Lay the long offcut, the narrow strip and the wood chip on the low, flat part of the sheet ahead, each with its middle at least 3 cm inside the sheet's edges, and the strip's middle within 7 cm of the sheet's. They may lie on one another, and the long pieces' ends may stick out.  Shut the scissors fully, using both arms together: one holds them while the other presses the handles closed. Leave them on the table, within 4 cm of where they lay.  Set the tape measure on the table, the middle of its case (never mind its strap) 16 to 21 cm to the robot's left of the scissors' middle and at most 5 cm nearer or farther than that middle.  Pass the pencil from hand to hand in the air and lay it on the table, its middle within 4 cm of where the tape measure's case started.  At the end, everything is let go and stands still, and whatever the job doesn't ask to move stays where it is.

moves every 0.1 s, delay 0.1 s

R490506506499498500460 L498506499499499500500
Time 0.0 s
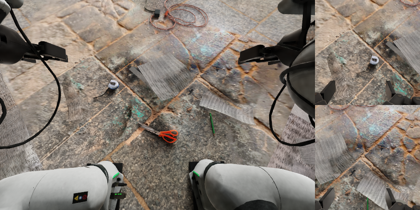C567 R576581322500588548600501499090e559537172 L422578321499587549600500503090e440537170

R481513511498496499460 L495512498498499500500
R470519517497495499460 L492519498496498500500
R463523523496494499477 L489523498496497501500
R460525526496494500493 L487524498495496501500
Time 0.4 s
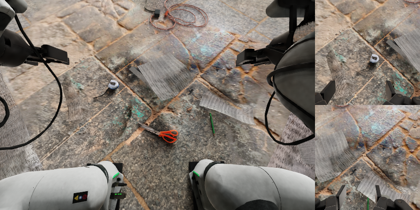C567 R572584324500589546600498503052e560535174 L422582320499588547600500503090e441537170

R459525527495494500500 L486524498496496501500
R459525526495494500500 L485524499496496502500
R459523526495494501500 L485524500496496502500
R459521527496494501500 L484524500496496502500
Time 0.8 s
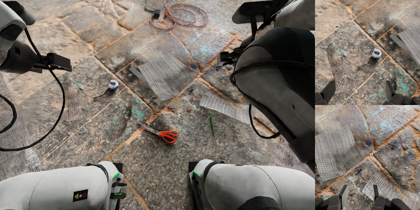C567 R560594331499591542599496511049e563526183 L419590318498591541600499506090e443535172

R459519528496494501500 L484524500496496502500
R458519528495495501500 L484524500496496502500
R458519528495495501500 L484525500496496502500
R457519529495495501500 L484525500496495503500
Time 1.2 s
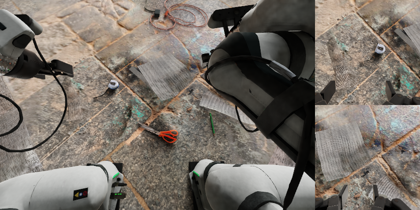C567 R551600336498592538598495517049e564520193 L417596318497593537600500509090e444532175

R457520529495494501500 L484525500496495503500
R457520529495494501500 L484524499496496503500
R457521529495495501500 L484524499496496502500
R456521529495495501500 L484524499496496502500
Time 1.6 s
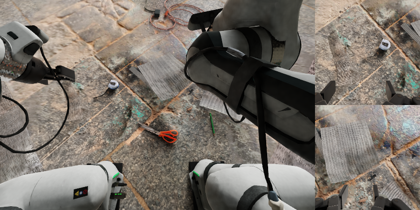C567 R540608343497594533597494525049e562514208 L414604317495595532599501513090e444529179

R456521529495495501500 L484524499496496502500
R456521529495495501500 L484525499496496503500
R457521529495495501500 L484525499496496503500
R457522530496495500500 L484525499496496503500
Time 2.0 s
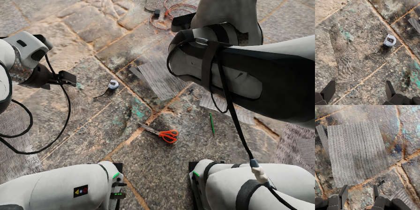C567 R530614348496596529595494530049e561510221 L411611316494596528599502515090e445526183

R458522530496494500500 L484525499496496502500
R459522530496494499500 L484525499496496502500
R460522530496494498500 L484525499496496502500
R461522531496494498500 L485525499496496503500
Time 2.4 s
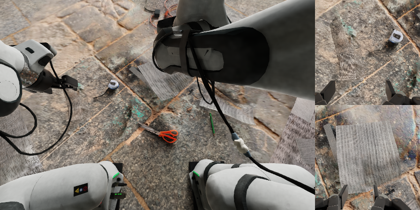C567 R517622355495597523593496538049e558510237 L408619315492597522598503519090e445521189

R460523531496494498500 L485525499496496503500
R460523531496494498500 L485525499496496502500
R460523530496495498500 L485525499496496502500
R461523530496495497500 L484525498495497502500
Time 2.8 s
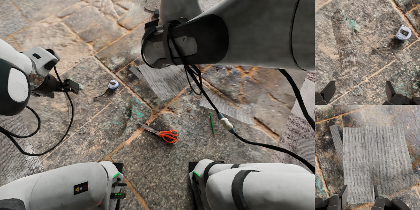C567 R506629361494598519590497544049e555512252 L405626314491598518597505522090e444518196

R461523529496494497500 L484525498495497503500
R461523528495494497500 L485525498495497503500
R462523528495494497500 L485525499496496503500
R462523528495495497500 L485525500496496502500e489489532
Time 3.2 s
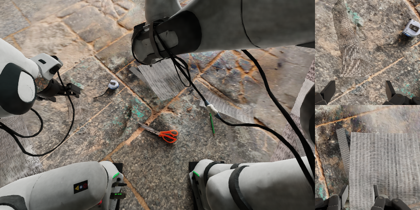C567 R496637367494599515586497550049e552517266 L402633313490599512597506525090e443514204

R462523529496495497500 L485525500496496502500e488489533
R461523529496494497500 L485525500495497502500
R461523529496494497500 L485524500495497502500
R462523529496494496500 L484523501495497502500
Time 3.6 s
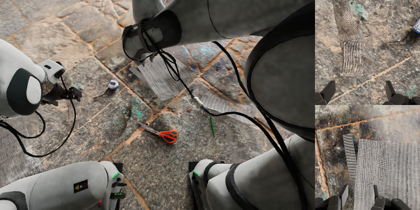C567 R485644373495599510583499556049e547525278 L400641311490599507596508527090e441512212

R462523530496494496500 L482523502495497503500
R462523530496494496500 L481523502495497503500
R463523531496494497500 L482523502495497503500
R473517525498495497500 L485517504497498502500
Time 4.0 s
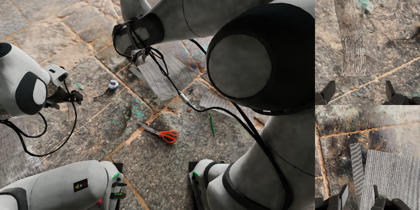C567 R474651379497600505580500560049e542534288 L397648310489599502595510530090e438510221

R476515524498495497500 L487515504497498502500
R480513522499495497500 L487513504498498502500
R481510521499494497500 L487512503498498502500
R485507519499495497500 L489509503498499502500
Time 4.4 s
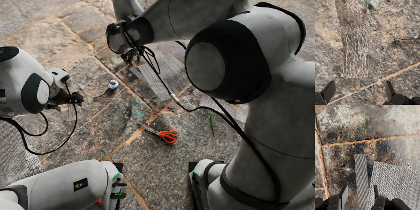C567 R467656383497600502578501563049e537543294 L395652310489599499594511532090e436509228

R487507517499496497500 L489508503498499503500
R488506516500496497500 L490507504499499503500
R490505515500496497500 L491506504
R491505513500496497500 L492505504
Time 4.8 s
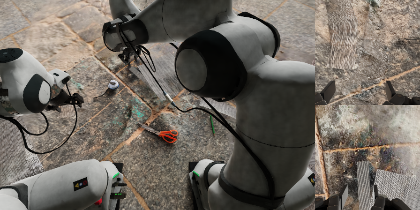C567 R464658386498600500576502565049e534549297 L394655309489599497594512532090e435509232

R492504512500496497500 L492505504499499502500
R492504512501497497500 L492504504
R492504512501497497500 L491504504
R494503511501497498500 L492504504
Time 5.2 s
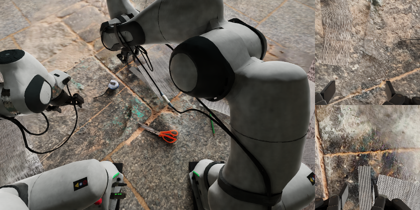C567 R461660387498600499575502566049e533553298 L393656309489599496594512533090e434509234

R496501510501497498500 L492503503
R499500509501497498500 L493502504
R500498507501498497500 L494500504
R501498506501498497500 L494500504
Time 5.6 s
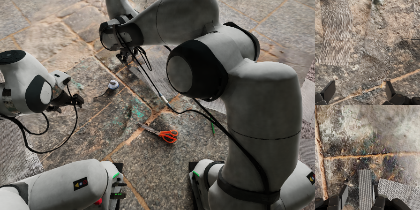C567 R460661388498600499575502566049e531555299 L393657309489599495594512533090e434509235

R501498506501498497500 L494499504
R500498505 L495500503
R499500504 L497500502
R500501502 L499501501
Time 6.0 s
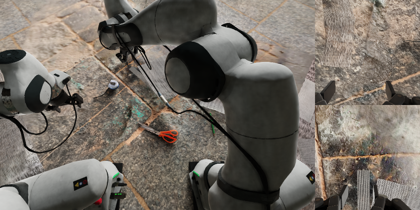C567 R460660389500600500574500568049e531556299 L391657310487599496593514533090e434509235

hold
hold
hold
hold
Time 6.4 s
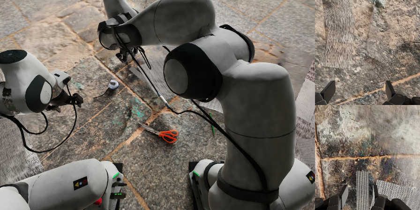C567 R460661390500600500574500568049e530557300 L391657310487599496593514533090e433510236

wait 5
L488499504500501500500
L476499507500503500500
L467500510500504500500
L464502510499505500500
L468504509499505499500
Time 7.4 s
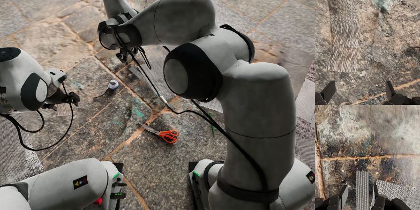C567 R460661390500600500574500568049e530557300 L386656312486599497594514532090e432510238

L477504506499505499500
L482504506499504499500
L486503505499504499500
L487502504500503499500
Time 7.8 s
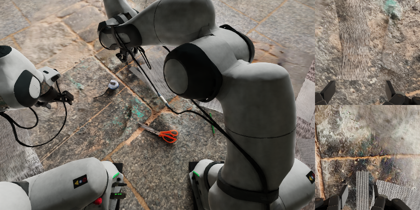C567 R460661390500600500574500568049e530557300 L378656314485599496594515529090e429510242

L488501504500503498500
L488501503500503498500
L489501503500503498500
L490502503500502498500
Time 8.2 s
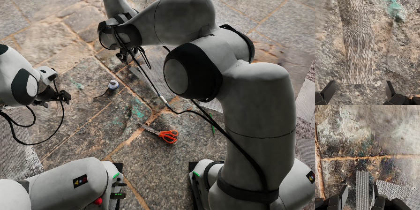C567 R460661390500600500574500568049e530556300 L374656315485599496595516527090e428511244

L493502503
L496502502
L499502502
hold
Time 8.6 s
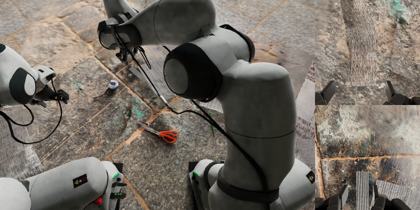C567 R460660390500600500574500568049e530556299 L372656316484599496595516527090e428511245

hold
hold
hold
hold
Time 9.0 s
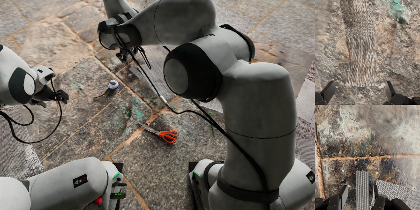C567 R460661390501600500574500568049e530556299 L372657316486599496595514526090e427511246

L502500501
L502500501
L502500501
hold
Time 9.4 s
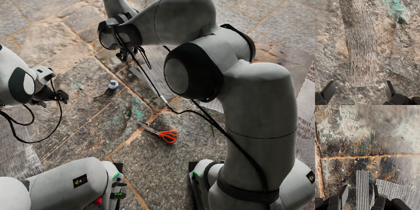C567 R461660390501600500574500568049e530556299 L372657316486599497596514526090e427511246

hold
hold
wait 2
R499508500 L498510499
R499515500 L497520498
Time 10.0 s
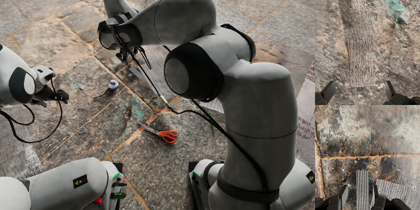C567 R460660389501600500573500568049e531556299 L372657316487599497596514526090e427511246

R499524500 L496531497
R498528501 L495536496
R497526503 L496531496
R497525505 L496527496
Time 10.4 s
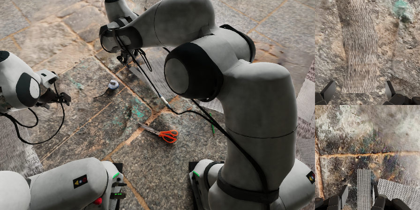C567 R461665387501600498573501568049e531557300 L371666315487599497596514526090e424513253

R497523507 L496521498
R497521508 L495517499
R498519508 L495513499
R498518508 L496511499
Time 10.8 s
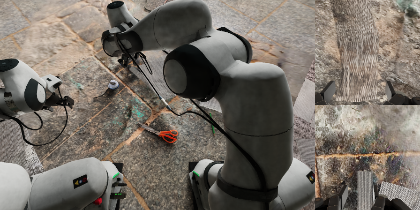C567 R461670387500600498573501568049e530558301 L371672315487599496596514526090e421516259

R498517508 L496510498
R498517509 L497510498
R498516509 L497508498
R498515509 L497507499
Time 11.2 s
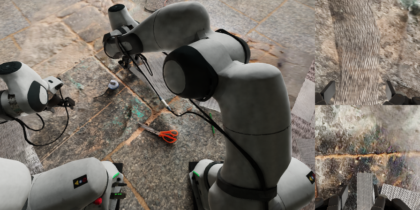C567 R461672387500600498573502568049e530560301 L370674315487599496596514525090e420517262

R497515509 L497507499
R497513509 L498505499
R497512509 L498504499
R497510509 L498503498
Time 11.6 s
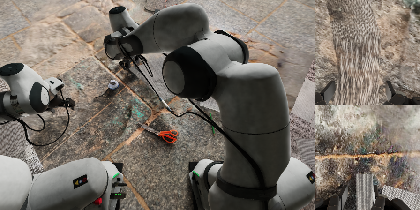C567 R461674386500600497573502568049e530560301 L370676315487599496596514525090e420518263

R497509510 L498501498
R497509510 L498501498
R497509510 L499500499
R497508509
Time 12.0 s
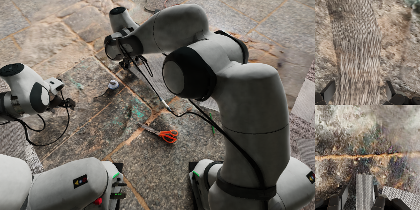C567 R461674387500600498573502568049e530561301 L370676315487599496596514525090e419518264

R496506507
R496503505
R497500504
R499499502
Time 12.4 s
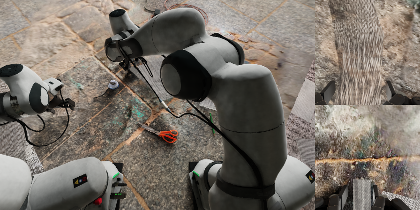C567 R460677389500600500573500568049e529563302 L369676315487599497596514526090e419518264

R501498501
R502498499
R502499498
R502499497
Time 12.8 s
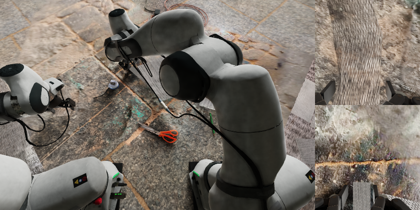C567 R460676390500600500574500568049e528564302 L370676315487599497596514526090e419518264

R502499497
R502500497
R502499497
R502499498
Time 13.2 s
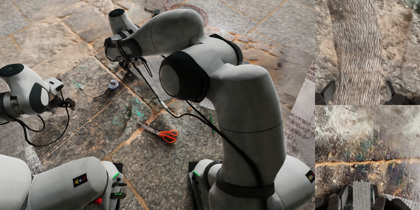C567 R460676389500600500574500568049e528564302 L370676315486599496596514526090e419518264

R501499498
hold
hold
R501499499500500500460 L500500499500500500460
R501499499500500500460 L500500499500500500460
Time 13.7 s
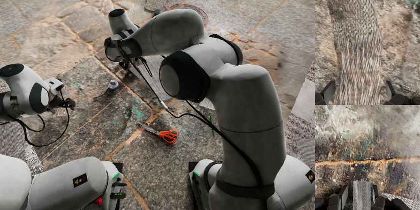C567 R460677389500600500574500568048e528564302 L370676315486599496596514526089e419518264

R501499499500500500460 L500500499500500500460
R500499499500500500468 L500500499500500500460
R500499499500500500468 L500500499500500500460
R500499499500500500468 L500500499500500500460
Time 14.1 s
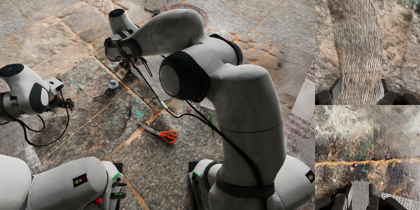C567 R460676389501600500574500568032e528564302 L370676315486599496596514526073e419518264

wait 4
R500499498500503501490 L500493499
R499498496500506501490 L500486499
R498498495501509501490 L500477499
R497498494501511502490 L500469499
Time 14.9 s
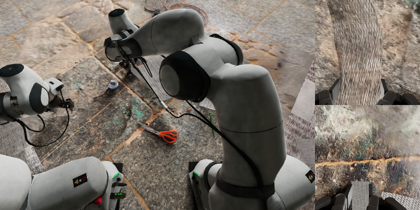C567 R460676389501600500577500564032e529563302 L369676315486599497596514526073e419518262

R496498493501513502490 L501462498
R495499492501514502490 L501459498
R495499494500510501490 L503466497
R495500495500509501490 L504470496
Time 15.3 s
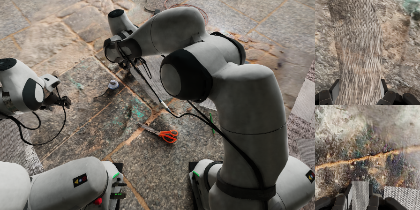C567 R459676387501600500584499554032e529561301 L368668316486599497595515527073e422515257

R496500496500509502490 L505474496
R496500496500509502490 L504476496
R496500496500508502490 L504478497
R496500496500507502490 L504480497
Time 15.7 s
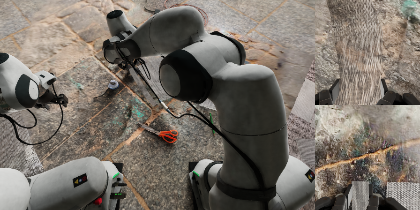C567 R459676386502600501588498547032e528561300 L368663315486599497595515528073e424513253

R495499496500507502490 L504480497
R495499496500508503490 L505480497
R494499496500508503490 L505480497
R495500496500507503490 L505480497
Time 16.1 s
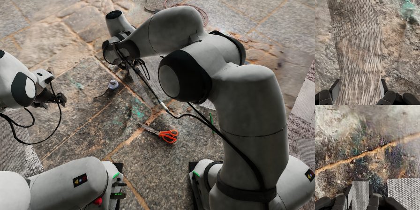C567 R459676385502600501591498541032e528560300 L368661315485599497595515528073e425513250

R495500497500505503490 L505483498
R496500498500503503490 L505486498
R496500498500502503490 L506489498
R496500498500502503490 L506490497
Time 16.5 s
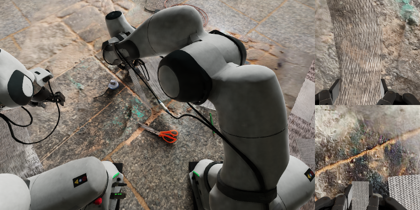C567 R459676385502600501592498538032e527559299 L368659315485599497595515528073e426512248

R496500498500502503490 L506491498
R497500499 L505491499
R497499499 L505493500
R498500499 L504496501
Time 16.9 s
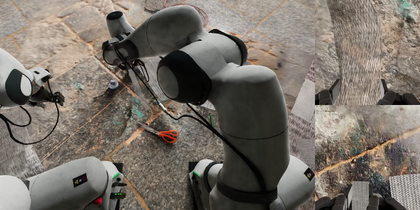C567 R458675385500600501593500536032e527559299 L369657314486599496595515526073e426511246

L504499501
L502501502
L502503502
L501502502
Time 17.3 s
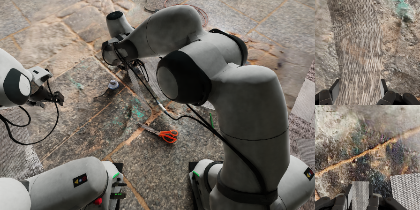C567 R458675384499600501593500536032e527558299 L369656314486599497596514526073e427511245

L500502502
L499502501
L499502501
L499502501
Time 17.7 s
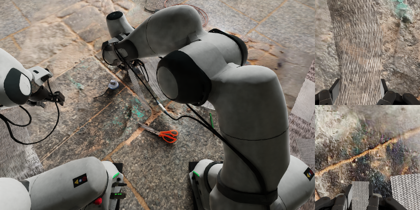C567 R458675384499600501593500537032e527558299 L370656314486599497596514526073e427511245

L498502501
L498502501
R500489501499500497490 L498502501
R501477501498500493490 L498502501
R504465503497500490490 L498502501
R506457506497500488490 L498502501
R510457511498500488490 L498501501
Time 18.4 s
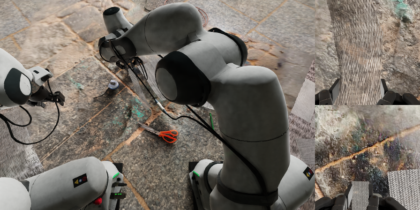C567 R459668384505600498593496537032e526558298 L370656314487599496596514526073e427511245

R515462514499500488490 L498501502
R513477513500500491490 L498500502
R510489511501500493490 L498499502
R506498509501500495490 L498499502
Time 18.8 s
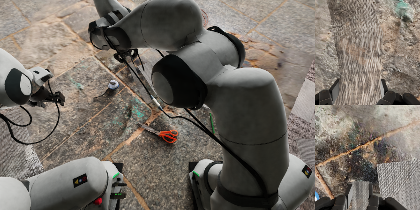C567 R461658385512599496592490537032e524557296 L370656314487599496596514526073e427511245

R505502507501500495490
R504502507501500495490
R503502508501500496490
R501502510502500497490
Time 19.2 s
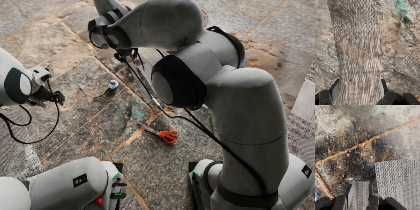C567 R463659385514599495592488538032e524558297 L369656315486599496596514526073e427511246

R499501510
R499499508
R499497505
R499496502
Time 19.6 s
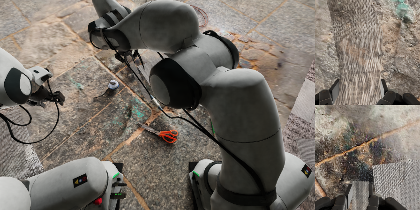C567 R463660387516599497591486538032e523561297 L369656315486599496596514526073e427511246

R499497500
R500498498
R500499498
R501500498
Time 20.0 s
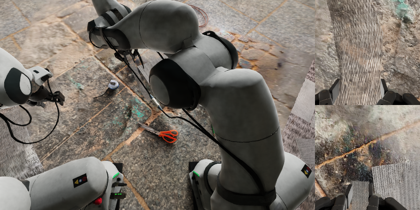C567 R462659388516599497592486537032e523561297 L369656315486599496596514526073e427511246

R501500498
R501500498
R501500498
R501500498
R501500498
R501500498
R501500498
R511500504
R521500511
R532499517
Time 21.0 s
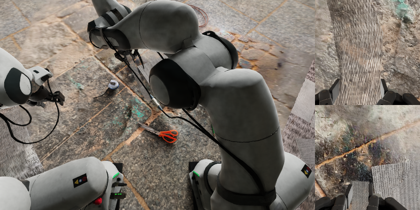C567 R464659388516599497592486537032e524561298 L369656315486599496596514526073e427511246

R539499522
R542499524
R541498524
R540498524500497501490
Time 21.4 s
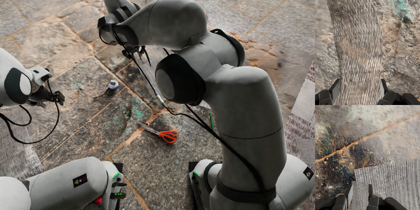C567 R474660394517598496593486535032e527561300 L369656315486599496596514526073e427511246

R538497523501497501490
R537498523501497501490
R537499523501497501490
R535506522501497501490
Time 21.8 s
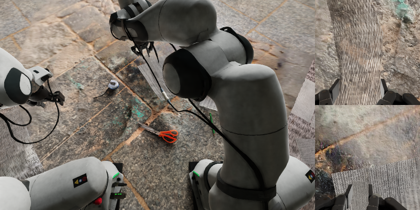C567 R486660400517598496593485535032e531561302 L369656315486599496596514526073e427511246

R532514521501497502490
R520526516501497502490
R510536511501497502490
R502534507500497502490
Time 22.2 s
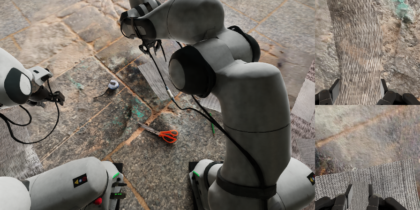C567 R496664405517598496593485535032e535562304 L369656315486599496596514526073e427511246

R498528506501497501490
R498518507501497501490 L510500503
R498511509502497501490 L520500505
R498507509502497501490 L531500508499499500490
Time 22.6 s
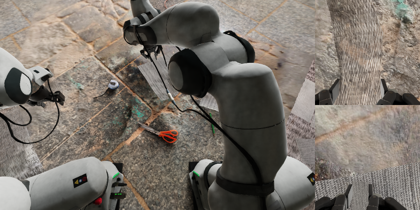C567 R496672404517598495592486535032e535565305 L370656315486599497596514525073e427511246

R498506509502497501490 L539500508
R499506509502497501490 L543500507498498501490
R499507509501497501490 L543498504497498501490
R499506509501497501490 L542497502497498501490
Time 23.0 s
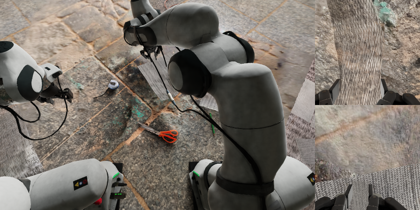C567 R496672404517598495592486535032e535566305 L382658320487599496596514525073e429511247

R499505509501497501490 L540495501497498501490
R499504509502497501518 L539494500497497502490
R499503509502497501518 L539493500497497502490
R499502508501498501518 L539492500498497502490
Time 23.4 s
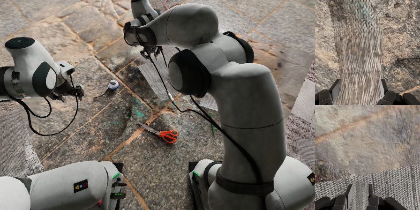C567 R496673405516599496592486537038e535566306 L393658324487599494596515525073e431511248

R499501506501499500512 L539492501498498502490
R498487504 L538491501498498502490
R497474502 L538491500498497502490
R498461499 L538491501498497501490
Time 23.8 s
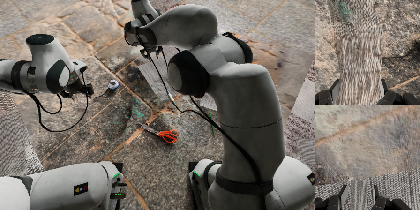C567 R495671407516599498592486538050e535566306 L405659326486599493596516524073e433511249

R501452494 L537490502498497501490
R508450484498504500500 L537490504498497502490
R512452475498508500500 L536490505497497502490
R519464462498515501500 L537491506497497502490
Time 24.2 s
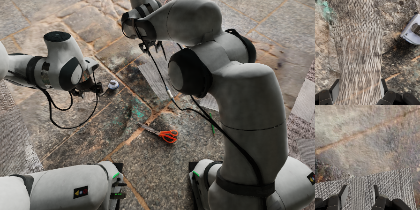C567 R495659409516599500592485537050e535561304 L416658329486599491596516524073e436511249

R524476450498522502500 L536492506497497502490
R529487441498526503500 L536494507497497502490
R531492437499528504500 L536496507497497502490
R532494434500528504500 L536498508497496502490
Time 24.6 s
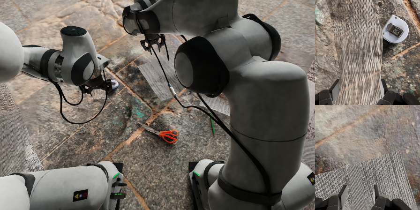C567 R501655401516599498597485517050e538550299 L428656331485598490596517524073e438511250

R532494433500528504500 L536500508497496502490
R531493432500528504500 L536501509496497502490
R531493432500528504500 L536501509496497502490
R530493433501528505500 L536500510496497502490
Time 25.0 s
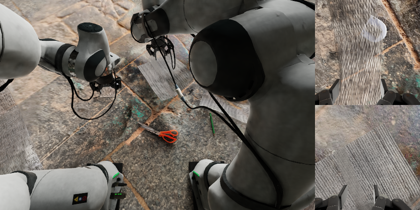C567 R509655389513599497599486492050e542537291 L439656334484598489596518524073e440512253

R530493434501528505500 L536500510496496502490
R530493434501528505500 L536500510496496502490
R530492434501529504500 L536500510496497502490
R529492434501529504500 L537500510497497502490
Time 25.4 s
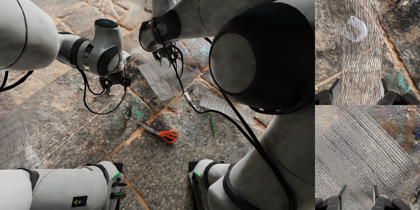C567 R516655378511599496595489471050e546529283 L449656337484598487595518524073e442513256

R528492435501528504500 L537500509497497502490
R528493435502528505500 L537500509497496502490
R528494435502528505500 L536500509496496502490
R528495435502529504500 L536500510496497502490
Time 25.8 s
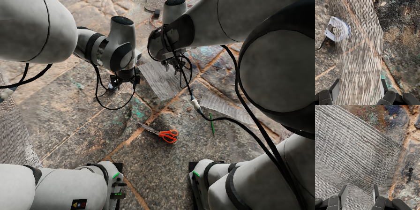C567 R524655366508600496585491448050e550522274 L460656340484598486595519524073e444515261

R528496435502529504500 L536500511496497502490
R527497436502527504495 L537500511497497502490
R527499436502525504495 L537500510497496502490
R527501437502522504500 L537499510497496502490
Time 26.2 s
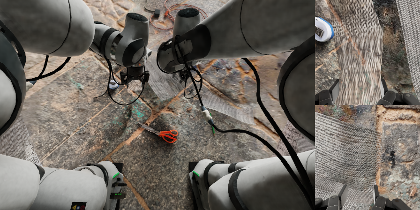C567 R531656353506600497570494429048e554516265 L472657343484597484595520523073e447517266

R527502437502521504500 L537499510496496502490
R527504438501520504500 L537499511496497502490
R526505438501519504500 L537499511496497502490
R526506439502519504500 L537500511497496502490
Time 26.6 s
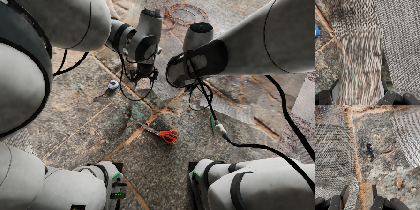C567 R540659339504600498556496417045e558513256 L484657346483597482595520523073e451521272

R524506442502518504500 L535500510498496502490
R518503451502515503500 L525499508498496502490
R516501455501513503500 L522498507498497502490
R514500460501512503500 L519498507498497503490
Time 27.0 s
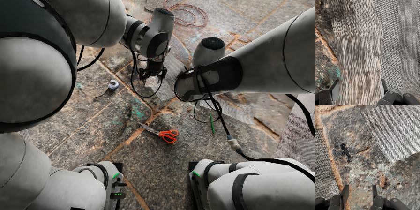C567 R546662329502600499546498411045e560511251 L494657349484597481595521523073e454524276

R514500462501512503500 L519497506499497503490
R512500466501511503500 L516497505499497502490
R508498471501509502500 L514498504499497502490
R504496476501507502500 L510497504499497503490
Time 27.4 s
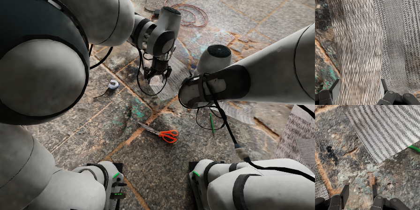C567 R549663324502600499540498409045e562511248 L499657351484597481595521523073e456527279

R502495479501506502500 L509497504499496503490
R501495481501506502500 L508497503499496503490
R501496481501505502500 L508497503499497503490
R501496481501505502500 L508497503499497502490
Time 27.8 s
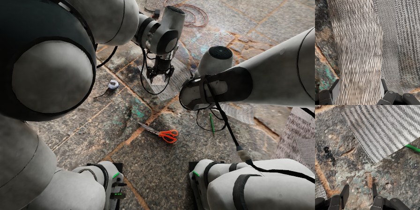C567 R549663324502600499539499408045e562510247 L502657351483597481595521523073e457528280

R501496482501504502500 L507497503499497502490
R501496486501503501500 L504497502499497503490
R500496491 L501497501499497503490
R499497497 L500497500499497503490
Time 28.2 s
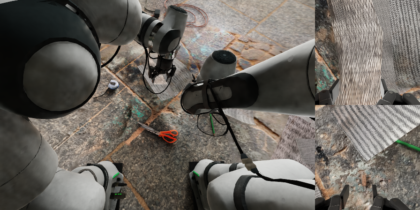C567 R550663319500600500536499407045e563510243 L504658352484597480595521523073e458529281

R499498501 L499496500500497503490
R499500502 L498496500500497503490
R500502502 L498497501500498502490
R500502502 L498498502
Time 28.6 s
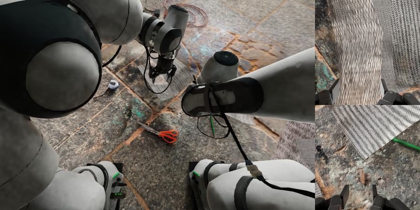C567 R550662319500600501535501406045e564510241 L505657352483596479594522525073e458529281

R500502502 L497500502
R500502502 L497501502
R500502502 L497501502
R500502502 L497500502
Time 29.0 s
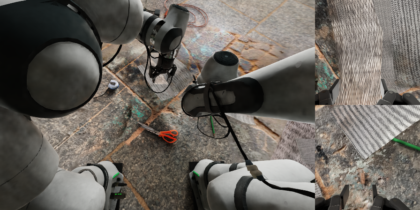C567 R550662319500600501535501406045e564510241 L505657352482596479594523526073e458529281

R500502502 L498500501
R500502502
R500502502
R500502502
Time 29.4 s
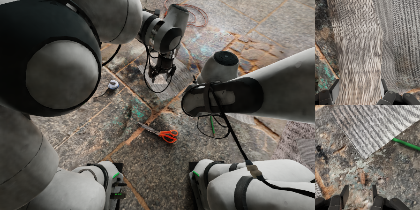C567 R550662319500600501535501406045e563510241 L504657352482596480594523525073e458529282

R500502502
R500502502
hold
hold
hold
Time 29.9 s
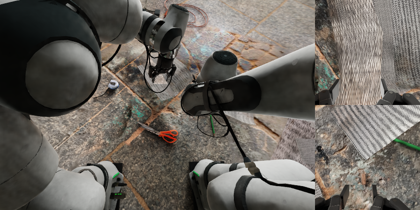C567 R550662319500600500535500406045e563510242 L504657352482596480594523525073e458529282

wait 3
R500509498 L500506500
R500519498 L500512500
R500519498 L500512500
R500524498 L501514500
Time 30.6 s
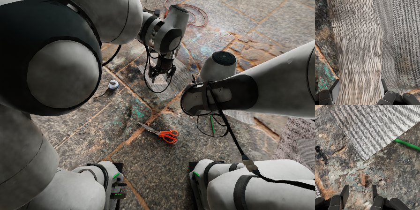C567 R550665319501600500535499406045e562510245 L504658352481596479594524525073e458530282

R499523499 L501514502
R499522499 L502514503
R499518500 L501512503
R499515501 L501512503
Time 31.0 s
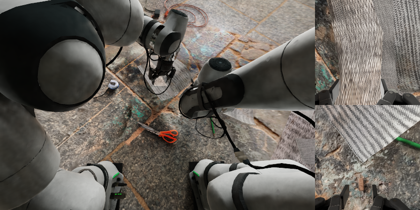C567 R550671318501600499534499406045e561511252 L504662351481596478594524524073e458531284

R499512502 L501512503
R499511502 L501512503
R498509503 L500510503
R499508502 L500510503
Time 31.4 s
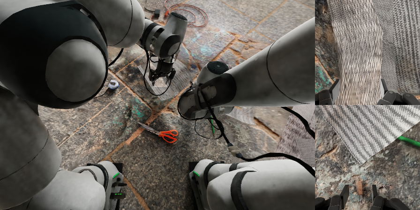C567 R550674318501600499534499406045e559513256 L504664351482596478594524524073e458532285

R499508502 L500509503
R499506502 L500507503
R499505502 L500506503
R499503503 L500505503
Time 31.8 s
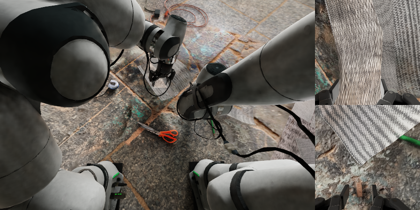C567 R550676318501600499534499406045e559513258 L504666351482596478594524524073e459533285

R499502503 L500504503
R499501502 L500503503
R499501502 L500503503
L500503502
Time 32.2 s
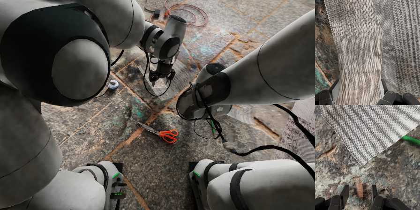C567 R550676319500600499535499406045e558514259 L504666352482596479594523525073e459533286

L500502500
L501502499
L501501498
L500501498
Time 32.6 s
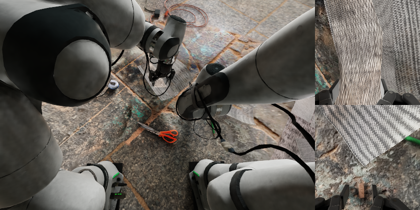C567 R549676319500600500536500407045e558514260 L504666353482596480594523526073e459533286

hold
R502500499
R502500499
R502500499
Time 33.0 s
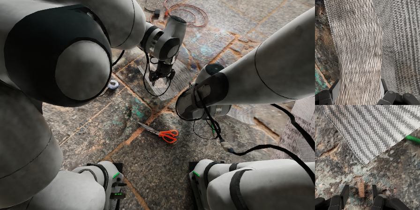C567 R549676319500600500536500407045e558514260 L504667353482596480594523526073e459533286

R501500499
R501500498
hold
hold
hold
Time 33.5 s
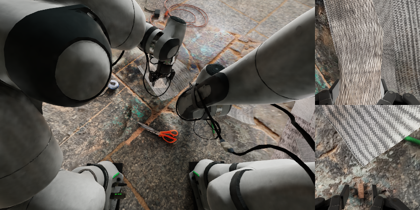C567 R550677319500600500536500407045e558514260 L504667352482596480594523526073e459533286

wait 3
R500498500
R500497500
R500497500
R500497500
R499497500
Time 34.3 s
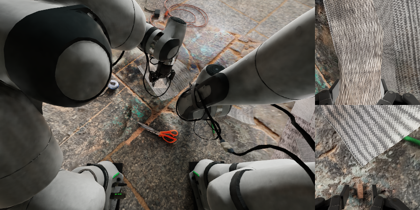C567 R550676319500600500536500407045e558514260 L504667352482596480594523525073e459533285

R499497500
R499497500
R500497500
R500497500
R500497500
R500497500
R500497500
R500498500
hold
R500500498
R501500498
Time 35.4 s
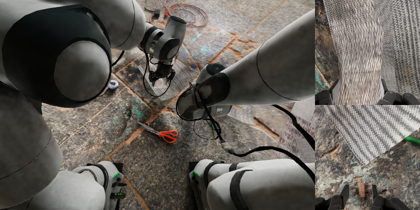C567 R550676319500600501536500407045e558514259 L504667352482596480594523525073e459533285

hold
hold
hold
hold
R500500500500500500460 L500500500499499500517
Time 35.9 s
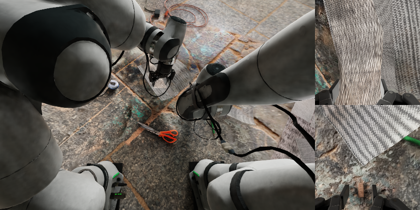C567 R550676319500600500535500407045e558513259 L504667352482596480594523525073e459533285

R500500500500500500460 L500500500499499500517
R500500500500500500460 L500500500499499500517
R500500500500500500473 L501500500500499500513
R500500500500500500490
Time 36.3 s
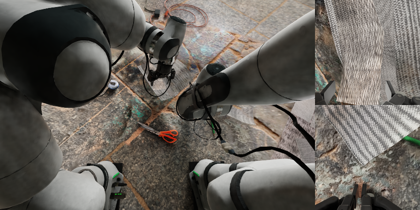C567 R549675319500600500536500407004e558513259 L504667352482596480594523525090e459533285

R500499499
hold
hold
hold
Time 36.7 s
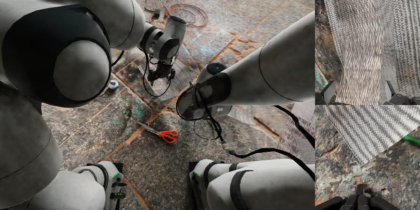C567 R549675319500600500536500407000e559513258 L504667352482596480594523526090e459533285

hold
hold
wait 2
R500494501 L503488504
R500488501 L505476507
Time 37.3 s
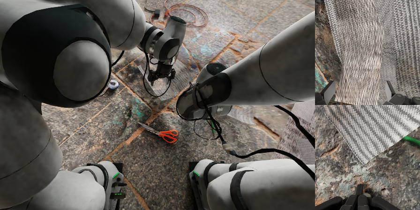C567 R549675319500600500536500407000e559513257 L504666352482596480594523526090e459532285

R500481501 L502463507
R499476501 L497455506
R499473501 L485459499
R499473501 L473465493
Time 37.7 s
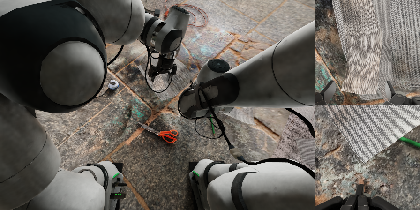C567 R549670319500600499536499407000e561511251 L505655354482596480593524528090e458529282

R500475500 L466476488
R501479500 L464485484
R502483499 L467490483499503499500
R502489500 L476494485499503499500
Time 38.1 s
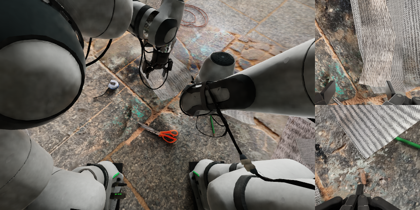C567 R549663319500600500536500407000e563510243 L496648352482596479593524528090e454524276

R502491500 L481495488500503499500
R502493501 L485497491
R502494501 L486497493
R502495502 L487498494
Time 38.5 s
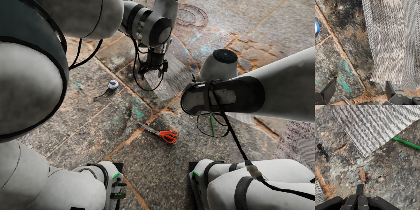C567 R549660319500600500536500407000e564509239 L491647349481596479593525527090e453522273

R502495502 L487498495500502498500
R502495502 L487498496501502498500
R502494502 L487497496501502498500
R502495502 L489498497501503498500
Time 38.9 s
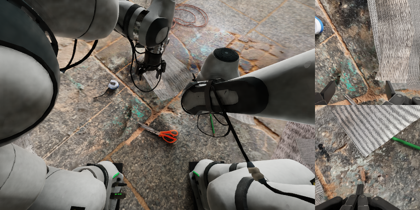C567 R549659318500600499536500407000e564509238 L489646347481596478593525528090e452521271

R502496502 L492499498501503498500
R502498502 L495500499501503498500
R502499502 L496501500501502498500
R502500502 L497501501501502498500
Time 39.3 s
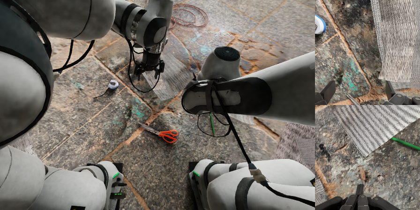C567 R549658319500600500536500407000e565509237 L488645347481596478593525527090e451520270

R502500502 L497501501501502498500
R501500502 L497501500
L497501500
hold
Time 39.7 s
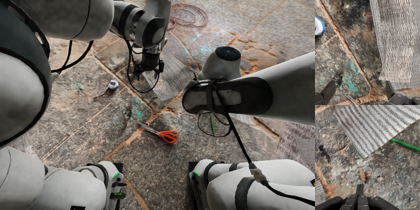C567 R550658319500600500535500406000e565509237 L487645347482596479594523526090e451520269

R499500502
hold
hold
hold
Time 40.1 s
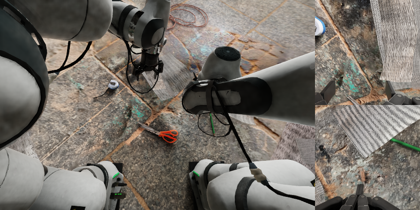C567 R549658319500600500536500407000e564509237 L486645347482596479594523526090e451519269

hold
R499508502500498500540
R499517501500495500540
R500527501500492500540
R500536499499490500530
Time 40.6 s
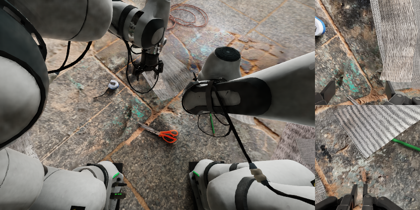C567 R549659319500600501537501407028e564509239 L486645347482596479594523526090e451519269

R500534499498491500517
R500534499498492500500
R499530500498493500500
R499528501498494501500
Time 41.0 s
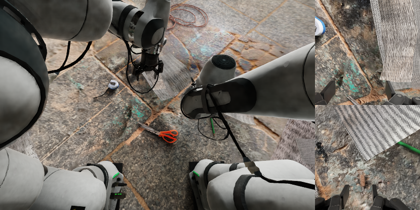C567 R550665319501600502544501410045e562510245 L486645347482596479594523526090e451519269

R498523501498495501500
R498521501498496501500
R497520502498498501500
R497519502
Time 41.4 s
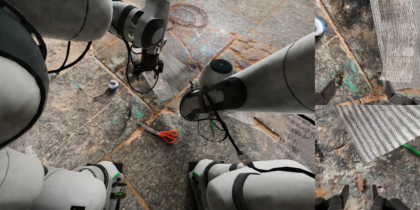C567 R550670318501600501547501412045e561511250 L486645347482596479594523526090e451519269

R497518503
R496518503
R496517503
R496516503
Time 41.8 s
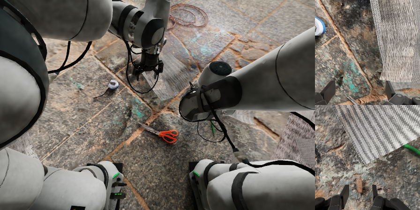C567 R550672318500600501547501412045e560512253 L486645347482596479594523526090e451519269

R496515504
R496513504
R496512504
R496512503
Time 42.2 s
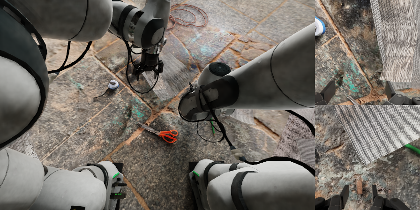C567 R550673318500600501547501412045e560512254 L486645347482596479594523526090e451519269

R496511503
R497511502
R499509502
R501506501
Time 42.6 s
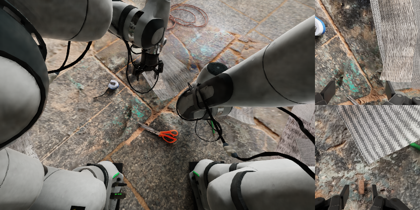C567 R549675319500600500548500413045e559513257 L486645347482596479594523526090e451519269

R503502501
R503499500
R502497499
R500496499
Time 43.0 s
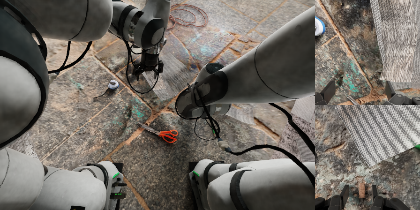C567 R550676319500600499548499412045e558514260 L486645347482596479594523526090e451519269

R499496498
R499496498
R500496498
R500496499
R500496499
R500496498
R500497498
R500498497
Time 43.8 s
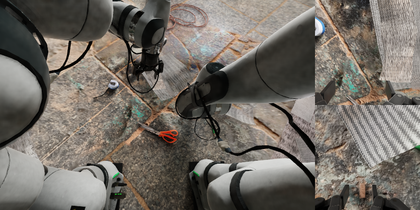C567 R549676320500600500548500412045e558514259 L487645347482596479594523526090e451519269

R500499496
R501500496
R500500497
hold
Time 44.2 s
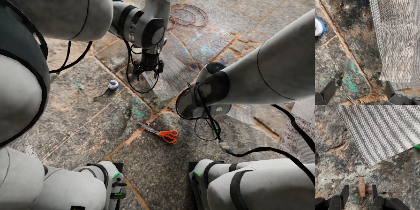C567 R549675319500600500548500412045e558513259 L487645347482596479594523526090e451519269

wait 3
R500501500
R500502500
R500502500
R500502500
R500502500
R500502500
R500502500
R500502500
R500502500
R500502500
R500502500
R500502500
R500502500
R500502500
R500502500
R500503500
R500504501
R500504501
R500503501
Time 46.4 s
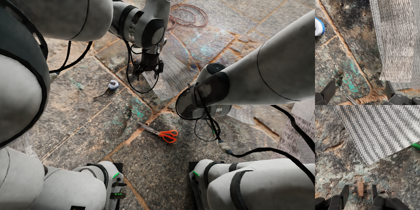C567 R549676318500600499548500412045e558513259 L487645347482596479594523526090e451519269

R501502502
R501502503
R501501503
R500501504
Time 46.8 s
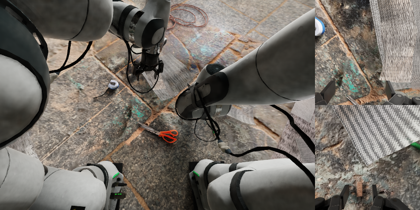C567 R549676318500600499548499412045e558514259 L487645347482596479594523526090e451519269

R500501504
R500501503
R500501503
R500500502
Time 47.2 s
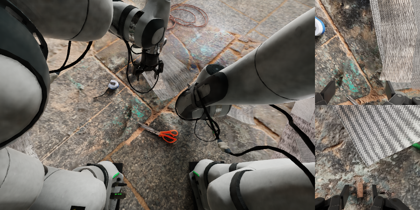C567 R549677318500600500548500412045e558514259 L487645347482596479594523526090e451519269

hold
hold
hold
hold
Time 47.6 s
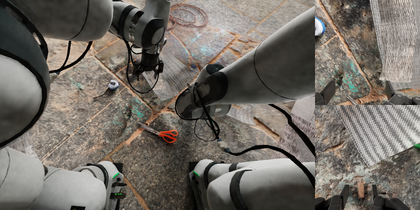C567 R549677319500600500548500412045e558514260 L487645347482596479594523526090e451519269

hold
hold
R501500500500500500460
R501500500500500500460
R500500500500500500460
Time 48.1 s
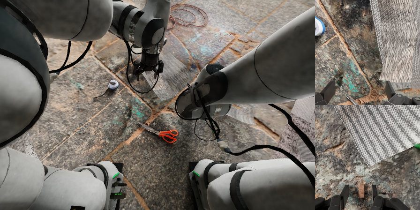C567 R549676319500600500548500412036e558514260 L487645347482596479594523526090e451519269

R500500500500500500473
R500501499500500500490
R500501499500500500492
R500501499500500500492
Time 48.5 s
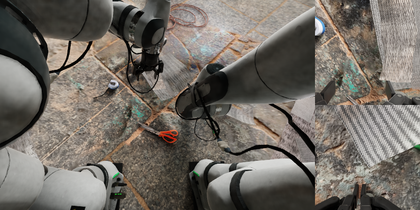C567 R549676319500600500548500412009e558513259 L487645347482596479594523526090e451519269

R500501499500500500492
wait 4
R500489499
R500477499
R499463499
R499450499
R501442500
R503439499
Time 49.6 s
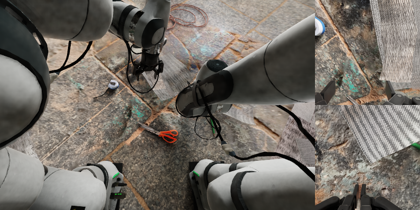C567 R548670320499600498549499413009e560512252 L487645347482596479594523526090e451519269

R505452497
R506466496
R507480494
R508489493
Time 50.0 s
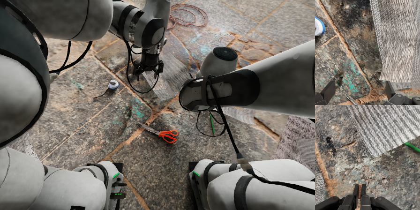C567 R547660321498600500549501413009e563510242 L487645347482596479594523526090e451519269

R508492492
R508492493
R506491494
R504490496
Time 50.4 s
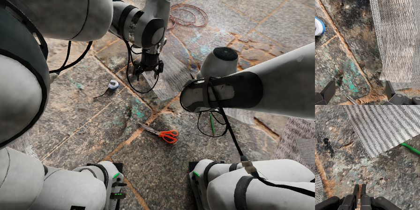C567 R549660320499600499548499412009e564510240 L487645347482596479594523526090e451519269

R502491498
R500494499
R500498500
hold
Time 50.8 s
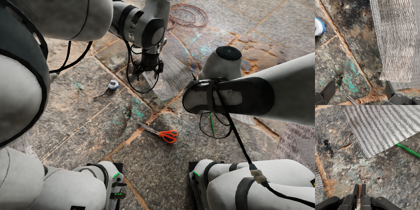C567 R549657319500600500548501412009e565509236 L487645347482596479594523526090e451519269

R499503501
R499503502
R499503502
R499503502
R499503502
R499503502
R499503502
R499503502
R493502516499494500492 L495500490499498496500
R487501530500488500492 L489501480497495493500
R484501538500485500492 L486501474497493490500
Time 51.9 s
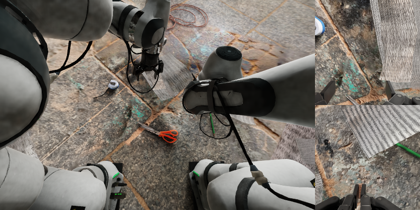C567 R549657320500600501551501414009e564509238 L487646346484596478594522528090e450519268

R481502545499483500492 L481501466497493488500
R480503547498482500492 L479500463498493487500
R480503547498482500492 L480499462499493487500
R479502548498482500492 L484500460499493487460
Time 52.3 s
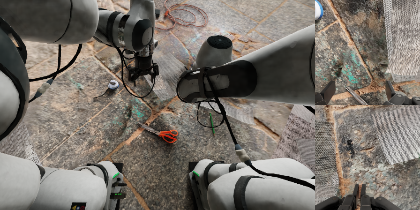C567 R544657333501600502565501424009e561511247 L482647338497595470593514535090e447517264

R478502548498481500492 L488502460500492487460
R477501546497481501492 L491504461500492488460
R475501546497481501492 L493506463500490488465
R474500547498481502492 L495506466499488489481
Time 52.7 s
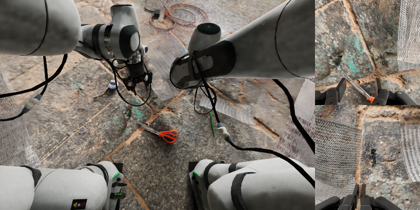C567 R540657346502600501577499437009e558513258 L481648327511593466590505544049e445514257

R473500546498482502492 L496506469499487490489
R473501545498482502492 L498506472498485491500
R473501545497482502492 L500506473498484491500
R473500545497482502492 L501506473498483491500
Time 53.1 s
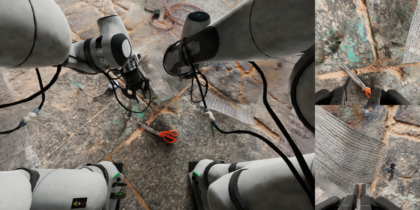C567 R535656357503600502586499450009e555517266 L482649319524590463584501555038e444513254

R473500546498481503492 L501507472498483491500
R473500547498481503492 L502507471498483491500
R473500547498481503492 L502507470498482491500
R474500547498482503492 L503508469498482492500
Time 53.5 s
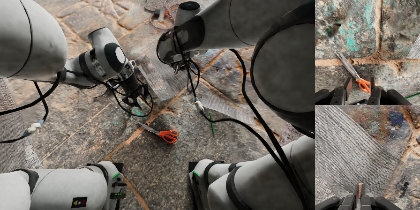C567 R528656372503600502595498469009e551522276 L486652310540583462571498571038e443512252

R474499548498482503492 L503509469498482492500
R475499548498481502492 L504509469498482493500
R476499548498481502492 L503509469498482493500
R476499549498481502492 L503509469498482493500
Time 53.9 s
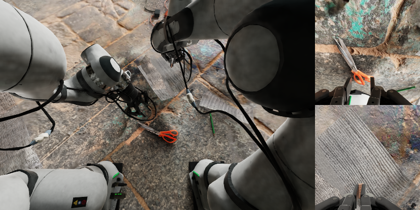C567 R522656384502600502599498486009e549529284 L490655302554576464557498582038e443511250

R477499549498481502492 L503509469498482493500
R477502550498479502492 L503510468498481494500
R477504550498478502492 L502510468498481494500
R480516543498483502492 L502510468498482495500
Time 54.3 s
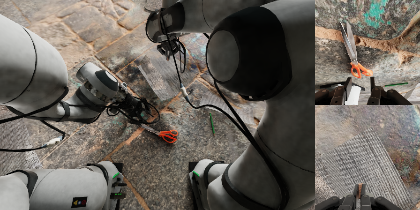C567 R517656397502600501600498505009e547537292 L495657293568568470540500592038e443511249

R483527535499488502492 L501510469498483496500
R487536523499493502492 L498507478500489498500
R490540514499495502492 L495504485502494500500
R492531510500496502492 L493502493503497502500
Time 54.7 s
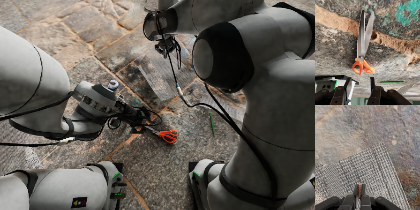C567 R514664403503600500599497512009e545546299 L497659287574563476529503596038e443511249

R492520509500496503492 L493500496504498502500
R492508508501497503492 L493500496504498502500
R492502508501497503492 L493500496504498502500
R493499508501497503492 L494500496504498502500
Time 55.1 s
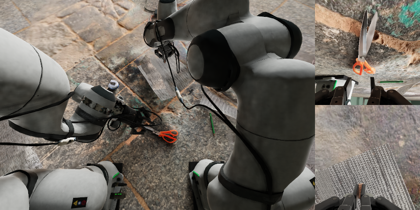C567 R514673404503600499599497512009e544551302 L496660287575563478527502596038e443511248

R493499507501497503492 L495500496503499502500
R493500507501497503492 L497500497
R493501507501497503492
R493500507501497503492
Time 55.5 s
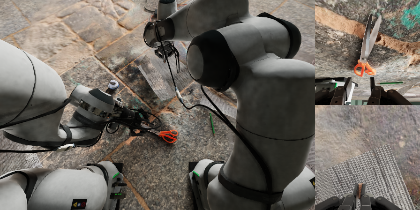C567 R514673404503600499599497513009e544552302 L495659285574565480526500596038e443510245

R493499507501497503492
R493498507501497503520 L501502501
R493497507501497503520 L501502501
R494497505500498503520 L501502501
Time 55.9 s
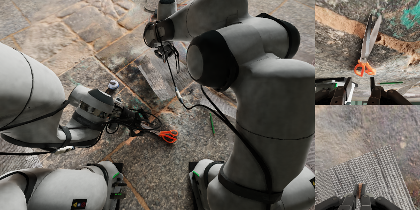C567 R513673405502600500599498514019e544552303 L495659286574565480526499597038e443510244

R496498503500499502509 L501502501
R498484501 L501502501
R499470499 L501502501
R499461497 L501502501
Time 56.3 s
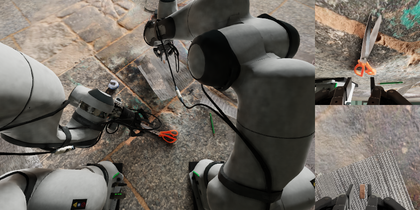C567 R512671407500600501599499515029e545552302 L495659286574565480526499597038e443510244

R500453487498499499500 L501502501
R502448477498498499500 L501502501
R503450472497497499500 L501502501
R505464457496493498500 L501501501
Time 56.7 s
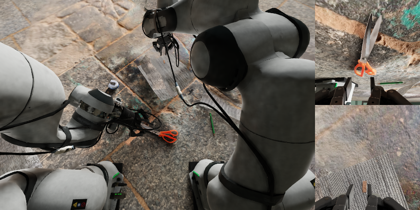C567 R511659408500600502599499517029e545547300 L495659285574565480526500597038e443510244

R507478444496490497500 L501501502
R508490437496488497500
R509496432496487497540
R510497432497487497540
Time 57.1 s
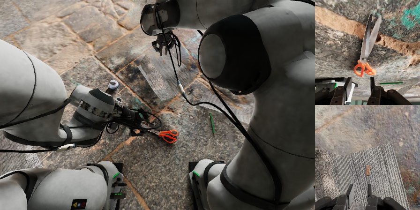C567 R511655397502600498596499528029e547539294 L495660286574565480526500597038e443510245

R511497433498487497540
R512497433498487497540
R513496433498487497534
R513496434498487497520
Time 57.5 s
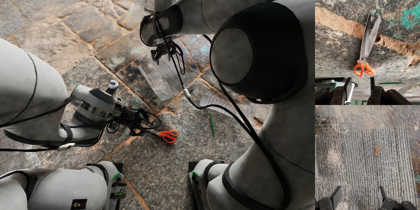C567 R511656382504600496591498542082e548532287 L495660286574565480526500596038e443511245

R513496434499487497507
R513497434499487497500
R513497435499488497500
R514497435499488496500
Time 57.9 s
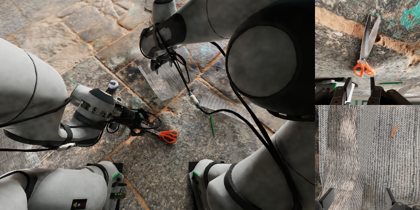C567 R512658367506600494584498554090e549525280 L495660286574565480526500596038e443511245

R514496435499488496500
R514496437499488497500
R514496436500487497500
R514496436500487497500
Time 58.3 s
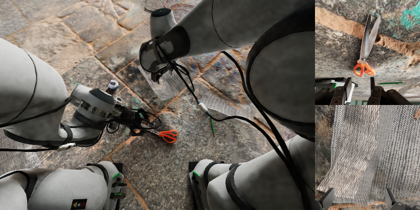C567 R512659354509599493577497564090e550521274 L495660286574565480526500596038e443511245

R514496437500488497500
R514496437500488497500
R514496438500488497500
R514497438500487497500
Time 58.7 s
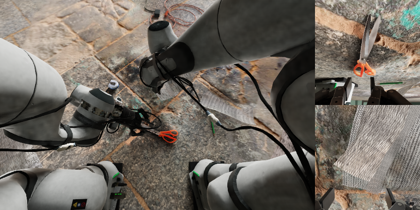C567 R513660338512599492566498575090e550517265 L495660286574565480526500596038e443511245

R515497438500487497500
R515497439500487497500
R516497439500488497500
R516497440500488497500
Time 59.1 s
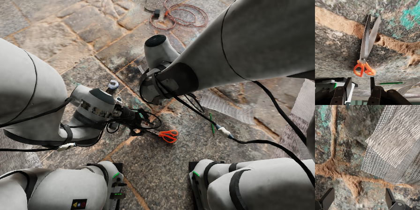C567 R513661323516598491555499583090e551514257 L495660286574565480526500596038e443511245

R516497440501488498500
R516497440501488498500
R516497440501488498500
R516497440500488498500
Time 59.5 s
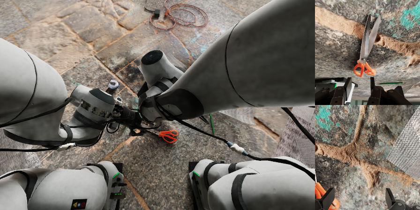C567 R514663309519598492543499590090e552512249 L495660286574565480526500596038e443511245

R516497441500488498500
R515496455501493500500
R514496459501494500500
R513496462500495501500
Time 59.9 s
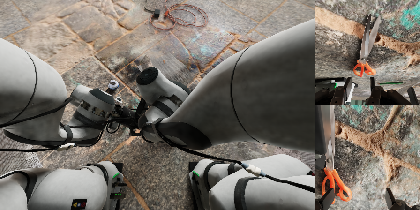C567 R515663297523597494531498595090e553510242 L495660286574565480526500596038e443511245

R512497462500496501500
R512497467500497501500
R512497470501498501500
R512496473501499501500
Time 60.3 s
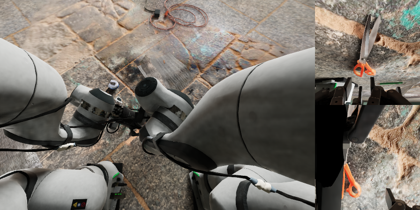C567 R516664290524597495524499597090e554510237 L495660286574565480526500596038e443511245

R512497475501499502500
R512497477
R512497478500500502500
R512497478500500501500
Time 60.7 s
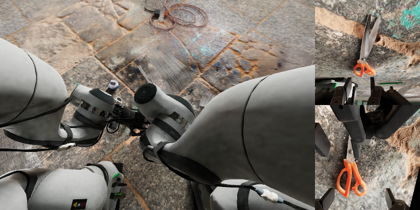C567 R516664287525597495521500598090e554510235 L495660286574565480526500596038e443511245

R511497478
R511496480501500501500
R512496483
R512495486
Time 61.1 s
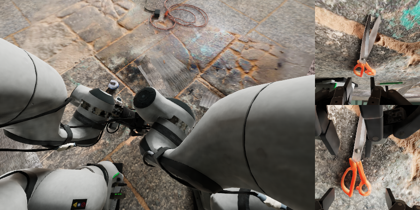C567 R516664284525597495518500598090e555510234 L495660286574565480526500596038e443511245

R512496488501503502500
R512496488501503502500
R512496488501503502500
R511496491
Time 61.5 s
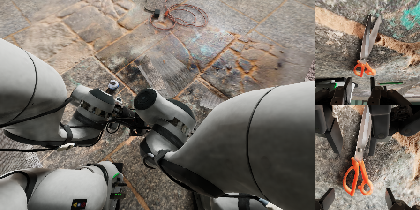C567 R516664282525597495519501598090e556510232 L495660286574565480526500596038e443511245

R508495496
R504495500
R501496502
R499498503
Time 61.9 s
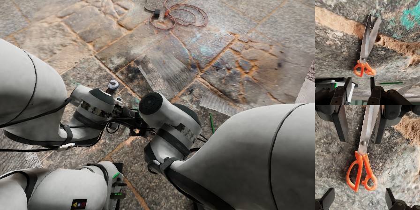C567 R519663280524597496520499598090e558510228 L495660286574565480526500596038e443510245

R498500502
R498501501
R498502500
R498502500
R498502500
R498502500
R498502500
R498502500
R498502500
R500509499 L506510498499501500500
R502515499499502499500 L512520497499502500500
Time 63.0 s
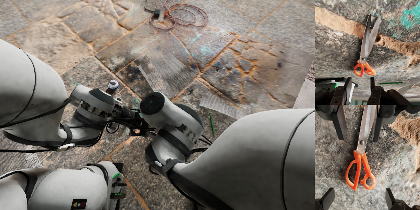C567 R519663281523597497520499598090e559510227 L495660286574565480527500596038e443511246

R504522498 L517528497499503500500
R507524499499503499500 L520534497499503499500
R508522500500503498500 L521533499498503499500
R510521501501503498500 L518529502498502499500
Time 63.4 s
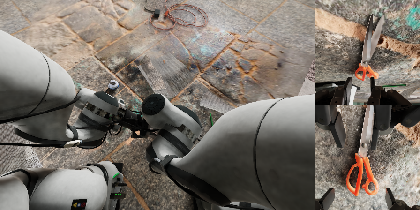C567 R519668279522597494522501598090e556510233 L497665283573565479529499596038e444512251

R510519501502503498500 L514525504
R509517501502502498500 L511521505
R509515501502502498500 L509518505
R508514500502501498500 L509516505
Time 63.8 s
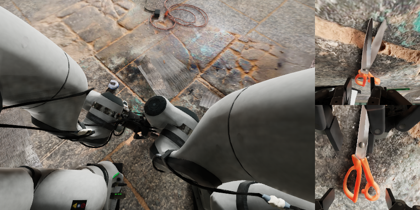C567 R520673279522597493524502597090e552510239 L499669283572565477530499595038e445514258

R508513500 L509515505
R507511500 L509514504
R506510500 L508515504
R506508500 L508515504
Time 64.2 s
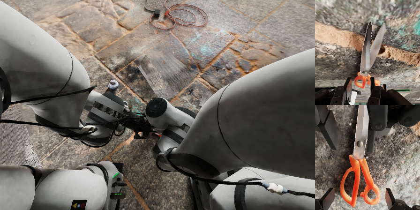C567 R521676279522597493524501597090e551511243 L499670284573565477530499595038e446515260

R505507500 L508514504
R504505501 L508513504
R504503501 L508512504
R504502501 L508512504
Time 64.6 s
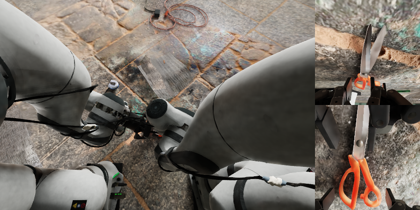C567 R522677279523597493524502597090e550511245 L499670284573565478530499595038e446515262

R503501502 L507511502
R503501502 L504510499
R503501501 L501507498
R502501500 L499504499
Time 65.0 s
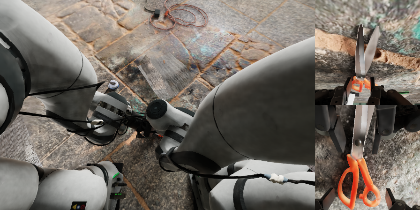C567 R522677280523597494525500597090e550511246 L501673285573565477530500595038e447517265

R502501499
R501501499 L499498500
L500497499
L500496499
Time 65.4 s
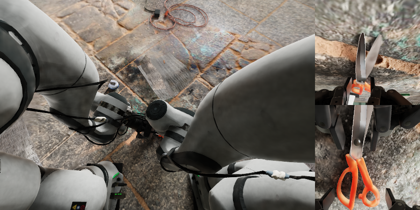C567 R522677280524597494525500597090e550511246 L501674285573564477530501595038e447518267

L500496499
L500496499
L500496499
L500496499
L500496499
R500499500500500500494 L500495499
R500499500500500500494 L500495499
R500499500500500500491 L500496497500500500462
L499497496499500500462
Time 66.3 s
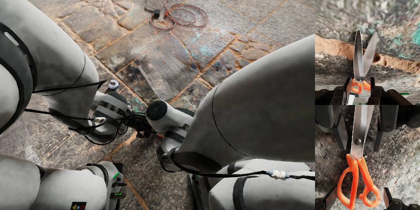C567 R522678279523597494525500597083e550511246 L501673286573565477530499595037e447517266

R500499500500500500493 L500498496499500500463
L500498496498500500479
R500499500500500500492 L500498497499500500483
L500498498499500500483
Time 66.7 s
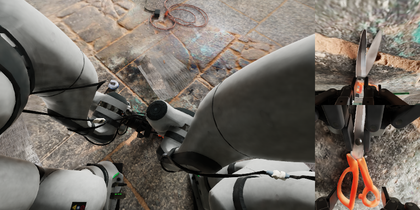C567 R522678279523597494525500597077e550511246 L501673285573565477530499595017e447517265

R500499500500500500492 L500498498499500500483
L501499498
R500499500500500500493
hold
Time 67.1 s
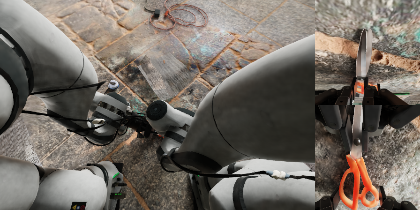C567 R522678279524597494525500597069e550511246 L501673285573565477530500595017e447517265

R500499500500500500493
R501497499500501500495e502499494
R501497499500501500460
R501497499500501500460
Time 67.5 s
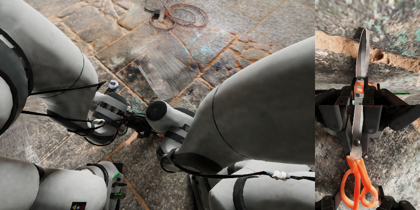C567 R522677279524597495524499597065e550511246 L501673284573565477530500595017e447517265

R501497499500501500460
R501497499
R501497499
R501497499
R501497499
R501497499
R501497499
R501497499
R501497500
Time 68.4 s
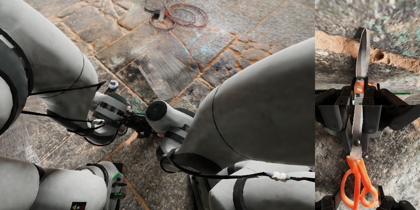C567 R522677279523597494525500597065e550511245 L501673284573565477531500595017e447517265

R501498501 L500500502
R500498502 L499500502
R500498502 L499500503
R500498502 L499500503
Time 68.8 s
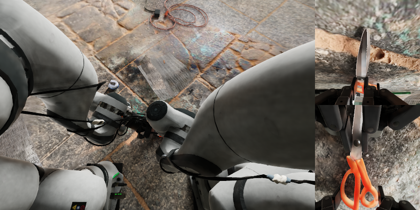C567 R523677279524597494525500597065e550511245 L501673284573564476531500595017e447517265

R500499502 L499501503
L499501502
L498501502
L498501502
L498502502
L498502502
L498502501
L498502501
L498502501
R499500500500499500525 L498501501500500500523
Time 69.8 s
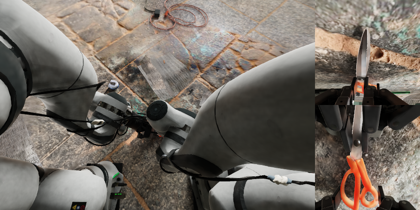C567 R523677279524597494525499597065e550511244 L501672284573564477530500595017e447517265

R499499500500499500525 L498501501500500500524
R499499500500499500525 L498501501500500500524
R500499500500499500519 L498501500500501500515
R501500499499500500505 L500501497
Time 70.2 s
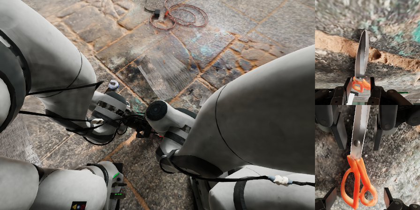C567 R522676279523597495525499597090e550511244 L500672286573564478529500596040e446517265

R501501498 L501501496
R499493498 L497489498
R498484498 L493477500
R496475500 L488464503
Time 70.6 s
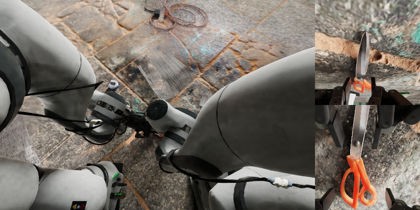C567 R522675279523597494525500597090e552511241 L499672285572565475531501595040e446516262

R494467502 L485453506
R497466505501501499500 L479452509502498500500
R502467507501504500500 L475454510503498501500
R511474510501510500500 L471465515503499504540
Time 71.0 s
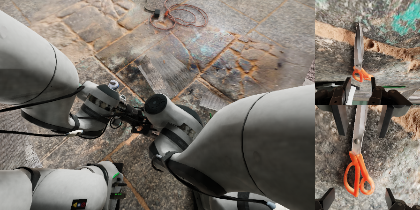C567 R522668281524597494526500597090e555510232 L495662289572565475532502595040e443513254

R517480512500514500500 L470475519504499506540
R523486512499516500500 L470486524504499507540
R527491513498518500500 L472492528503500506536
R529493514499519501500 L472496533503500507523
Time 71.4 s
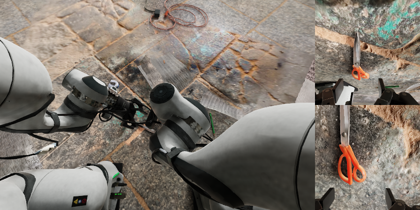C567 R526661285523597493537498593090e560510224 L486656296567570477531501595073e441510244

R529494514499519501500 L472499537503500507510
R530493513499519500500 L472502538503500507500
R530493512499519500500 L472504538503500507500
R531493512499520499500 L472507538502501507500
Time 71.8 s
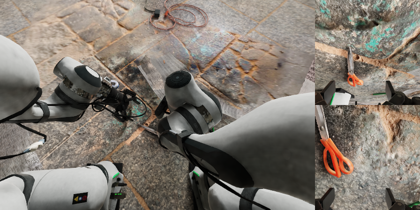C567 R536659290520597488554500584090e561510223 L475654307560577481531500595090e440510244

R531493512500521499500 L472508538502501508500
R532493512500521499500 L472509539502501507500
R532493512500521499500 L472509539502500507500
R533494510499521498460 L472509539502500507500
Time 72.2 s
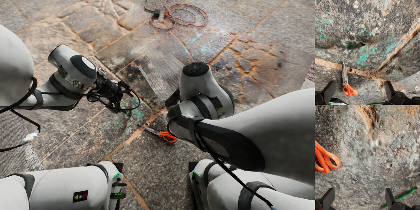C567 R544657293516597484569500572090e562510222 L466655317553583483531499595090e439511249

R534495509499521498460 L472508539502501507500
R534496508499521498460 L472508539502501507500
R535497507499521498469 L472508539502501507500
R535498505499521497485 L472509540502501508500
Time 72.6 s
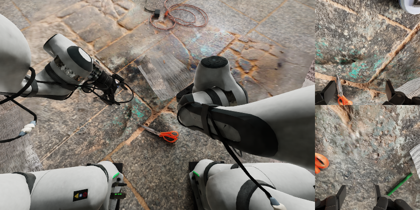C567 R553656295511597481582502557049e562510221 L456655328546588485532499595090e437512254

R536499503499521497491 L473509540502501508500
R536500500499521497500 L473509540502501507500
R537501498499521497500 L473509540502501507500
R537502496499521496500 L472510540501500507500
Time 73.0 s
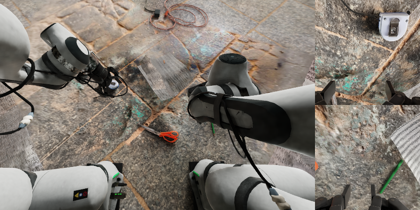C567 R561656295506598479592502539040e562510222 L447655339538592488532499595090e436514259

R537503494498521496500 L472510540501500507500
R529503494498515496500 L482509530501501505500
R527504493498513497500 L484509527501501504500
R525505493498513497500 L486509525501501504500
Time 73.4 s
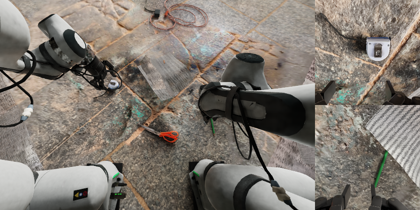C567 R569656295503597478597502523040e562510222 L439656348532594489532500595090e434516265

R524506492498513497500 L486508524501501504500
R521506493498510497500 L489508520501501503500
R519506494498508497500 L491508518501501503500
R518506495498507496500 L493508516
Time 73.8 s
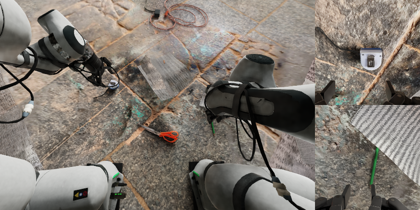C567 R573657294501597478599502513040e562510222 L435656353528595490532500595090e433518268

R517506495498507496500 L494508515500501502500
R516506495498507497500 L495508514500501502500
R516506495498506497500 L495508513
R516506495498506497500 L496507512500501502500
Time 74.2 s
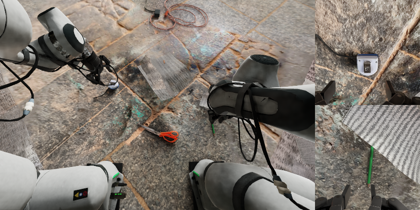C567 R575657294500597477600502508040e562510222 L432657356526596491532500595090e433519269

R516507495498506497500 L495507512
R514507496498505497500 L497507511
R512507496498504497500 L499507508
R511507496498503497500 L501507506
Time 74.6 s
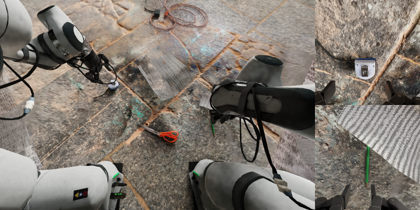C567 R576657293499597478600502505040e562510222 L430657358525597491532500595090e433519271

R510507497498502497500 L502507504
R510507497498502497500 L502507504
R510506497498502497500 L502506504
R508506497498502498500 L502506504
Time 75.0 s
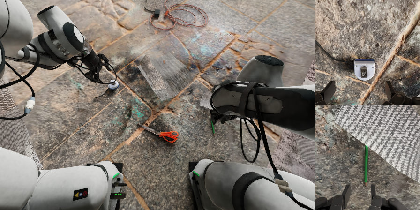C567 R578657293500597477600501504040e562510222 L430657358525597491532501595090e433520271

R505506499 L503504503
R502505500 L503502502
R501504502 L503500501
R500501502 L502499500
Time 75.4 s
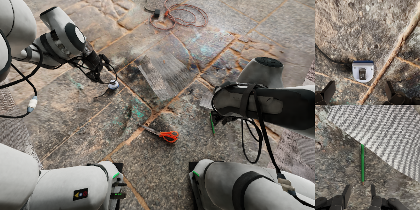C567 R579658292501597476600500502040e563510224 L431659359525596490533501594090e433521273

R500499503 L501499499
R501497503
R501497503
R500498502
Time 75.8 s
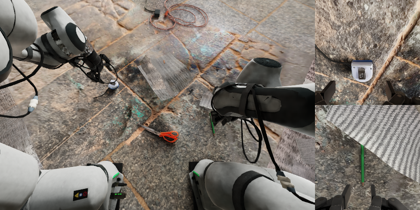C567 R579659292501597476600500502040e563510225 L431659359524596490533501594090e433521273

hold
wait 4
R499508496 L502507498
R499516493498500500500 L504515497
R499525491497500500500 L507525496
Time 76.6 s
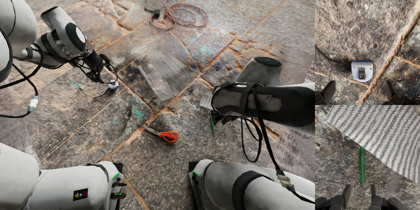C567 R579659292501597475600500502040e563510227 L431659359524596490533501594090e433521274

R499532490497500500500 L508531496
R499528491 L508528497
R499527491498500500500 L508525499
R500523492 L508521500
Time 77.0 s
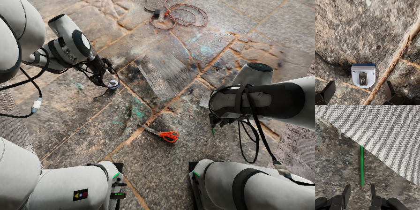C567 R579666290501596472600500503040e565509235 L432667357523597489534502594090e433523276

R500519493499500499500 L508518500
R500515494 L508515501
R500513495 L508514501502498498500
R500512497 L508513501502498498500
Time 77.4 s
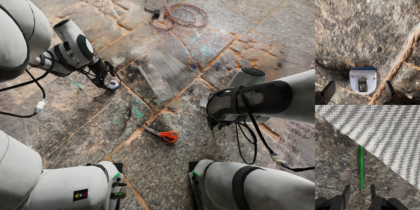C567 R579670288501595470600500503040e566510241 L432670357522597489534503594090e433525279

R501512497 L509513500502498498500
R501510497 L508511500502499498500
R501510496 L508510500502499498500
R500509496 L508510500501499498500
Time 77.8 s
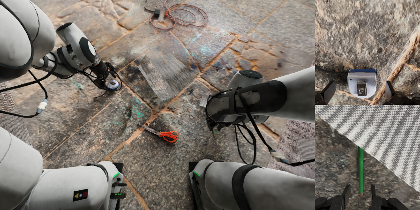C567 R579673288502595470600499503040e567510245 L433673357522597490534502594090e433525280

R500508497 L508509500501498497500
R500506497 L507508500501498497500
R500505497 L506506501502498497500
R500504498 L506505501502499498500
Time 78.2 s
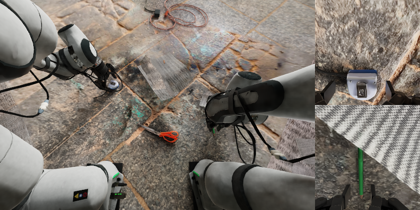C567 R579674287502595469600499503040e567510247 L433674357522597490534502594090e433526281

R500503498 L506504501502499498500
R500503498 L505504500
R500502497 L503503500
R499502497
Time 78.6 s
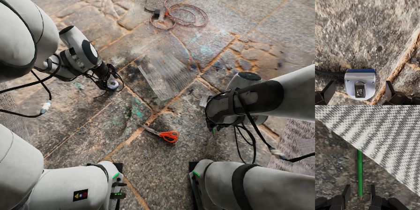C567 R579675287502596470600499503040e567511247 L435675357524597491533500594090e433526281

R499501497
hold
hold
hold
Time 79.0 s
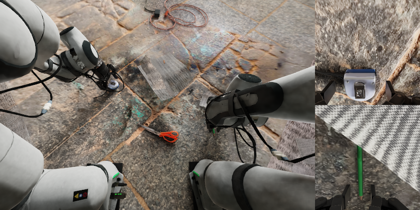C567 R579675287501596471600499503040e567511247 L435675357524597491533500594090e433526281

hold
hold
R500499501500500500460 L500499500500500500460
R500499501500500500460 L500499500500500500460
R500499501500500500461 L500499500500500500460
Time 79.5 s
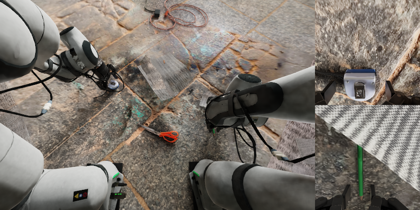C567 R579675287502596471600499503023e567511247 L435675357524597491533500594073e433526281

R500499501500500500478 L500499500500500500460
R500499501500500500493 L500499500500500500460
R500499501500500500493 L500499500500500500460
R500499501500500500493 L500499500500500500460
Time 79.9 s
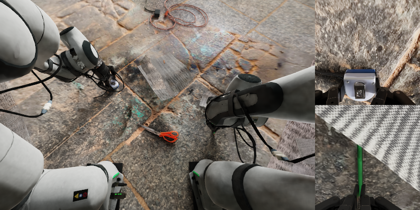C567 R579675287502596471600499503008e567510247 L435675357524597491533500594053e433526281

L500499500500500500460
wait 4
R493492500 L500487500
R485486500 L500475500
R480486500 L500470500
R478487500 L500470498
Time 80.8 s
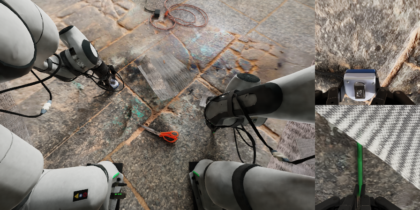C567 R577674287503596471600498504008e566510246 L435673358524597493533499594053e433525280

R478490499 L499474495
R480493496 L498480493
R481495494 L497484492497499501490
R481496494500502502493 L496486491497499501490
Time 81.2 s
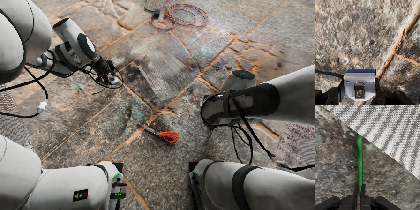C567 R574673288504596471600498504008e565510244 L436667359525597494534497594053e434523277

R481496493500502502493 L496486491497499501490
R483496493 L496487492497499502490
R486496493 L496489492497499502490
R488496493 L495492492497499502490
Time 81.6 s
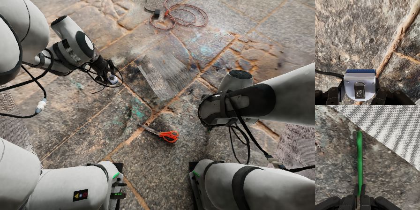C567 R571673288504596471600498504008e564510243 L436665359526596494534497594053e434522275

R490496493 L495494491497499502490
R490496493 L495494491497499502490
R492496494 L495495491497499502490
R495497496 L495495492497499502490
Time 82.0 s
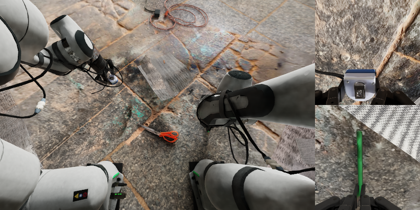C567 R569672287502596471600498502008e564510242 L436664359525596493533499594053e434522275

R498498498 L497496494
L499497497
hold
R501501501
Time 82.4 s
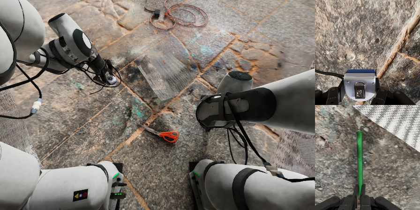C567 R569671286502596471600499502008e563509239 L435663357524597491532501595053e434521274

R501502501
R501502501
R501502501
R501502501
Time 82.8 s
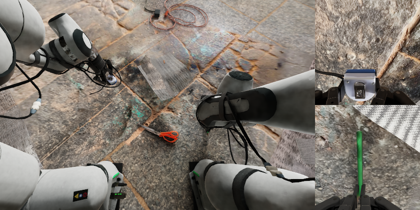C567 R569671286502596471600499502008e564509239 L435663357524597491533501595053e434521273

R500502501
R500502501 L499501501
R500502501 L499501501
R500502501
R500502501
R500502501
R500502501 L504501489500504500490
R500502501 L507501477500508500490
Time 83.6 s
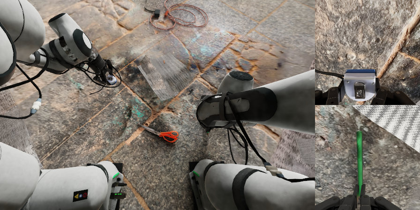C567 R569671286501596471600499503008e564509239 L435663357524597491533501594053e434521273

R500501502 L511501464501512500490
R500501502 L513498456501514499490
R500501503 L514495453502515499490
R500500502 L513493453503516500490
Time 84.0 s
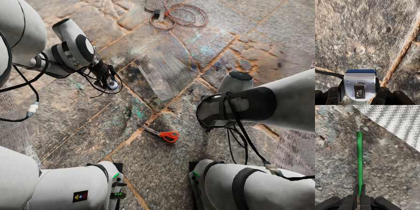C567 R569672286501596471600499503008e564510240 L438665346523596485543503590053e435519269

L513493453504516500490
L513494453504516500490
L513495453504516500490
L512495454504516500490
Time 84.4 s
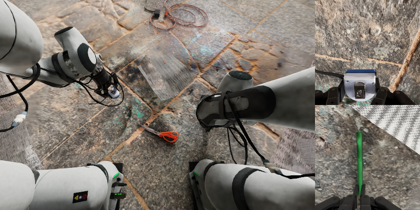C567 R569672287501596471600499503008e564510241 L442664334522596483555503584053e436515262

L512495455504516500490
L512495455504516500490
R500491500 L512495455504516500490
R500483500 L512495455504516500490
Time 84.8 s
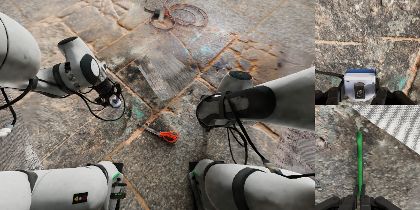C567 R569672287501596471600499502008e564509240 L447664318519596479568503573053e438512253

R500472500 L512494456504516500490
R500463499 L511494456504516500490
R497458500 L511494457505516500490
R494456501 L511495457505516500490
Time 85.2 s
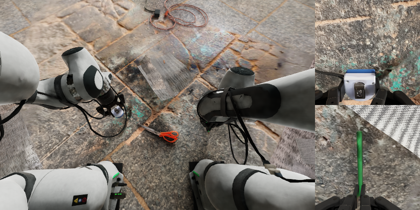C567 R569666287501595469600500502008e563509234 L451664304516596476578503563053e440510243

R487460503502499502493 L510500459505516500490
R481465505502498505493 L510505460505516500490
R476474507501498507493 L508516472505511500490
R473481509500498508493 L506526482504507499490
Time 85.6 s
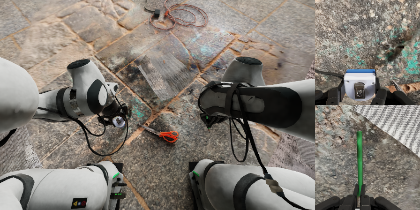C567 R564657290497595470600504503008e563510224 L454666292512596475586503551053e441509236

R472486510499498508493 L505525492504503499490
R472489511499498508493 L505522498502501498490
R472492511498498508493 L505518502
R472495512497498508493 L505514504
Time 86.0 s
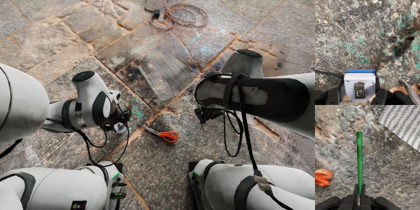C567 R555654294489595472599513505008e564510224 L454671288510597476587502549053e441510238

R472497512497498508493 L505511505
R472498513496498508493 L506509506
R471498513496498508493 L506508506
R471497513496498508493 L506507506
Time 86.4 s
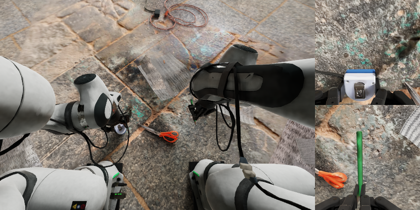C567 R546653298482594471597521507008e564509229 L454674288510597476587503549053e442510242

R471497513496498508493 L506506507
R471497513496498508493 L506505507
R472497513496498508493 L506504507
R472497513497497508493 L506504507
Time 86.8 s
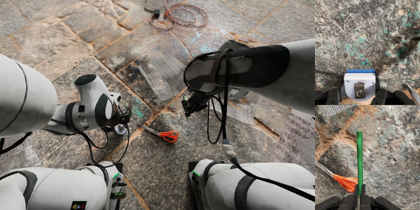C567 R536652302474592469595530508008e563509235 L454674288510597476587503549053e442510243

R471497514497497508493 L506504507502500498526
R471497514497497508493 L505503506501500498526
R471497514496498508493 L504502504500500499526
R471497513496498508493 L502501503500500499520
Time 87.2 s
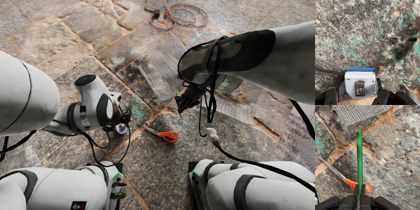C567 R527652307467589468592538510008e562510242 L455675289512597477587500549071e442510244

R471497514496498508493 L501500502500500500507
R470497514497497508493
R470497514497497508493 L497486502
R469497513497497508493 L495474505
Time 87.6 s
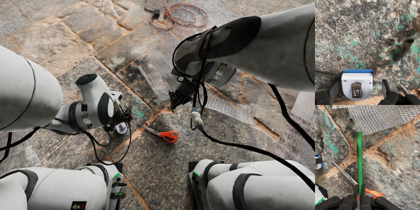C567 R519651311460585466588546511008e560511248 L455675290512597477588500548078e442510244

R469497513497497508493 L493460508
R469497513497497508493 L490448510
R469497513497497508493 L489444516503500499482
R469497513497497508493 L489445520506500497482
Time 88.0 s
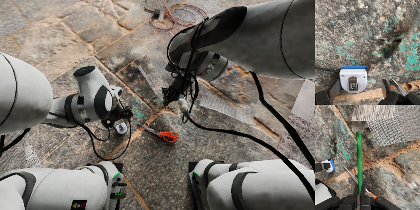C567 R509650316454581465584553512008e558512254 L457666294515596476588498547078e441510237

R469497514497497508493 L493453525509502493482
R468497514497497508493 L496461529511504490500
R468497514497497509493 L501468532511505487500
R468497514497497509493 L508472534511505484500
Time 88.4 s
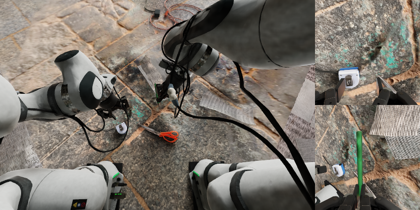C567 R500649320448577463579560513008e556514261 L456655305523596487588485544060e439509227

R469496514497497509493 L512473535511505483500
R469496514497497508493 L514474537512505483500
R470496513497497508493 L514475538512505483500
R471496512498497508493 L514477539511505484500
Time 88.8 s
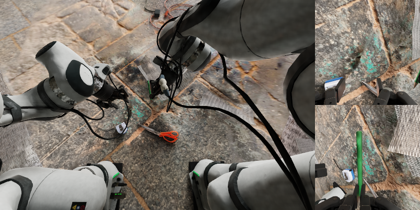C567 R491649324442572461573567514008e553517267 L461647316540592499586463536060e436509227

R480497508498498506493 L513479540511505484500
R488498504498498503493 L514480541510506484500
R495497500 L514481542510506483500
R497496499 L515481543510507483500
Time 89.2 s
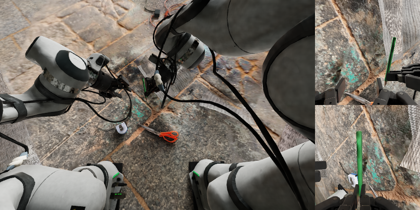C567 R487649327440569460570570514008e552519271 L465641329555583508580445526060e435509233

R498495498 L518488540510506484500
R498495497 L521494538510506485500
R499496498 L524505529506505489500
R500498498 L526514521503504494500
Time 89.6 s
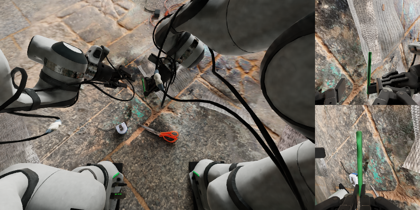C567 R486648327439568459569570514008e552519271 L471639340567573515571431515060e436510242

L518512513500502497500
L518512509
L515511507
L514510506
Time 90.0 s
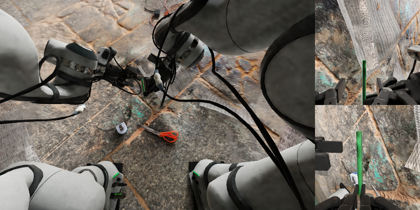C567 R486648326439568459569571515008e552519271 L477644343569571513570430514060e439512251

L510508504
L508507504
L507505504
L506505504
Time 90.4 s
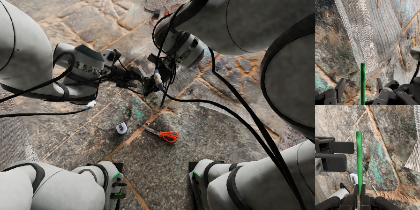C567 R486648326439568459569571514008e552519271 L481647343569571513569430514060e441513255

L506504504
L506504504
L506504505
L506504505
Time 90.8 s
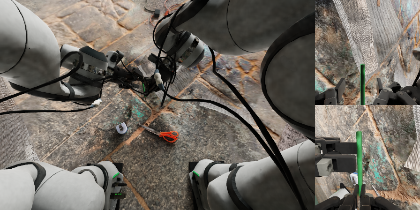C567 R486648327439568459569571514008e552519271 L483649344569571513569430514060e442513257

L503502504
L501500503
L500498503
L499497503
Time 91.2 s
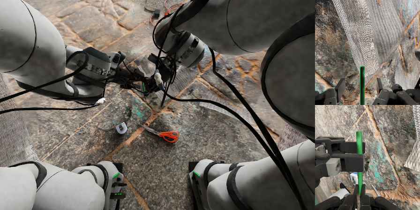C567 R486648326439568459569571514008e552519271 L484651344569571513570430514060e443514258

L499497503
L499497502
L500498501
hold
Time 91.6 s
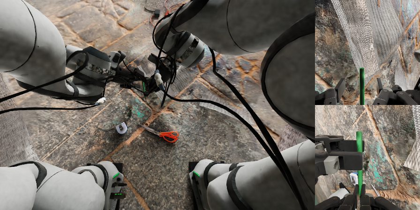C567 R486648326440568459570570514008e552519271 L484650345569571513570430514060e443514258

hold
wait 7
L499499499500500500460
L499499500500500500460
L499499499500500500460
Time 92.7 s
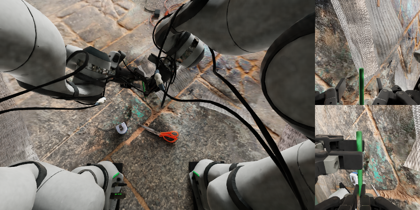C567 R486648326440568458570570514008e552519271 L484650345569571513570430514043e443514258

L500499499500500500460
L500499499500500500473
L500499499500500500481
L500499499500500500492
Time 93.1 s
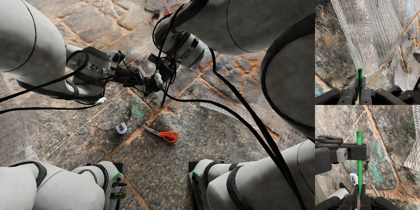C567 R486648326440568458570570514008e552519271 L484650345569571513570430514008e443514258

L499499499500500500492
L499499499500500500492
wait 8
R500499500500500500538
R500499500500500500538
R501499501500500500538
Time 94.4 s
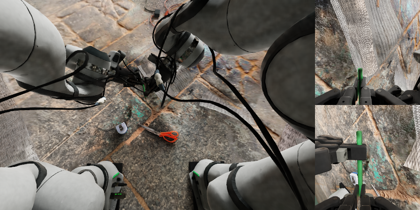C567 R486648326440568459570570514020e552519271 L484650345569571514570430514008e443514258

R501499501500500500525
R509490506500500500511 L501501498
R516481511 L502501498
R526474515 L490504504499501505492
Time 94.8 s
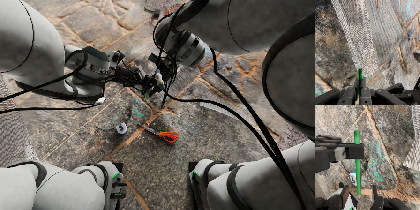C567 R487647327440568458570570514045e553519271 L483650345569571514569429514008e442514258

R531470518 L478506510498501510492
R537474515502502496500 L466509516497501515492
R540479510504504492500 L460508523496499517492
R541485504506505489500 L458509527496499518492
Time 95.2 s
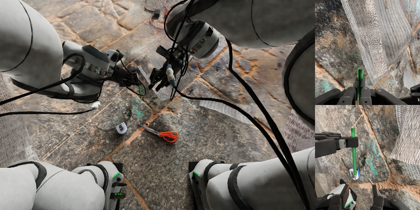C567 R498640331441570460571568514045e556517267 L477652346561578512577437514008e442514258

R542489497507505487500 L458510528495499519492
R544493493508506486500 L457513528495499519492
R545496492509506485500 L457517528495498519492
R546497492509507486500 L456520529495498519492
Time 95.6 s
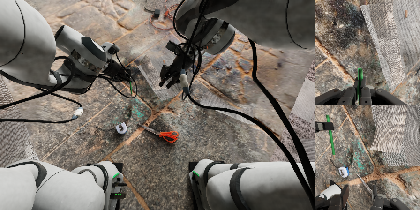C567 R513637332451581467582556514045e560513257 L462652352543590510588456515008e442514259

R546496492509507486500 L456523529494499520492
R546496493509506486500 L455524530494499520492
R546496493509506486500 L456524532494499521492
R545496494509506487500 L456524532494499521492
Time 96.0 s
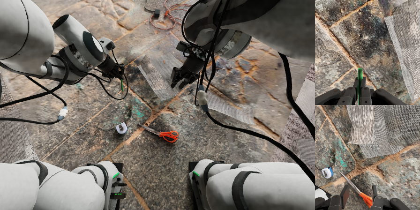C567 R528636330463590476590541513045e562510246 L449655357525597506595474517008e442516263

R545496494509506487500 L457525532494499522492
R545495494509506487500 L460530530495499520492
R545495494509506487500 L463536528495499518492
R545495495510506487500 L473545523496499513492
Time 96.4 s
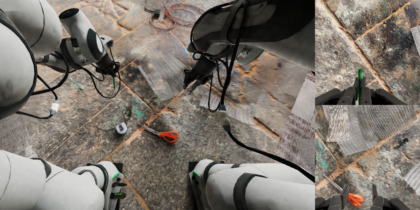C567 R542635329476596484596526510045e564509236 L437659363508600503598492518008e445519270

R544495495510506486500 L482551518497499509492
R544495495510506486500 L489546514498500507492
R543494494510505486500 L494538511498499505492
R541494495509505487500 L498528510498499503492
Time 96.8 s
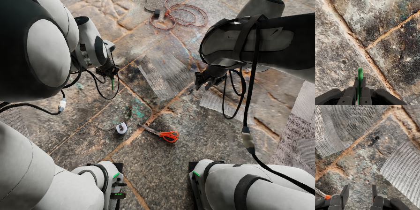C567 R557633327490599492599511506045e564510227 L433670365501600501598499518008e448524278

R540494495509505488500 L499520510
R526496497507503492500 L499516510
R512497499505501495500 L499516509
R502498501504500498500 L499516508
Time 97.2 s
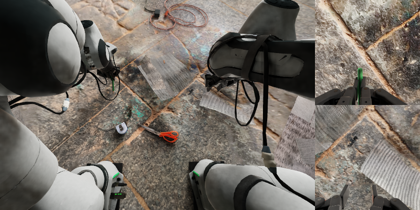C567 R567632325500600497600500502045e563510221 L433671366500600501598500517008e449526280

R498499503503499499500 L499517508
R498499504503499499500 L499516508
R499499503 L499516508
R499499502 L498515508499498500527
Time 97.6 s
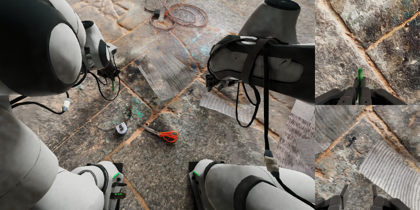C567 R567632326501600499600499502045e563510220 L433672366500600501599500517008e449526281

L498514508499498500527
L499512507499498500527
L499509506499499500516
L500495503
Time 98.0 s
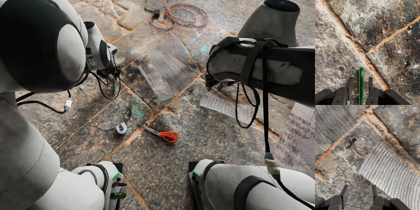C567 R567632326501600500600499502045e563510219 L433675367500600500598500518035e449528282

L501480501
L501467499
L501456495
L500449491
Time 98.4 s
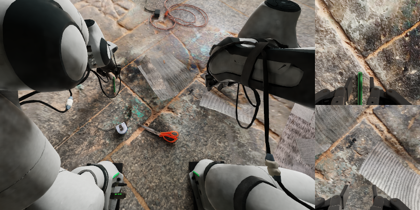C567 R567632326501600500600499502045e563511219 L433671370500600501598499519035e449527281

L500447489
L500459487
L500464486
L500469485
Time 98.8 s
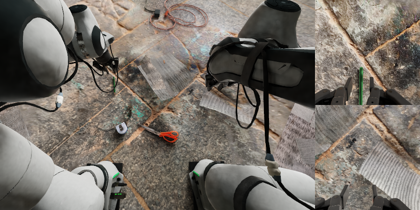C567 R567632326501600500600499502045e563511219 L433659371501600502598498520035e447523275

L499472485498501502500
L500476486498501502500
L500478486498501502500
L499480485498501502500
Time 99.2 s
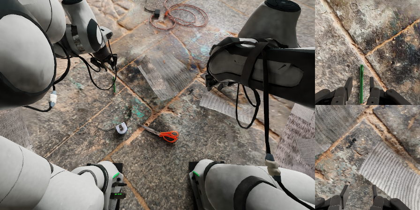C567 R567632326501600500600499502045e563511219 L433653371501600502598498520035e445520272

L499481485497501502500
L499481485497501502500
L499481486497501501500
L499481487
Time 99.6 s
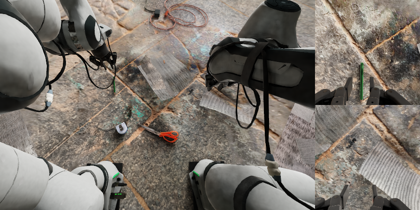C567 R567632326501600500600499502045e563511219 L433650371501600502598499520035e445519270

L498482488
L498485488498501502500
L498488488498501502500
L498490488498501502500
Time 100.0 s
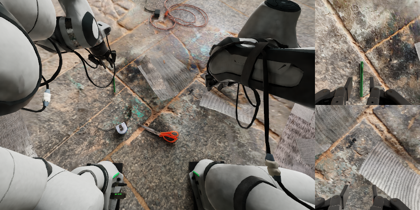C567 R567632326501600500600499502045e563511219 L433648371502600502598498520035e444519269

L498491487498502502500
L498492487498502502500
L498492487498502502500
L499492489
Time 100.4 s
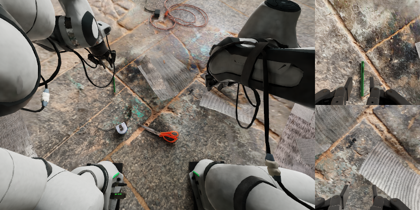C567 R567632326501600500600499502045e563511219 L433647370500600501598500519035e444518268

L500494491
L501498493
L500501495
L500502497
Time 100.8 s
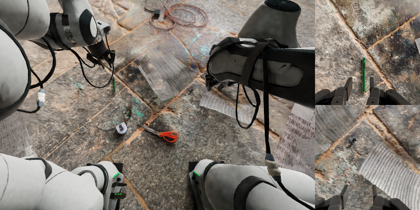C567 R567632326501600500600499502045e563511219 L433645368500600500598500519035e444517266

hold
L500501503
L500500504
L500500504
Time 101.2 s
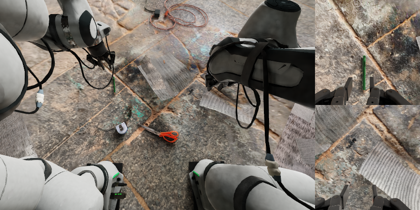C567 R567632326501600500600499502045e563511219 L433646367500600500598500519035e443517266

L500500504
L500500504
L500500503
L500500503
L500501502
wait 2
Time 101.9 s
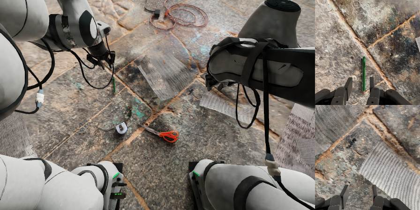C567 R567632326501600500600499502045e563511219 L433646367500600500598500519035e443517266

hold
hold
hold
hold
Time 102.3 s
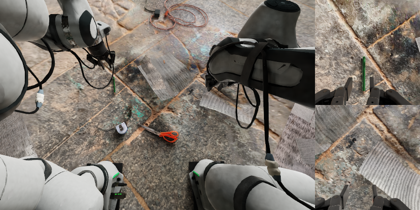C567 R567632326501600500600499502045e563511219 L433646367500600500598500519035e443517266

hold
hold
hold
hold
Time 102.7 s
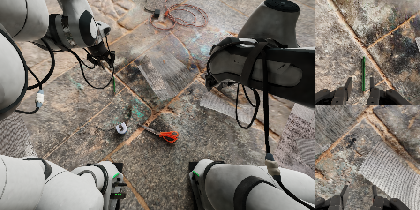C567 R567632326501600500600499502045e563511219 L433646367500600500598500519035e443517266

hold
hold
hold
hold
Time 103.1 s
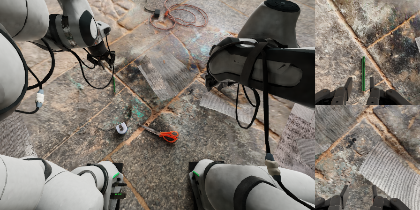C567 R567632326501600500600499502045e563511219 L433646367500600500598500519035e443517266

done
